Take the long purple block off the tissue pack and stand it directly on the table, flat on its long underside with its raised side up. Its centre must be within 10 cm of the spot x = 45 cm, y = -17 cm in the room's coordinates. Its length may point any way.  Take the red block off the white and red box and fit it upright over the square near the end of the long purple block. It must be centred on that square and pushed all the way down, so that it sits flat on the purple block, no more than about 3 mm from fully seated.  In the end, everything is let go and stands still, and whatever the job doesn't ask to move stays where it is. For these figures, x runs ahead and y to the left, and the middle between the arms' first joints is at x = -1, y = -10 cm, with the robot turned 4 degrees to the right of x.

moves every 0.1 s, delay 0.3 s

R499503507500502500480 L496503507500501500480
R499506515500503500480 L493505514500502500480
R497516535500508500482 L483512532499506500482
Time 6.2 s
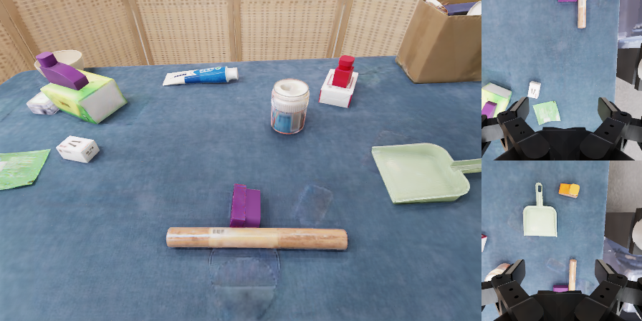C545 R567510304501600500497500400085e561425185 L442509312500600503493503400085e436427191

R495525553499512500500 L472520549498509500500
R493535571497516500500 L463528566497511501500
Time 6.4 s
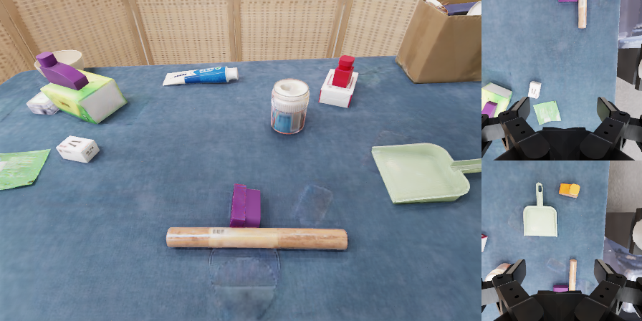C545 R567510305501600501497501400069e561425186 L442508313500600504493504400068e436426192

R491542581496518501500 L457534577495512501500
R491545588495519501500 L455537582494513502500
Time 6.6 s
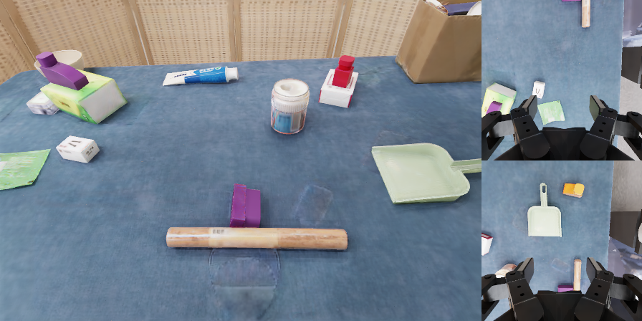C545 R567511308501600503494503400065e561424189 L441509315501600505490506401065e436425194

R491546590495520502500 L455538584494513502500
R491545590496520502500 L455537584495513503500
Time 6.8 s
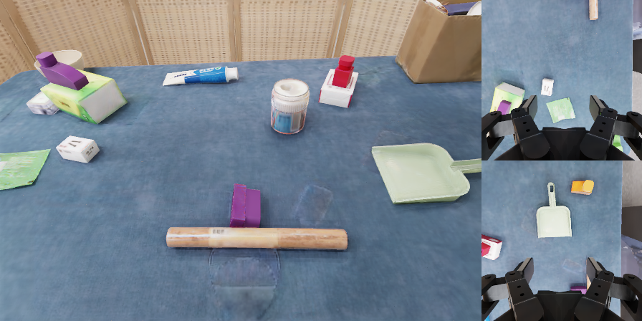C545 R566515317502600504487504401065e561421198 L437511324502600507485507401065e435422203

R491543590497520502500 L456535584495513502500
R491542588498519502500 L457535583496513502500
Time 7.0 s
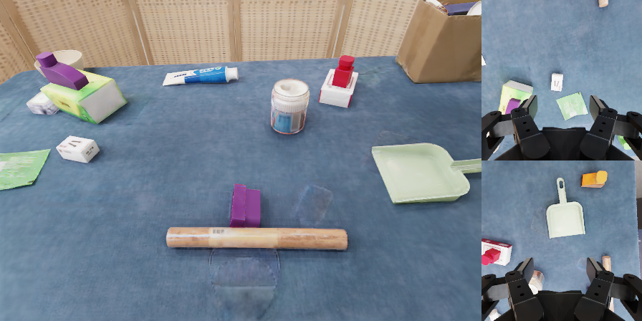C545 R565522331502600503475503403065e561418217 L429517338502600505477505403065e435418220

R491542587498518501500 L459534582497513501500
R492544586498516500500 L460538581497511500500
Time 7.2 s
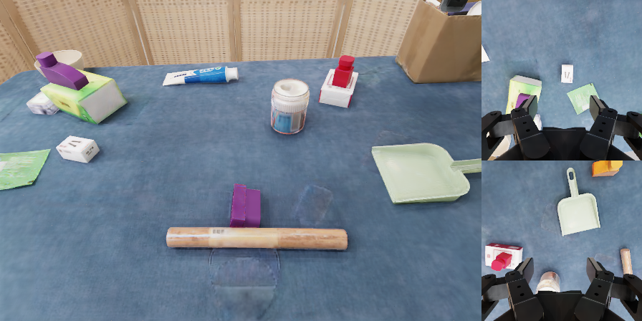C545 R564528344501600501466502406065e562419232 L423522349500600503471503404065e435418235

R492547585499515500500 L461541580498510499500
R493548578499511499500 L465544573498507499500
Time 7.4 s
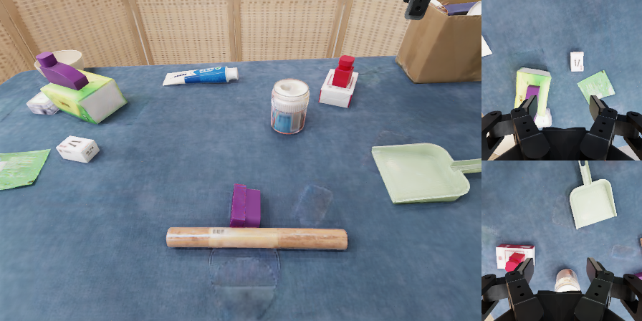C545 R563532353500600501460501408065e563421243 L418525357499600502466502406065e434420245

R494549571499508499500 L469546566498506499500
R495540555499505498500 L477539551498504499500
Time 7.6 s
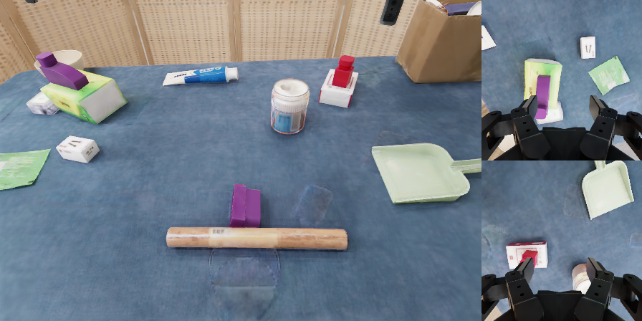C545 R562539367499600501451500413065e564427258 L411531371499600502460501408065e434425260

R497530541499503498500 L485530538499502498500
R499517525499502498500 L493518523
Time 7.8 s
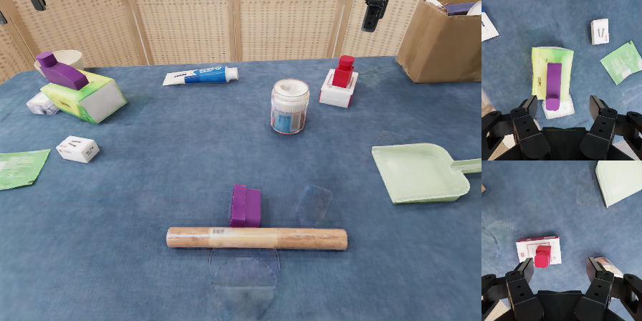C545 R561546377498600500447499415065e564433268 L406537380498600501458500409065e433430271

R501507513499502497500 L498508513
R502502506499502497500 L501502506
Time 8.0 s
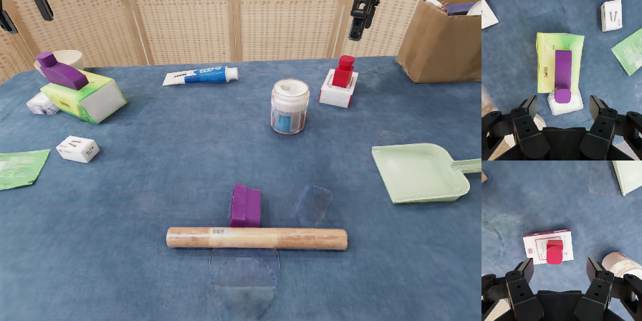C545 R561551383498600500446499416065e564437274 L404541385498600500457500410065e432434277

R502500501499502497500 L502500503499501497500
R501501500498501497500 L502501502499501497500
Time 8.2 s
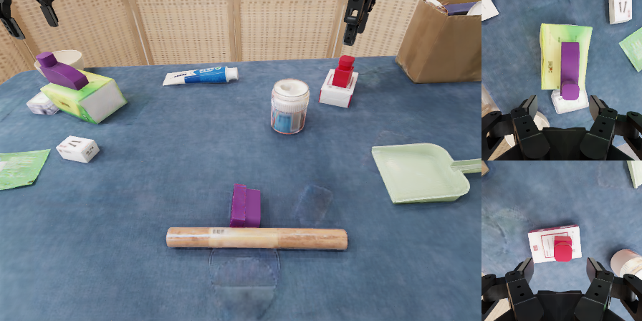C545 R561554387498600501446499416065e564441277 L402545389498600500457499410065e432437281

R501502499498501497500 L502502501499501497500
R501502499 L501503501
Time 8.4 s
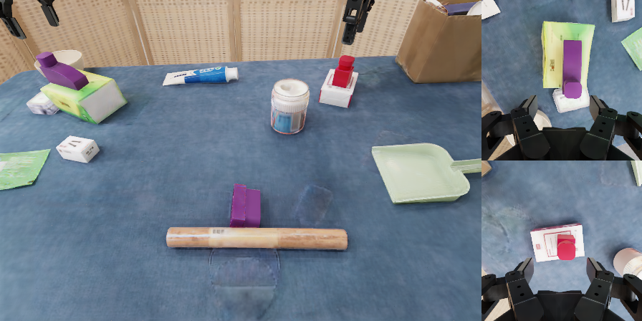C545 R561553388498600501446500416065e564441278 L402544390498600501457500410065e432437281

R501502500 L500503501
R501503501 L500503501
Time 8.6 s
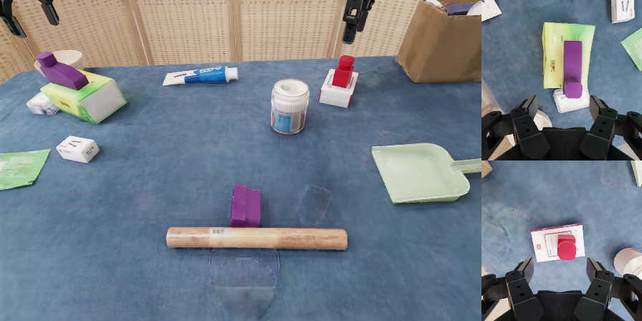C545 R561553387499600501446500416065e564441278 L402544390499600501456500410065e431437281

R501503501 L500502502
R501502501 L500501501
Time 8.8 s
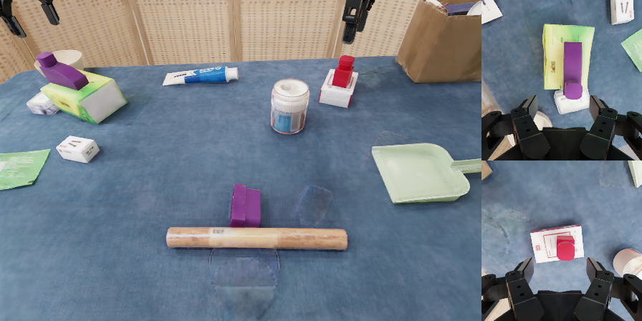C545 R561553387500600500445500416065e564441278 L403544389500600500456500410065e431438281

L500500501
hold
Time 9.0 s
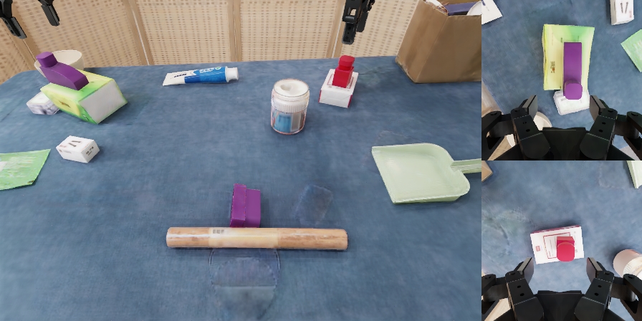C545 R561553387500600499445500416065e564442278 L403544390500600500456500410065e431438282

hold
hold
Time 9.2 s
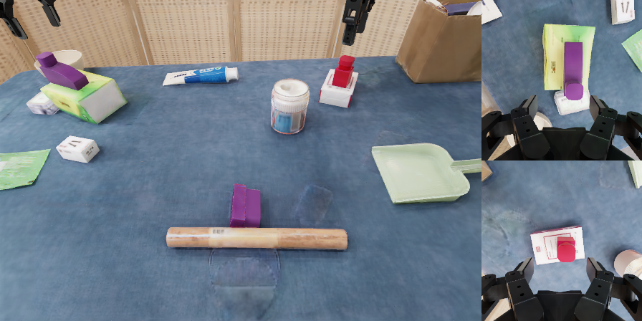C545 R561554387500600499445500416065e564442278 L403545390500600500456500410065e431438282

hold
hold
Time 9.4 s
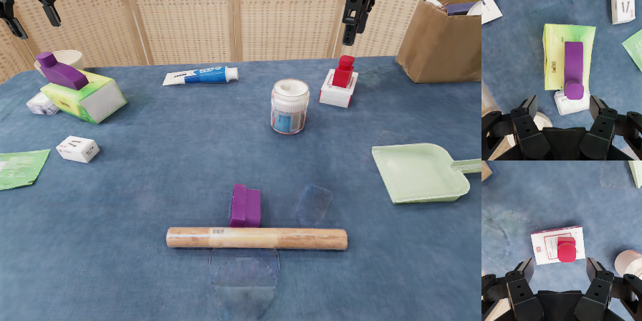C545 R561554387500600499445500417065e564442279 L403545390500600500456500410065e431438282

R498508497 L503504493
R496516496500501500500 L506509487
R495532495 L510521478
R495546494 L514531470
R497551496 L513541474
R499550498 L511545478
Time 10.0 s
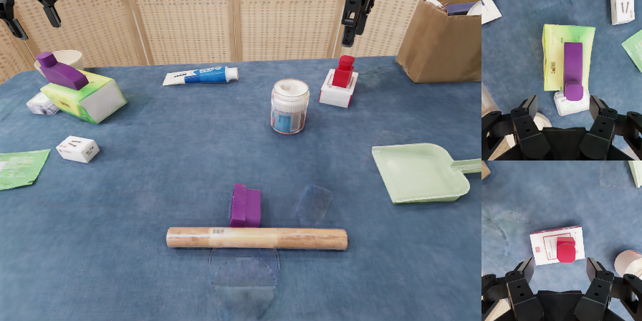C545 R561555387500600499445499417065e564443279 L403546389501600499456500410065e431438282

R501537500 L507542486
R501525501 L504539492
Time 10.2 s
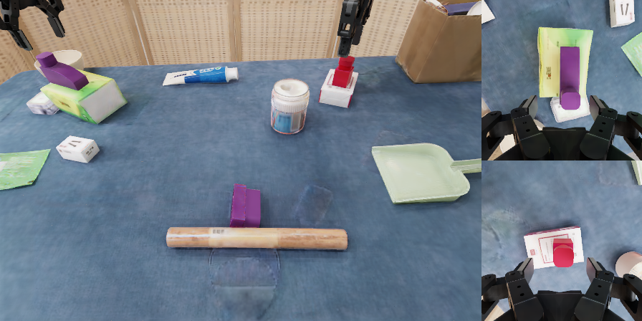C545 R560561386500600498445498417065e563445281 L404551386501600499456499410065e431438282

R501511502503501500500 L502530497
R501502502503501500500 L502522498
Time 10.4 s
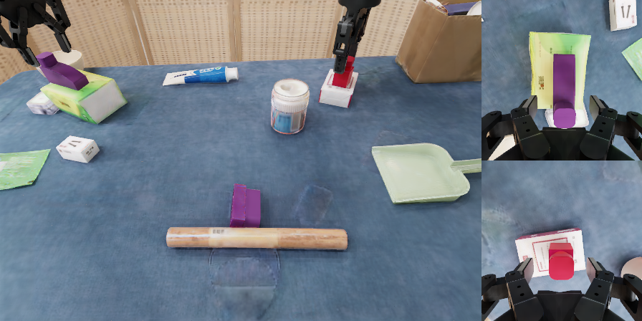C545 R559569385500600497445498417065e563448284 L405558383501600498456499410065e431439283

R501498502503501500500 L502512499
R500498502 L502505499
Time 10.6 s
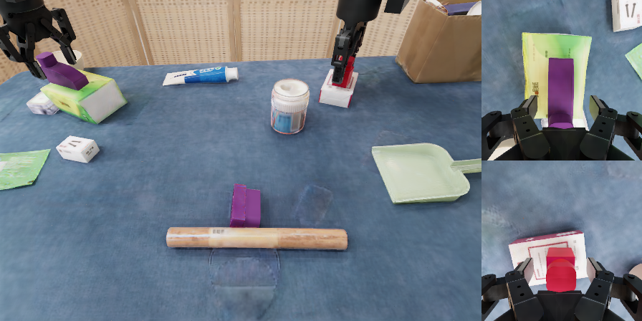C545 R559574385500600497445498417065e563450285 L406563382501600498456499410065e431440284

R500498502
R500498502
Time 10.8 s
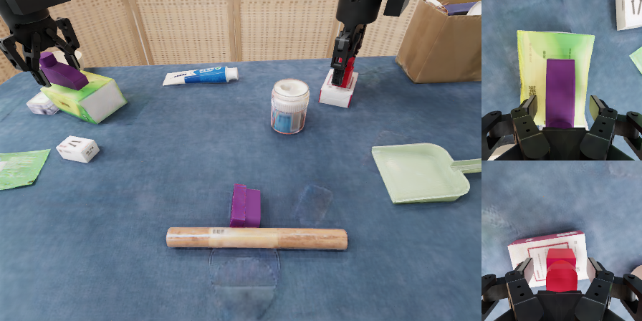C545 R560574385500600497444498417065e563450285 L406567382501600498456499410065e431442286

hold
R501499498 L502500498
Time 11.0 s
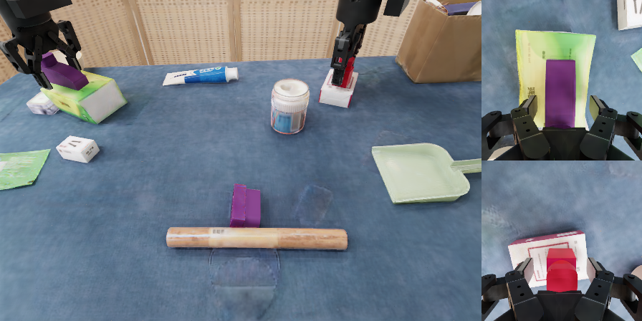C545 R560574386500600497444498417065e563450285 L406568382501600498456499410065e431442286

R501500497 L502500497
R500500496 L502500496
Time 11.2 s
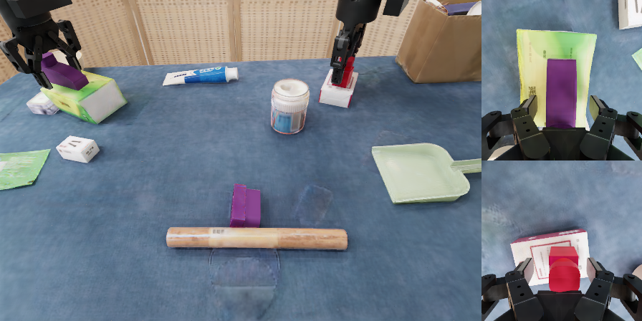C545 R559574387500600499444499417065e563450285 L406568383500600499456499410065e431442286

R500499496 L501498497
R500498497 L501497497
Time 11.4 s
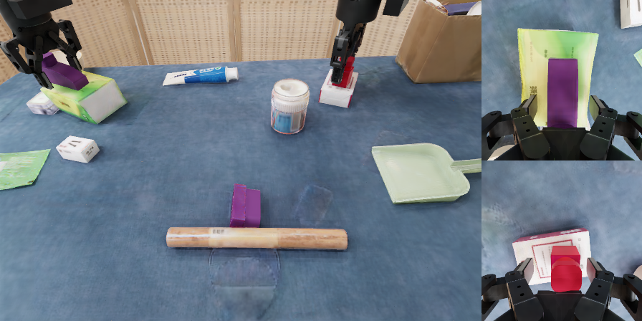C545 R560574387500600500444500417065e563450285 L406568383500600500456500410065e431442286

R500497498 L501496498
R500498499 L501496498
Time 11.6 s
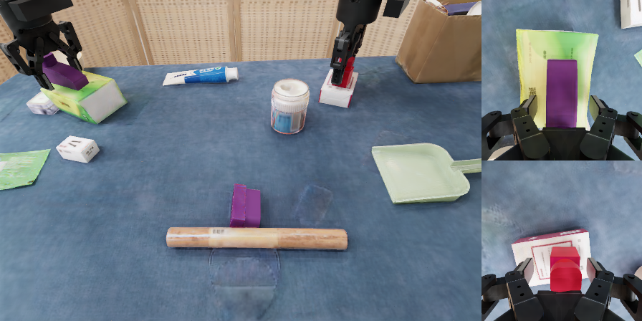C545 R560574386500600500444500417065e563450285 L406568382500600500456500410065e431442286

L501496499
L501497499
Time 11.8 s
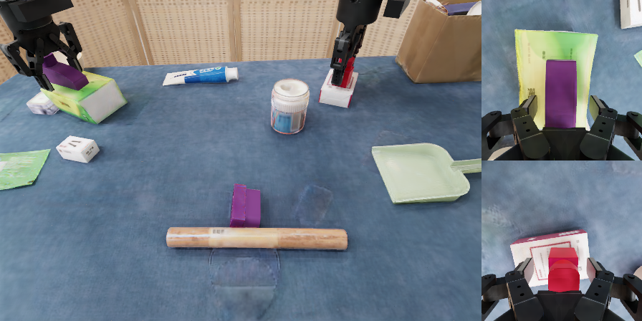C545 R560574386500600500444500417065e563450285 L406569382500600500456500410065e431442286

hold
hold
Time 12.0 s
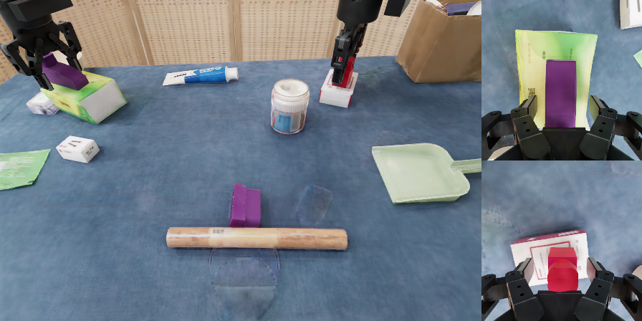C545 R560574386500600500444500417065e563449285 L406568382500600500456500410065e431442286

hold
hold
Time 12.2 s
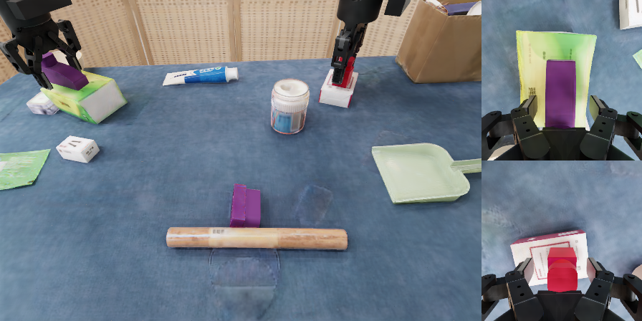C545 R560574386500600500444500417065e563449285 L406567382500600500456500410065e431441285

hold
hold
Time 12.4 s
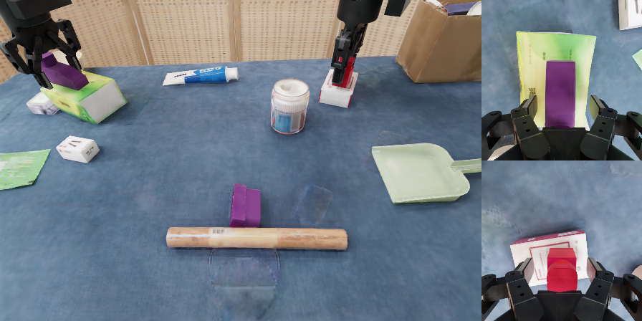C545 R560574386500600500444500417065e563449285 L406567382500600500456500410065e431441285

hold
R500501501500500500460 L499501500500500500460
R500501501500500500460 L499501500500500500460
R500501501500500500460 L499501500500500500460
R500501501500500500460 L499501500500500500460
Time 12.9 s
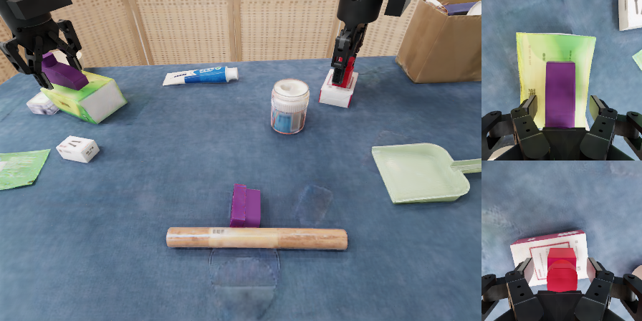C545 R560574386500600500444500417064e563449285 L406567382500600500456500410064e431441285

R500501501500500500466 L499501500500500500468
R500501501500500500470 L499501500500500500470
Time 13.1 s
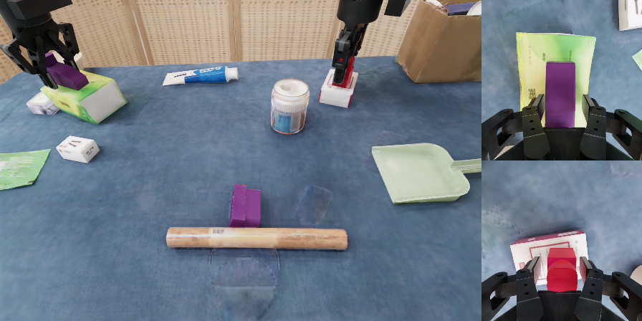C545 R560574386500600500444500417041e563449285 L406567382500600500456500410039e431441285

R500501501500500500470 L499501500500500500470
R500501501500500500470 L499501500500500500470
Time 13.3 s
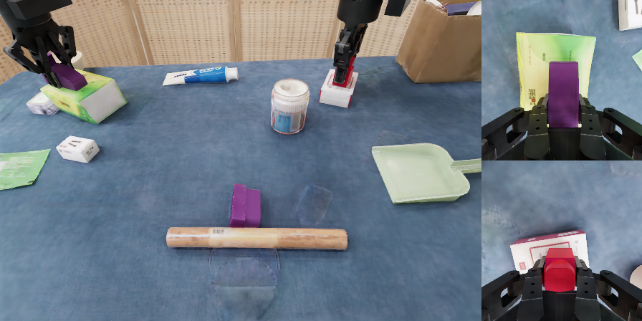C545 R560574386500600500444500417030e563449285 L406567382500600500456500410030e431441285

hold
hold
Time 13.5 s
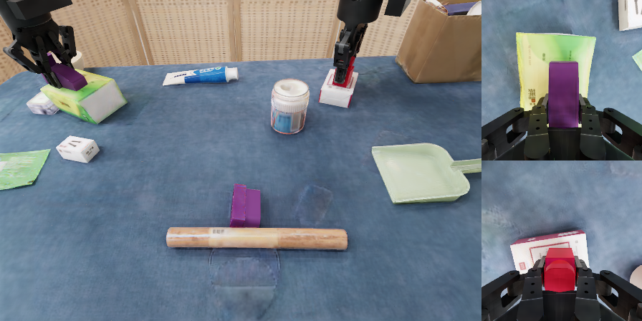C545 R560574386500600500444500417030e563449285 L406567382500600500456500410030e431441285

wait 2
R500494501 L500492501
R500487501 L500483501
R500466501 L504459499
R500446500 L508437497499501500490
R500432498 L532436488499503501490
R499425495 L554443480500505501490
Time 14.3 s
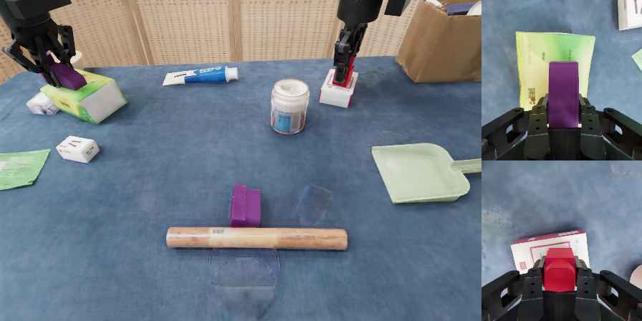C545 R560573386500600500444500417030e563449284 L406566382501600500456501410030e431440285

R499438493 L572465470500506502490
R498455492 L583485461499506503490
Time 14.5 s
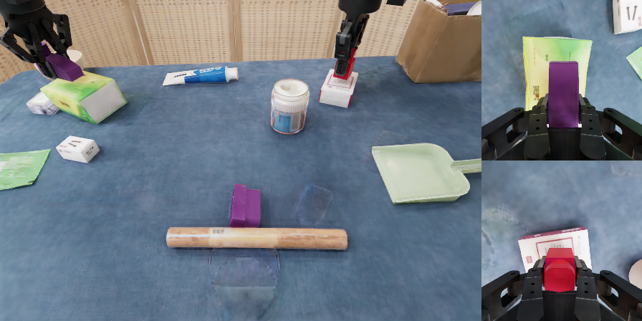C545 R560567387501600501444501417030e563447283 L408559382502600500455501411030e432438282

R498476491 L585496457499505503490
R497490492497500502490 L583500459500505504490
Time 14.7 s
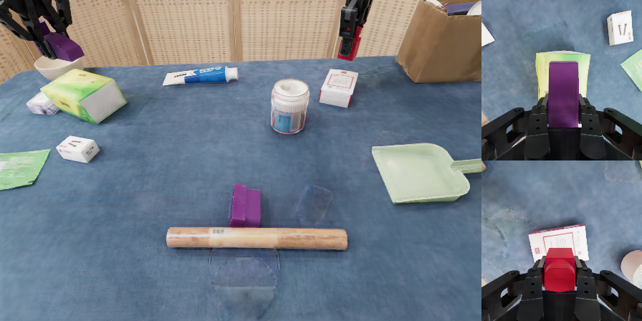C545 R560554388501600502444502417030e563442279 L418549380503600501452502413030e435432275

R497497492497500502490 L579498461501505504490
R497498493498500502490 L577496463501505503490
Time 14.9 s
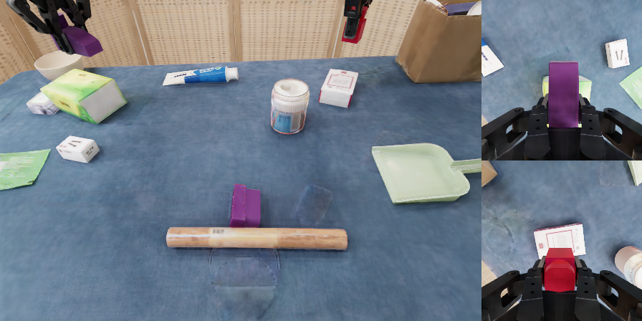C545 R560550388502600502444502417030e563440277 L429548375503600500449501414030e437430271

R497498494 L576494465502506503490
R497498494 L576493466502506503490
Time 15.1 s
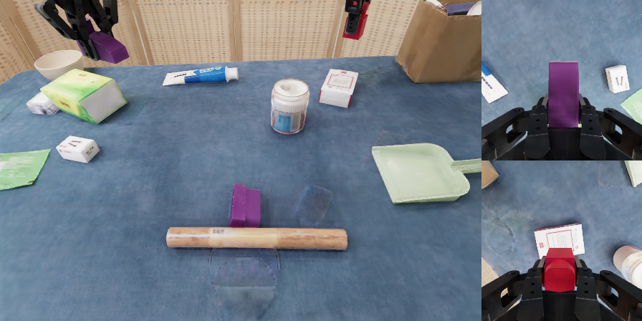C545 R560549387502600501444502417030e563440276 L446549368503600498445500416030e441427266

R497498494 L576494467503505503490
R498497495 L576495468503505503490
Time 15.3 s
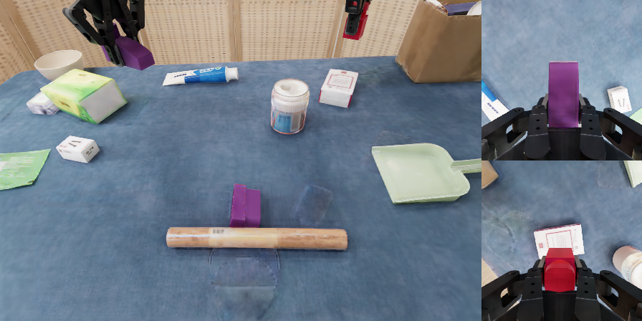C545 R560549387502600501444502417030e563440276 L456549364503600498443500418030e443426264

R499497496 L572508470503505503490
R499497497 L568522472503505503490
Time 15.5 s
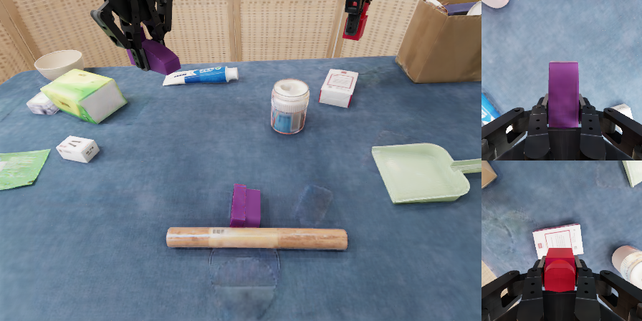C545 R560549387501600501443501418030e563440276 L469549358503600498440500420030e445425261

R500497498 L549546480502503503490
R500497498 L533569489502502503490
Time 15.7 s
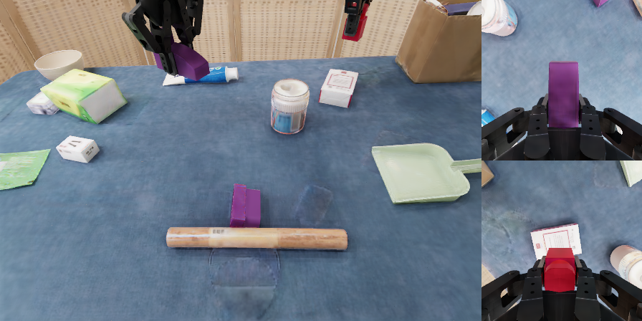C545 R560549386500600500443500418030e563440276 L482550353503600498437500422030e448424259

R500498498 L516582499501500503490
L506587506
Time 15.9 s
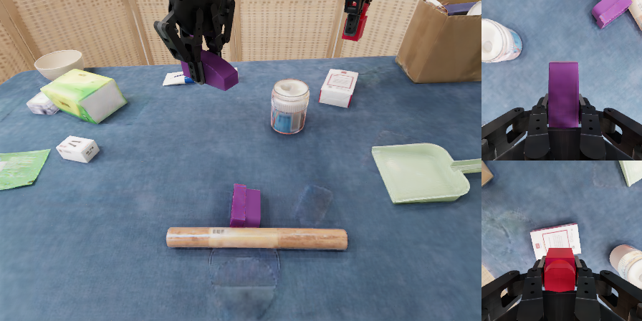C545 R560549386500600500443500418030e563439276 L492552347502600498435500424030e450425259

L503571509
L503552511
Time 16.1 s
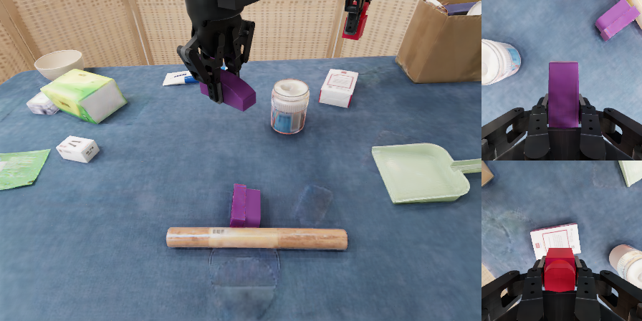C545 R560548386500600500443500418030e563439276 L497560344502600499433501425030e453427262

L504527513
L506509515
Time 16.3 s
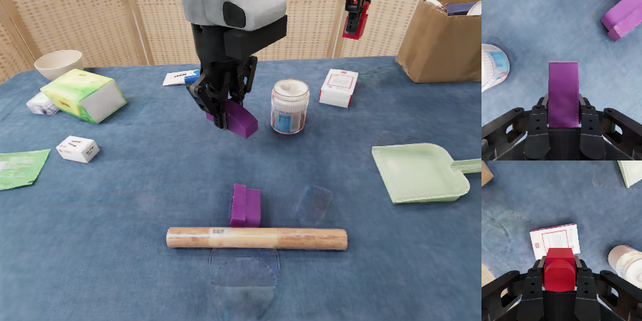C545 R560548386500600500444500417030e563439275 L498573343501600498433500425030e456431269

L506499514503499501490
L506497513503499501490
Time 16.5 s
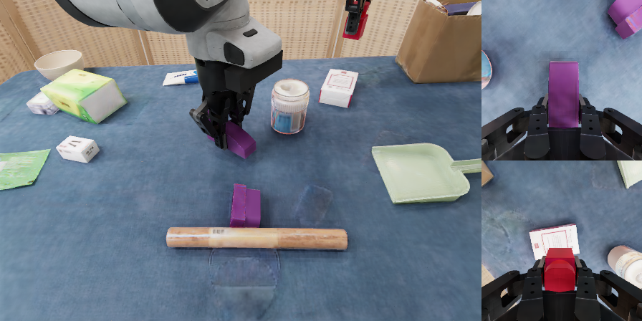C545 R560548386500600500444500417030e563439275 L497583342501600497434499425030e458435275

L505498510
L504499509
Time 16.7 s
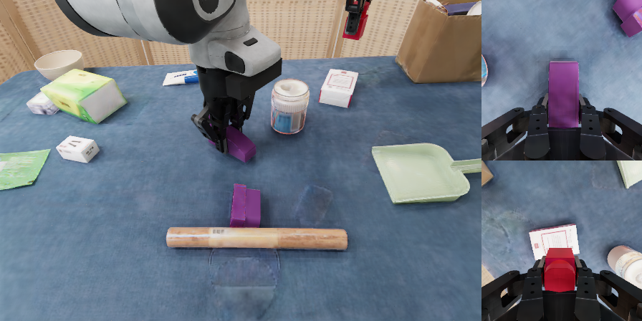C545 R560548386500600500444500417030e563439275 L497583343501600498434499425030e459436276

L504500507
L503501505
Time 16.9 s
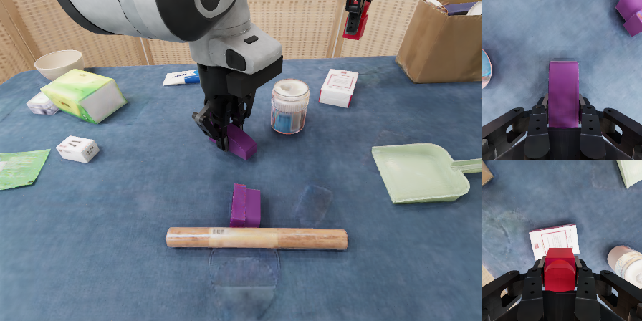C545 R560548386500600500444500417030e563439275 L497583344501600498434499425030e459436276

L503503503
L502504501
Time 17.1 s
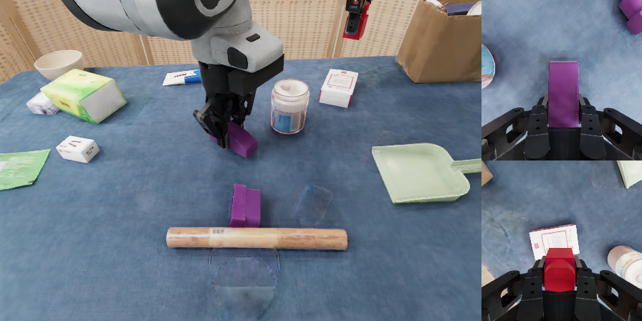C545 R560548386500600500444500417030e563439275 L498582345500600499434500425030e459436276

L501504500
L501503500
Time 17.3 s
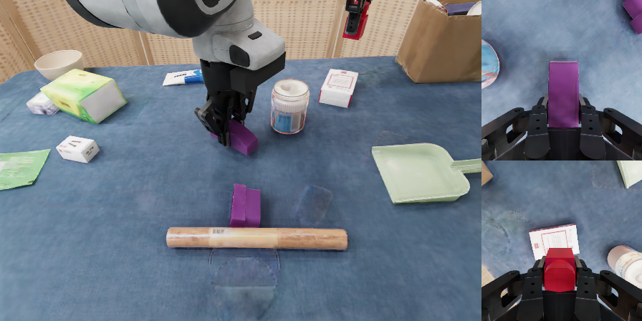C545 R560548386500600500444500417030e563439275 L498582346500600500434500425030e459436276

hold
hold
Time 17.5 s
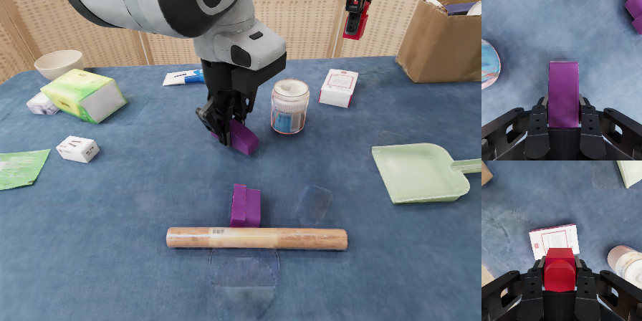C545 R560548386500600500444500417030e563439275 L498582346500600500434500425030e459436276

hold
hold
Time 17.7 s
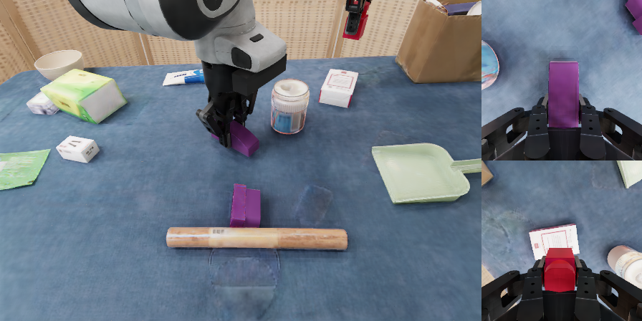C545 R560548386500600500444500417030e563439275 L499583346500600500434500425030e459437277

hold
hold
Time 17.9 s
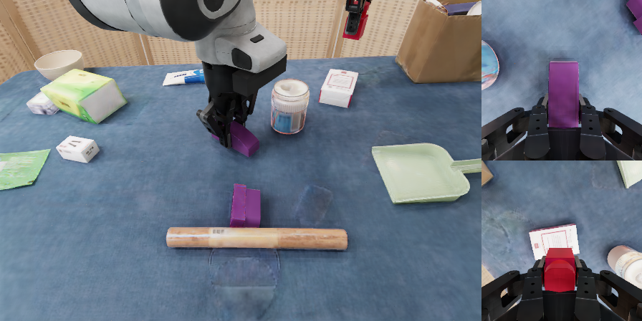C545 R560548386500600500444500417030e563439275 L499583346500600500434500425030e459437277

L499502499
L499505499
L499506499
L499508499
L499510500
L499508500
L499509500
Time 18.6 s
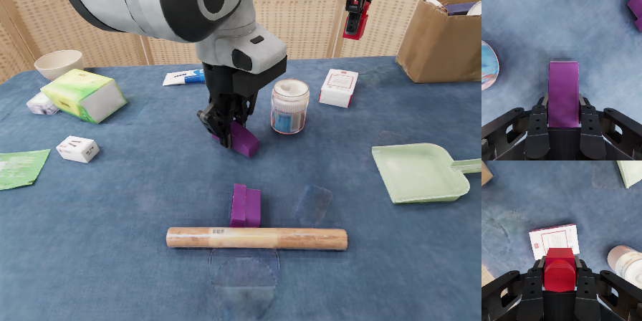C545 R560548386500600500444500417030e563439275 L499583346500600500434500425030e459437277

L499509501
L500500500
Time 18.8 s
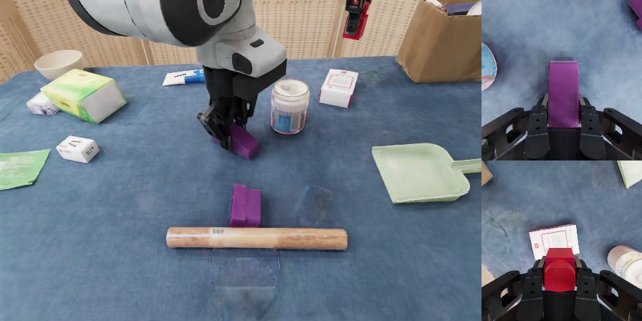C545 R560548386500600500444500417030e563439275 L499585346500600500434500425030e460438278

hold
hold
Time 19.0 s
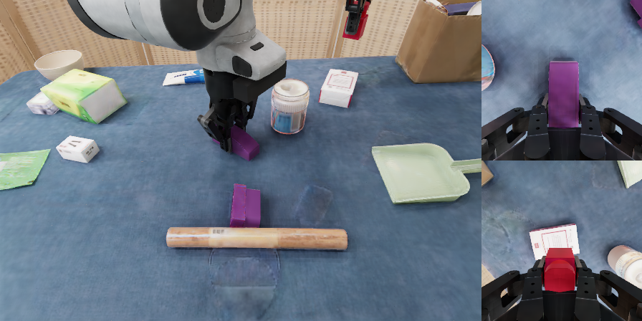C545 R560548386500600500444500417030e563439275 L499585345500600500434500425030e460438278

hold
L500500500500500500535
L500500500500500500535
L500500500500500500535
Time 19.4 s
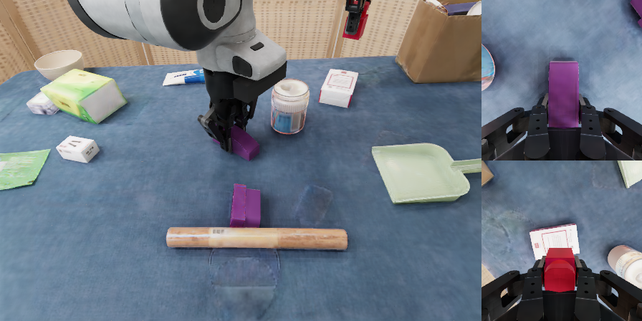C545 R560548386500600500444500417030e563439275 L499585345500600500434500425030e460438278

L499500500500500500526
L499500500500500500513
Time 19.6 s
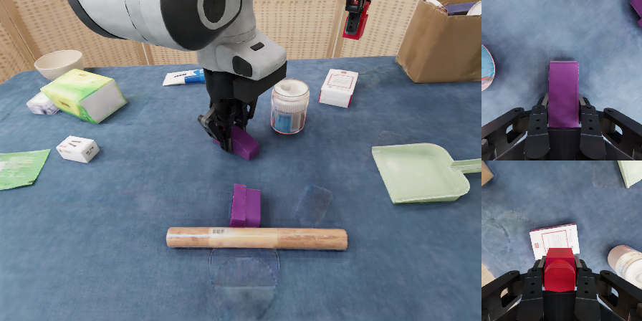C545 R560548386500600500444500417030e563439275 L499585345500600500434500425035e460438278

hold
hold
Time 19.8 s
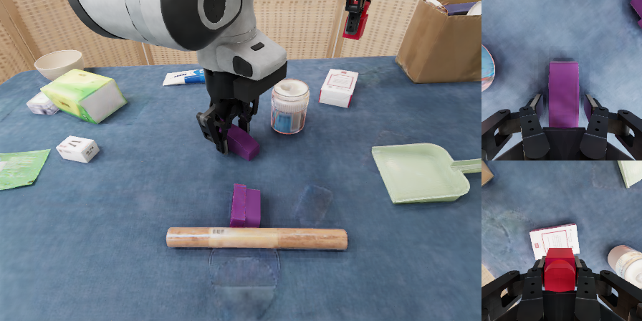C545 R560548386500600500444500417030e563439275 L499585345500600500434500425064e460438278

hold
hold
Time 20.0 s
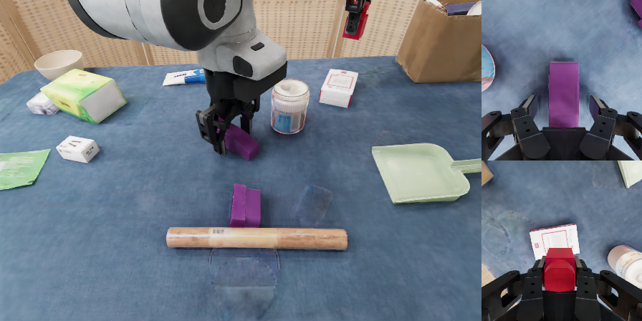C545 R560548386500600500444500417030e563439275 L499585345500600500434500425065e460438278

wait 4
L500492500
L500483500
L500459500
L500435499
R492500496 L493413495
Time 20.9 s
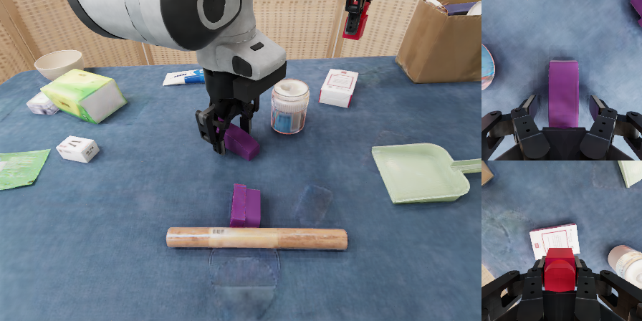C545 R560548386500600500444500417030e563439275 L499585346500600500434500425065e460438278

R485500491 L488400491
R464500479499502500490 L465408484
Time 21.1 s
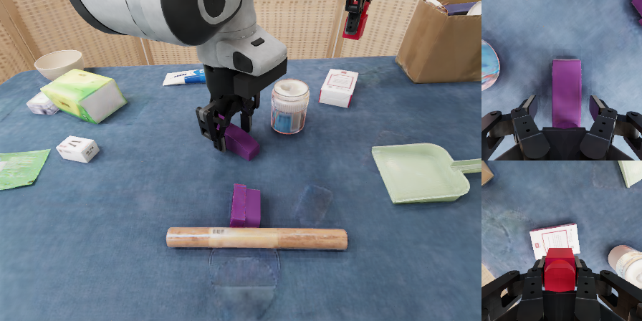C545 R560548386500600500444500417030e563439275 L499581347500600501434500425065e459436275

R445500467499504500490 L444423478
R429499455500505499490 L423447472
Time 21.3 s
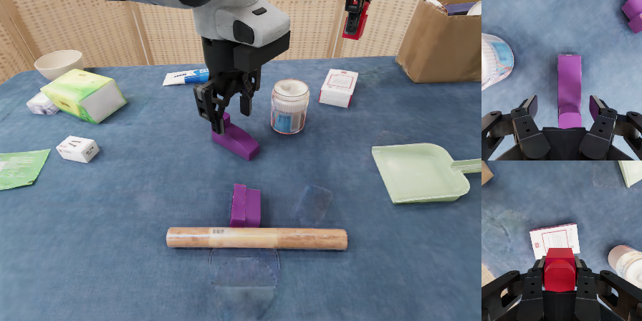C545 R559548386500600500444500417030e563439275 L499568349499600501435500424065e456431269

R422496445500506499490 L410466468
R422493440500506499490 L407477466
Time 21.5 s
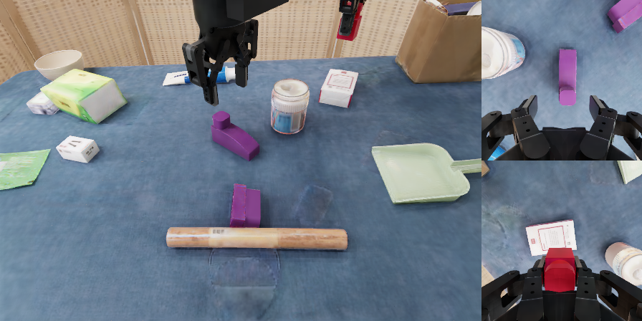C545 R553549384499600499444499417030e561438275 L494554349499600502435500424065e451426261

R426492438501507498490 L410480465
R430492440501507498490 L414479465
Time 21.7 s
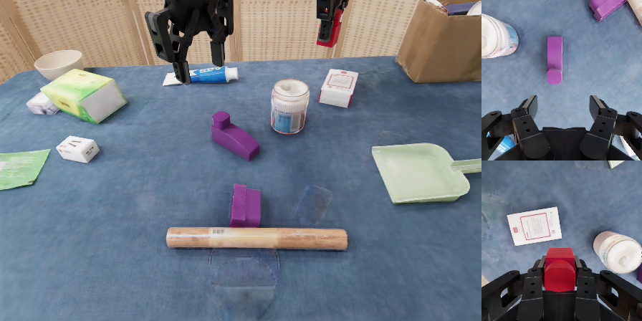C545 R539550380499600499443498418030e558437273 L481548348498600502435500424065e447422254

R432493441501507498490 L417477466
R434501443501507498490 L423476468
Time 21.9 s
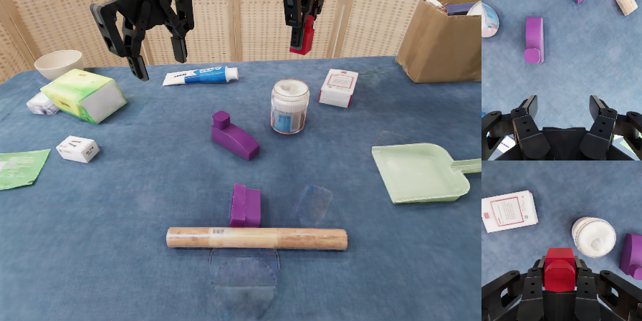C545 R529550374498600499442498419030e555435270 L470547346498600501435500424065e444421249

R435508445501507498490 L429477470
R452527456501506497490 L448482474
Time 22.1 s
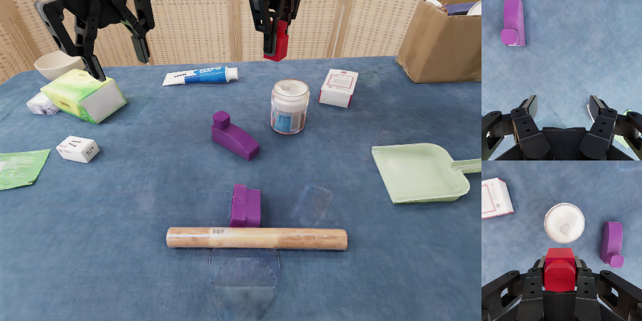C545 R513549365498600499439498421030e551432266 L453544343498600500435499424065e439419243

R469543466501505497490 L464486477
R489545481502503497490 L482491481
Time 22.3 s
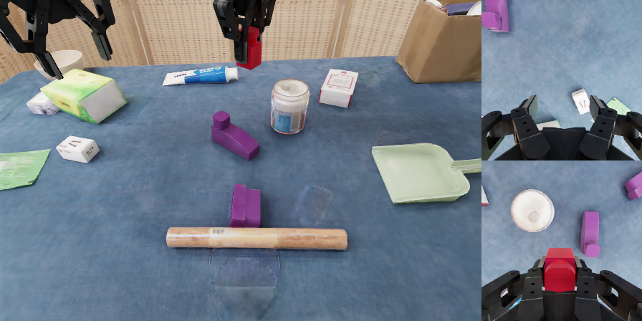C545 R504549360498600498438497422030e548432264 L443542341499600500435499424065e437418239

R502542491501503497490 L494494484
R508527497501502497490 L499496486
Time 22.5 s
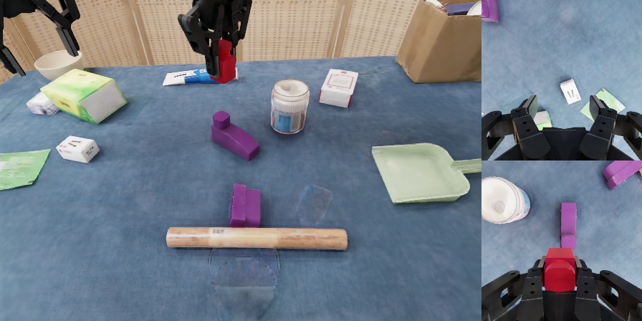C545 R494552353497600498436497423030e545432263 L434539339500600500436500423065e436418236

R508513499502502497490 L499496486
R507502500502502497490 L499496486
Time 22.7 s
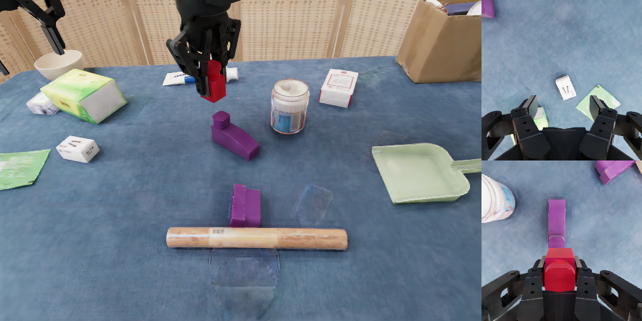C545 R491561350498600498436497424030e543434265 L432538338500600501436501423065e435418234

R506497500502502497490 L500496486
R506496499502502497490 L500496488
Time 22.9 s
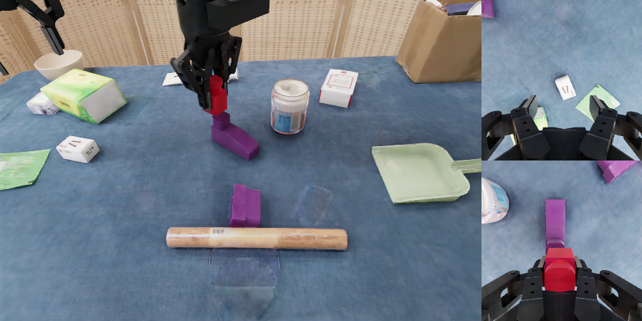C545 R491564350498600498436497424030e543435267 L432539338500600501436501423065e435418234

R507496499502502497490 L499495491
R506496498502502498490 L499496494
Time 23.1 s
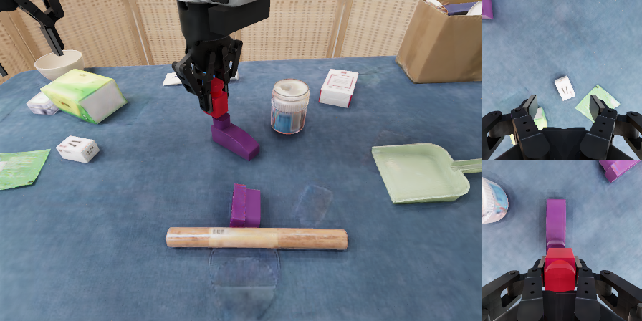C545 R491565350498600498436497424030e543436267 L432539338500600500435500424065e435418234

R505496497 L499498498
R504497497
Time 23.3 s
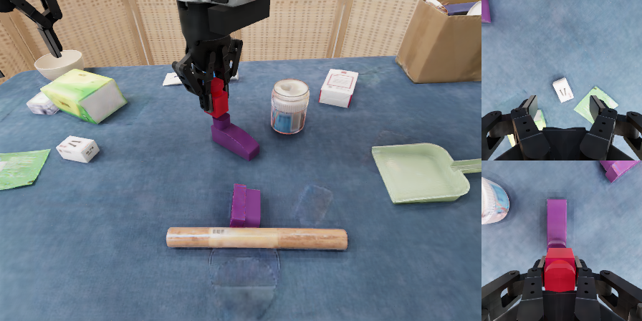C545 R492565350498600498435498424030e543435267 L432538336500600500434500425065e435418232

R503498496 L500502502
R502500496 L500502502
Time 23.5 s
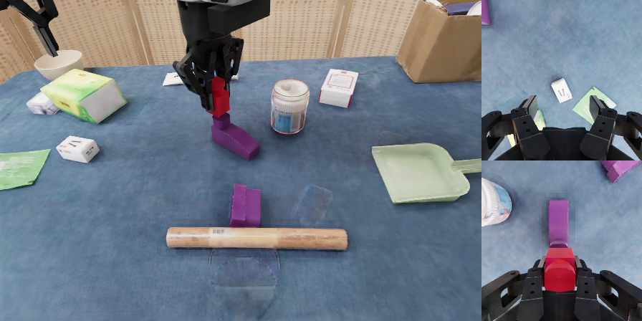C545 R492565350499600499434499425030e543435267 L431537335500600500434500425065e435418230

R500501496 L500502502
R500501498 L500502502
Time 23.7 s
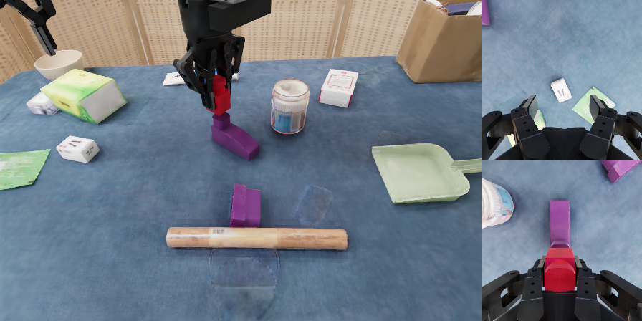C545 R493564350500600500434500425030e543435267 L431537334500600500434500425065e435418230

L500502502
L500502502
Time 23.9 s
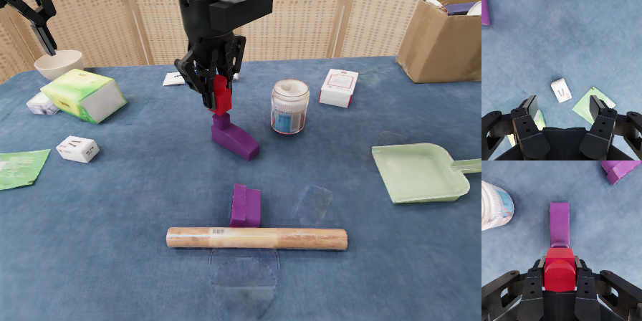C545 R493564350500600500434500425030e543435266 L431537334500600500434500425065e435418230

L500502503
L500502502
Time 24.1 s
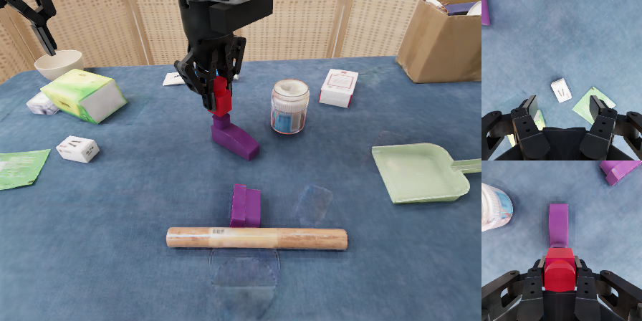C545 R493564349500600500434500425030e543434266 L431537334500600500434500425065e435418230

L500502502
L500502503
L500502503
L500502503
L500501503
L500500503
L500499503
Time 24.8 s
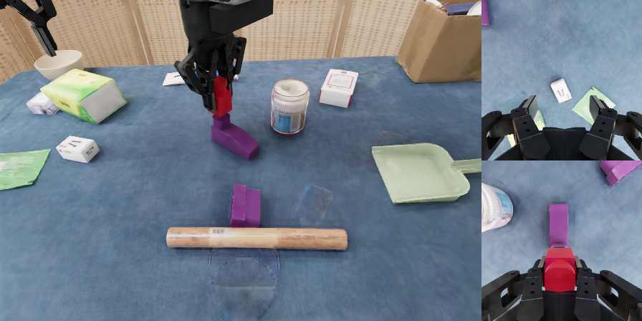C545 R493564349500600500434500425030e543434266 L431537334500600500434500425065e435418230

L500499503
L500499502
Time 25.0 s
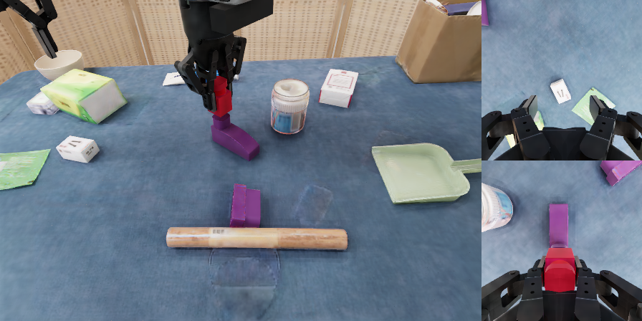C545 R493564349500600500434500425030e543434266 L431538334500600500434500425065e435418230

hold
hold
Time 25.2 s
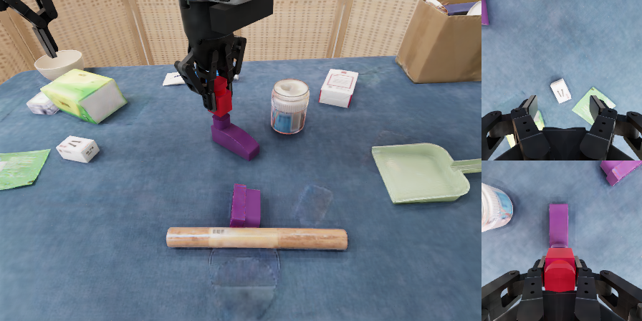C545 R493564349500600500434500425030e543434266 L431538335500600500434500425065e435418231

hold
hold
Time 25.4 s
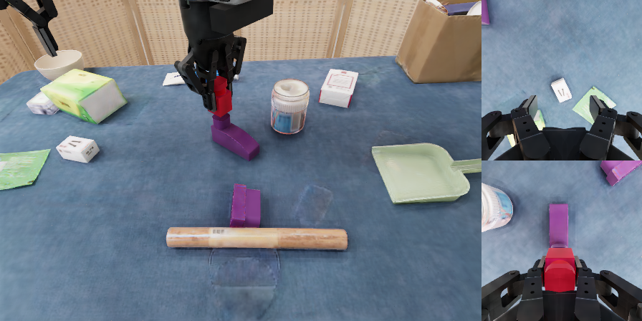C545 R493564349500600500434500425030e543434266 L431537335500600500434500425065e435418231

R499502502
R499505503
R500507503
R500509503
R500510503
R499512503
R499511503
R499510503
R499508503
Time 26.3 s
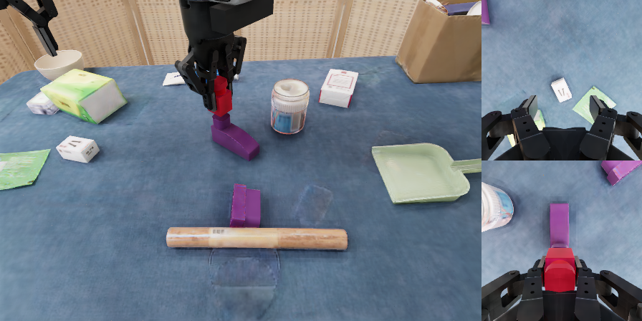C545 R493564350500600500434500425030e543434266 L431537335500600500434500425065e435418231

R499507503
R499506503
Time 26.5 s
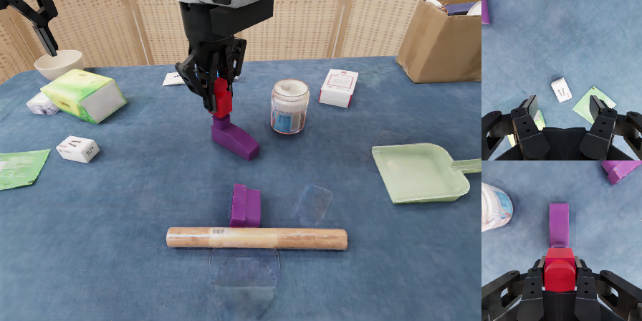C545 R493565349500600500434500425030e543435266 L431537335500600500434500425065e435418231

R499504503
R499502502
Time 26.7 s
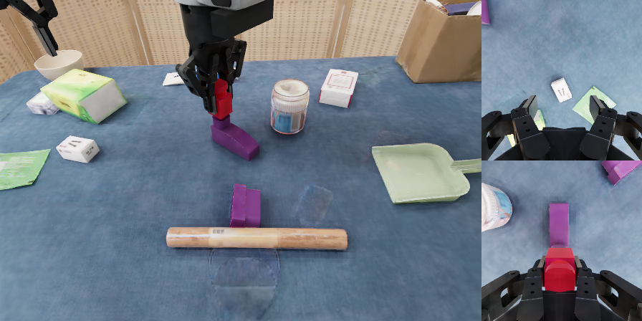C545 R493566350500600500434500425030e543435267 L431537335500600500434500425065e435418231

hold
hold
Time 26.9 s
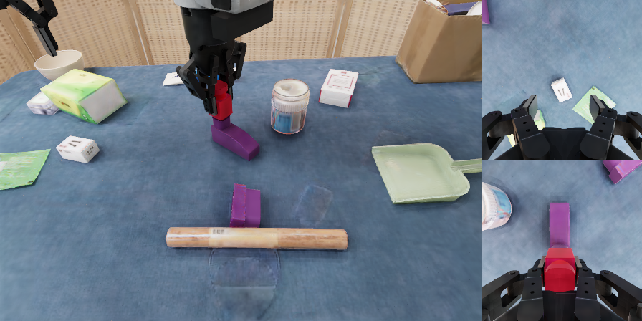C545 R493567350500600500434500425030e542436267 L431537335500600500434500425065e435418231

hold
hold
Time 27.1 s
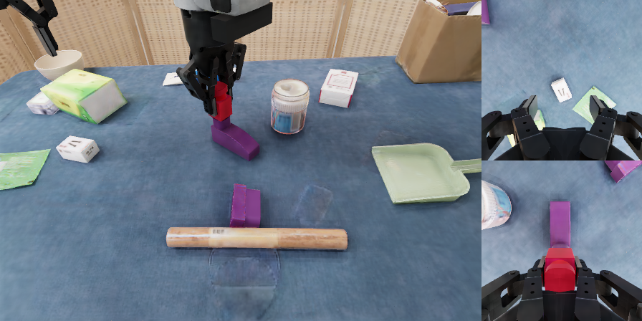C545 R493567350500600500434500425030e542436268 L431537335500600500434500425065e435418231

hold
hold
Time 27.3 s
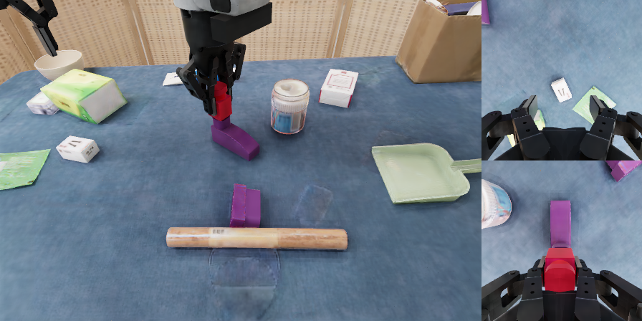C545 R493567350500600500434500425030e542436268 L431537335500600500434500425065e435418231

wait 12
R501500499
R501501499500499500490
R501503499
R501505499
R501507499
R501509499
R500511499
R499513500
R498515501
R498517502
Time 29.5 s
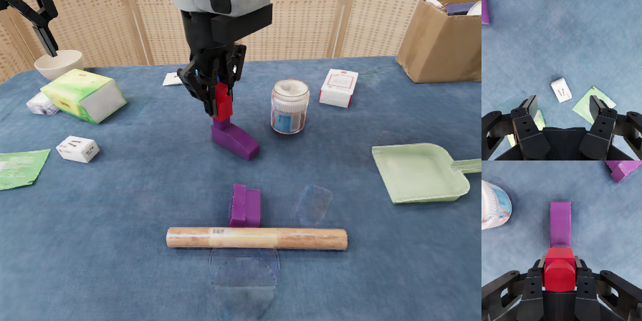C545 R493568350500600500434500425030e542436268 L431537335500600500434500425065e435418231

R498518503
R498519503
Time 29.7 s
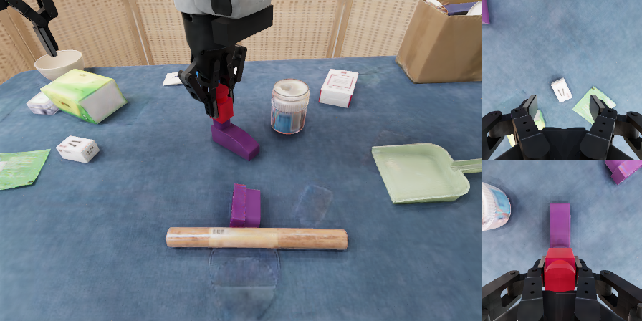C545 R493568350501600500434500425030e542436268 L431537335500600500434500425065e435418231

R498520502
R497520502
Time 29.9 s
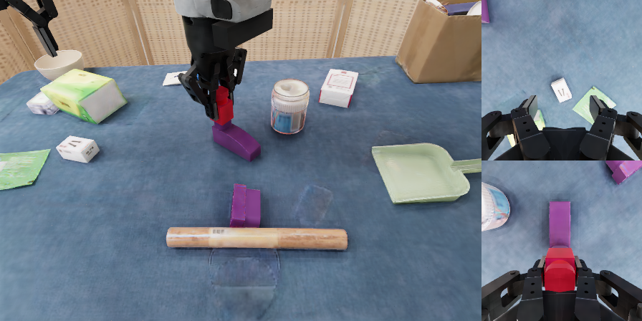C545 R494569350501600500434500425030e542437269 L431537335500600500434500425065e435418231

R497520502
R497520502
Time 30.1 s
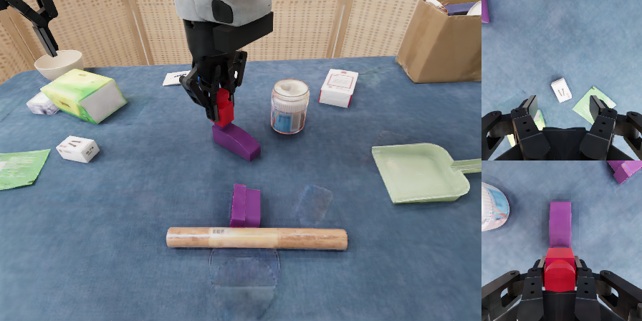C545 R494570350501600500434500425030e542437269 L431537335500600500434500425065e435418231

R497519503
R497519503
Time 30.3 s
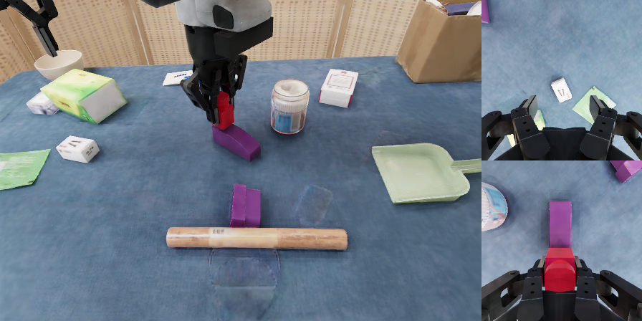C545 R494572350501600500435500424030e541438270 L431537335500600500434500425065e435418231

R497522503
R497525503
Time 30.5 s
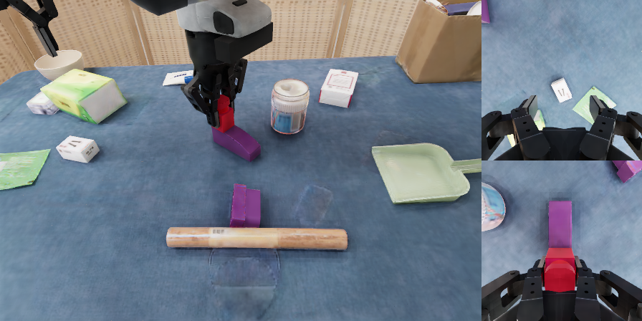C545 R494573349501600500435500424030e541438270 L431537335500600500434500425065e435418231

R500500500500500500490
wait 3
R500500500500500500535
R500500500500500500535
R500500500500500500535
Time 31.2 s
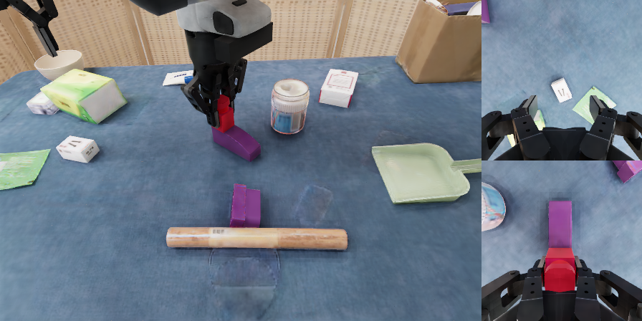C545 R494573349501600500435500424030e541438270 L431537335500600500434500425065e435418231

R500500500500500500526
R500500500500500500515
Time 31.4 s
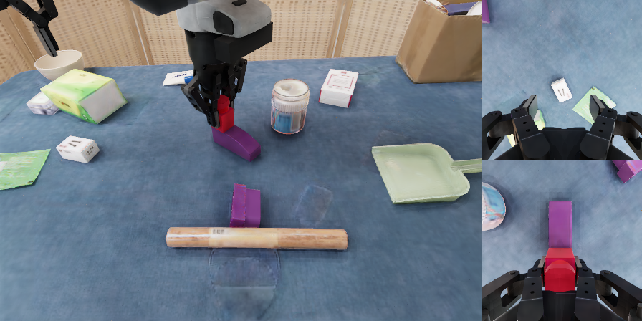C545 R494573349501600500435500424034e541438270 L431537335500600500434500425065e435418231

hold
hold
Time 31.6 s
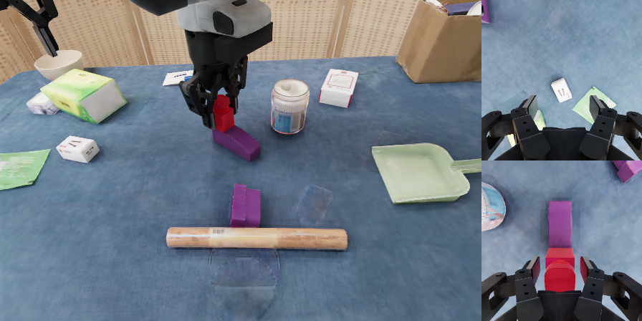C545 R494573349501600500435500424056e541438270 L431537335500600500434500425065e435418231

hold
hold
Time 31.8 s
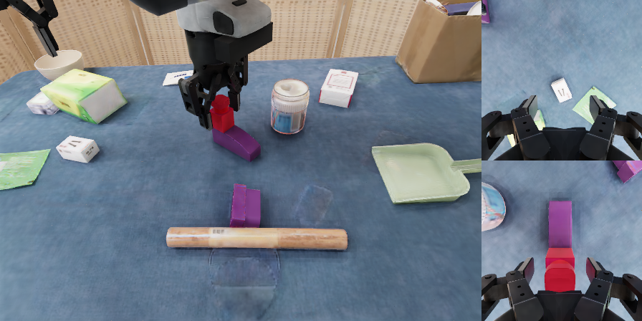C545 R494573349501600500435500424065e541438270 L431537335500600500434500425065e435418231

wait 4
R500495500
R500489500
R500472500
R501457499
R501447498
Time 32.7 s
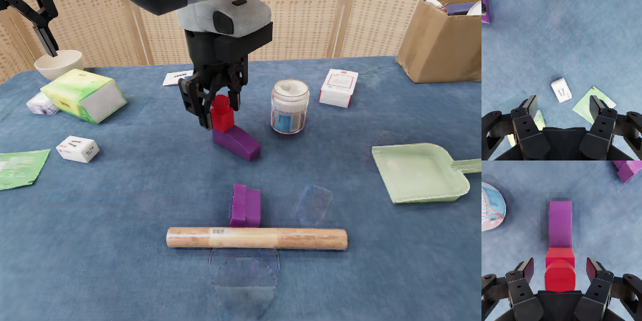C545 R493573350501600500435500424065e541438270 L431537335500600500434500425065e435418231

R499444497
R498455496
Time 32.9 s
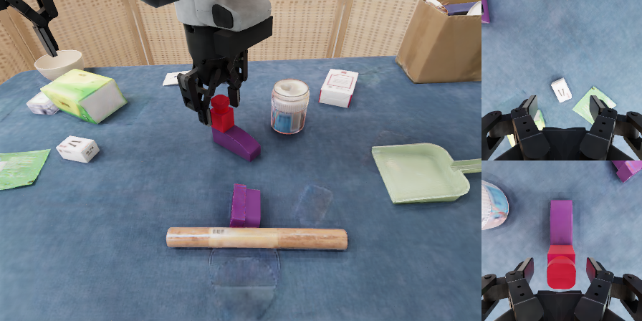C545 R494569350501600501435501424065e542436268 L431537335500600500434500425065e435418231

R496469495497500502500
R495486495497500503500
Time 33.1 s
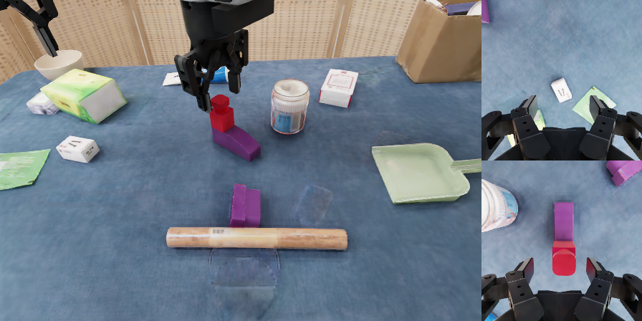C545 R494562351502600501435502424065e543434265 L431537335500600500434500425065e435418231

R494497495496500503500
R494503495496500503500
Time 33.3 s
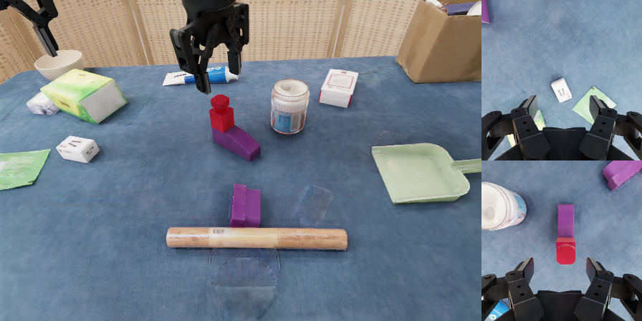C545 R495553351503600503435504424065e544431261 L431537335500600500434500425065e435418231

R494504495496500503500
R494503496497500503500
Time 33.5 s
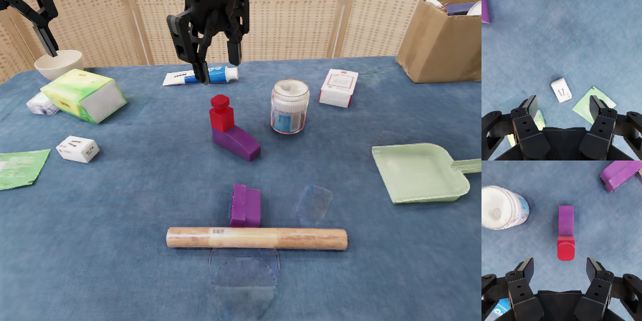C545 R495551351503600503435504424065e545430260 L431538335500600500434500425065e435418231

R494503496497500503500
R495503497497499503500
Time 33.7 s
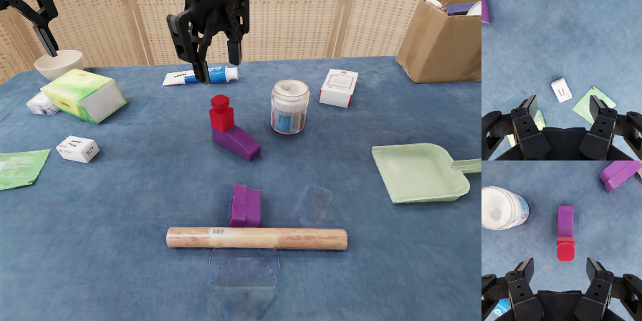C545 R495551350503600502434504425065e545430259 L431538335500600500434500425065e435418231

R497503499498499502500
R499503501
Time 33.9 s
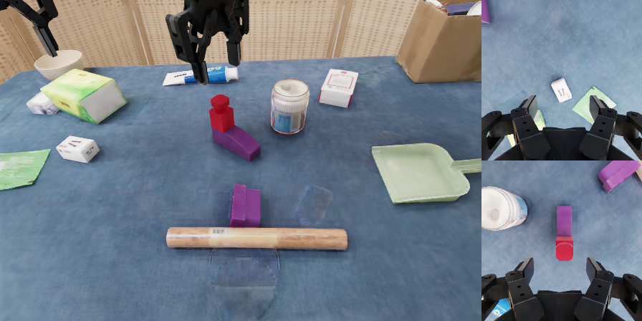C545 R494551350502600502434503425065e545430259 L431538335500600500434500425065e435418231

R500502502
R499502502
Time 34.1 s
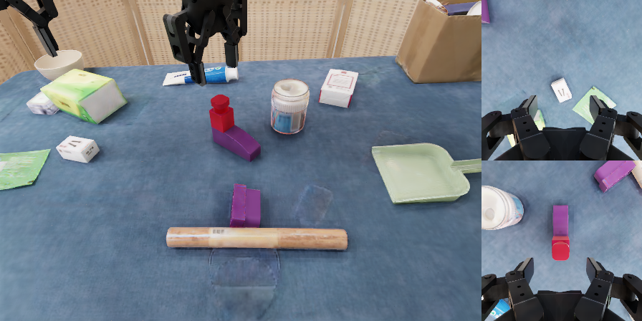C545 R494551349501600500434501425065e545430260 L431538335500600500434500425065e435418231

R499500502
R498499502
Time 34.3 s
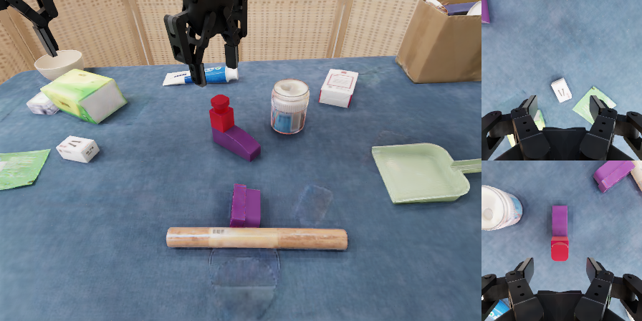C545 R494552349500600500435500424065e545430260 L431538335500600500434500425065e435418231

R498499503
R499499502
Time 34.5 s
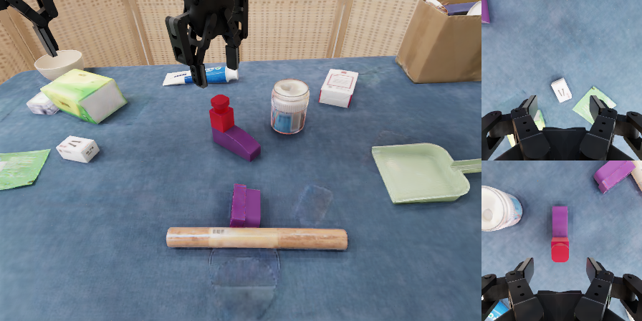C545 R494552349500600499435500424065e545430260 L431538335500600500434500425065e435418231

hold
hold
hold
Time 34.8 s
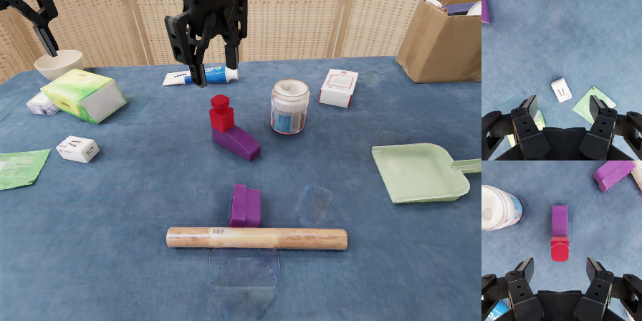C545 R494552349500600499435500424065e545430260 L431538335500600500434500425065e435418231

hold
hold
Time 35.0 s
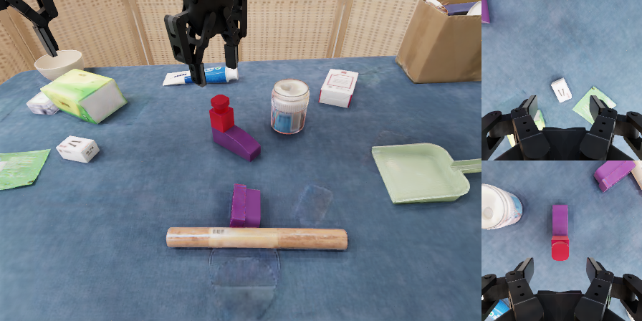C545 R494552349500600500435500424065e545430260 L431538335500600500434500425065e435418231

hold
hold
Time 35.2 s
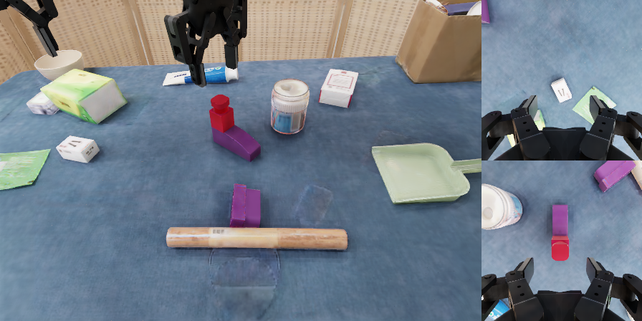C545 R494552349500600499435500424065e545430260 L431538335500600500434500425065e435418231

hold
hold
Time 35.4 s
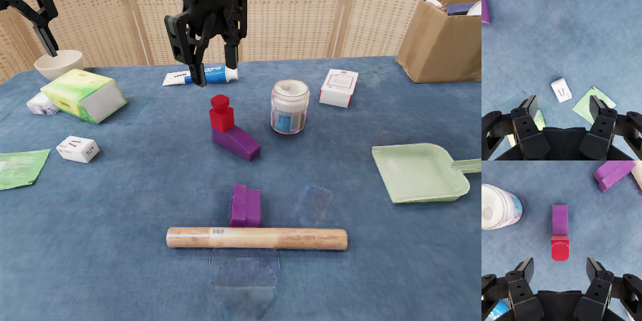C545 R494552349500600499435500424065e545430260 L431538335500600500434500425065e435418231

hold
hold
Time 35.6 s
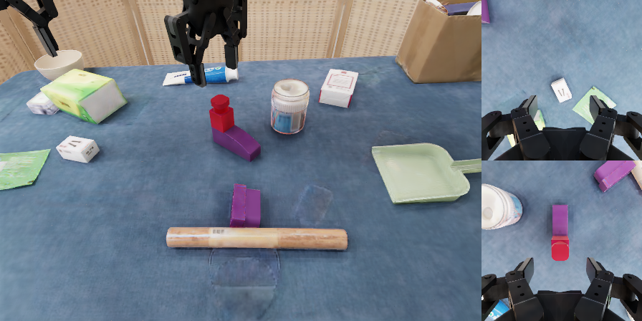C545 R494552349500600499435500424065e545430260 L431538335500600500434500425065e435418231

hold
hold
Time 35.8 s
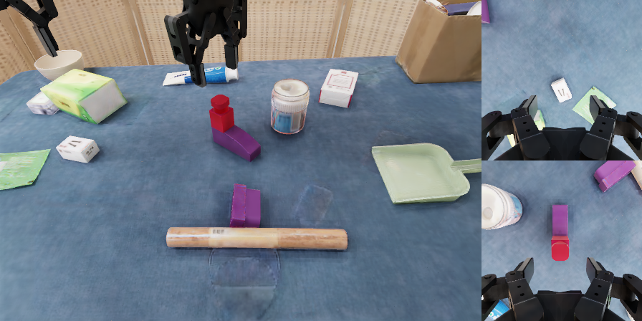C545 R494552349500600499435500424065e545430260 L431538335500600500434500425065e435418231

hold
hold
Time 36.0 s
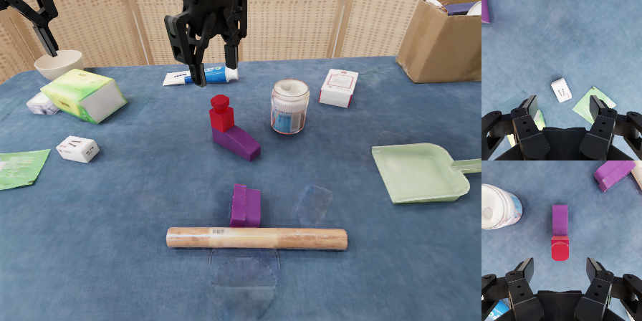C545 R494552349500600499435500424065e545430260 L431538335500600500434500425065e435418231

done
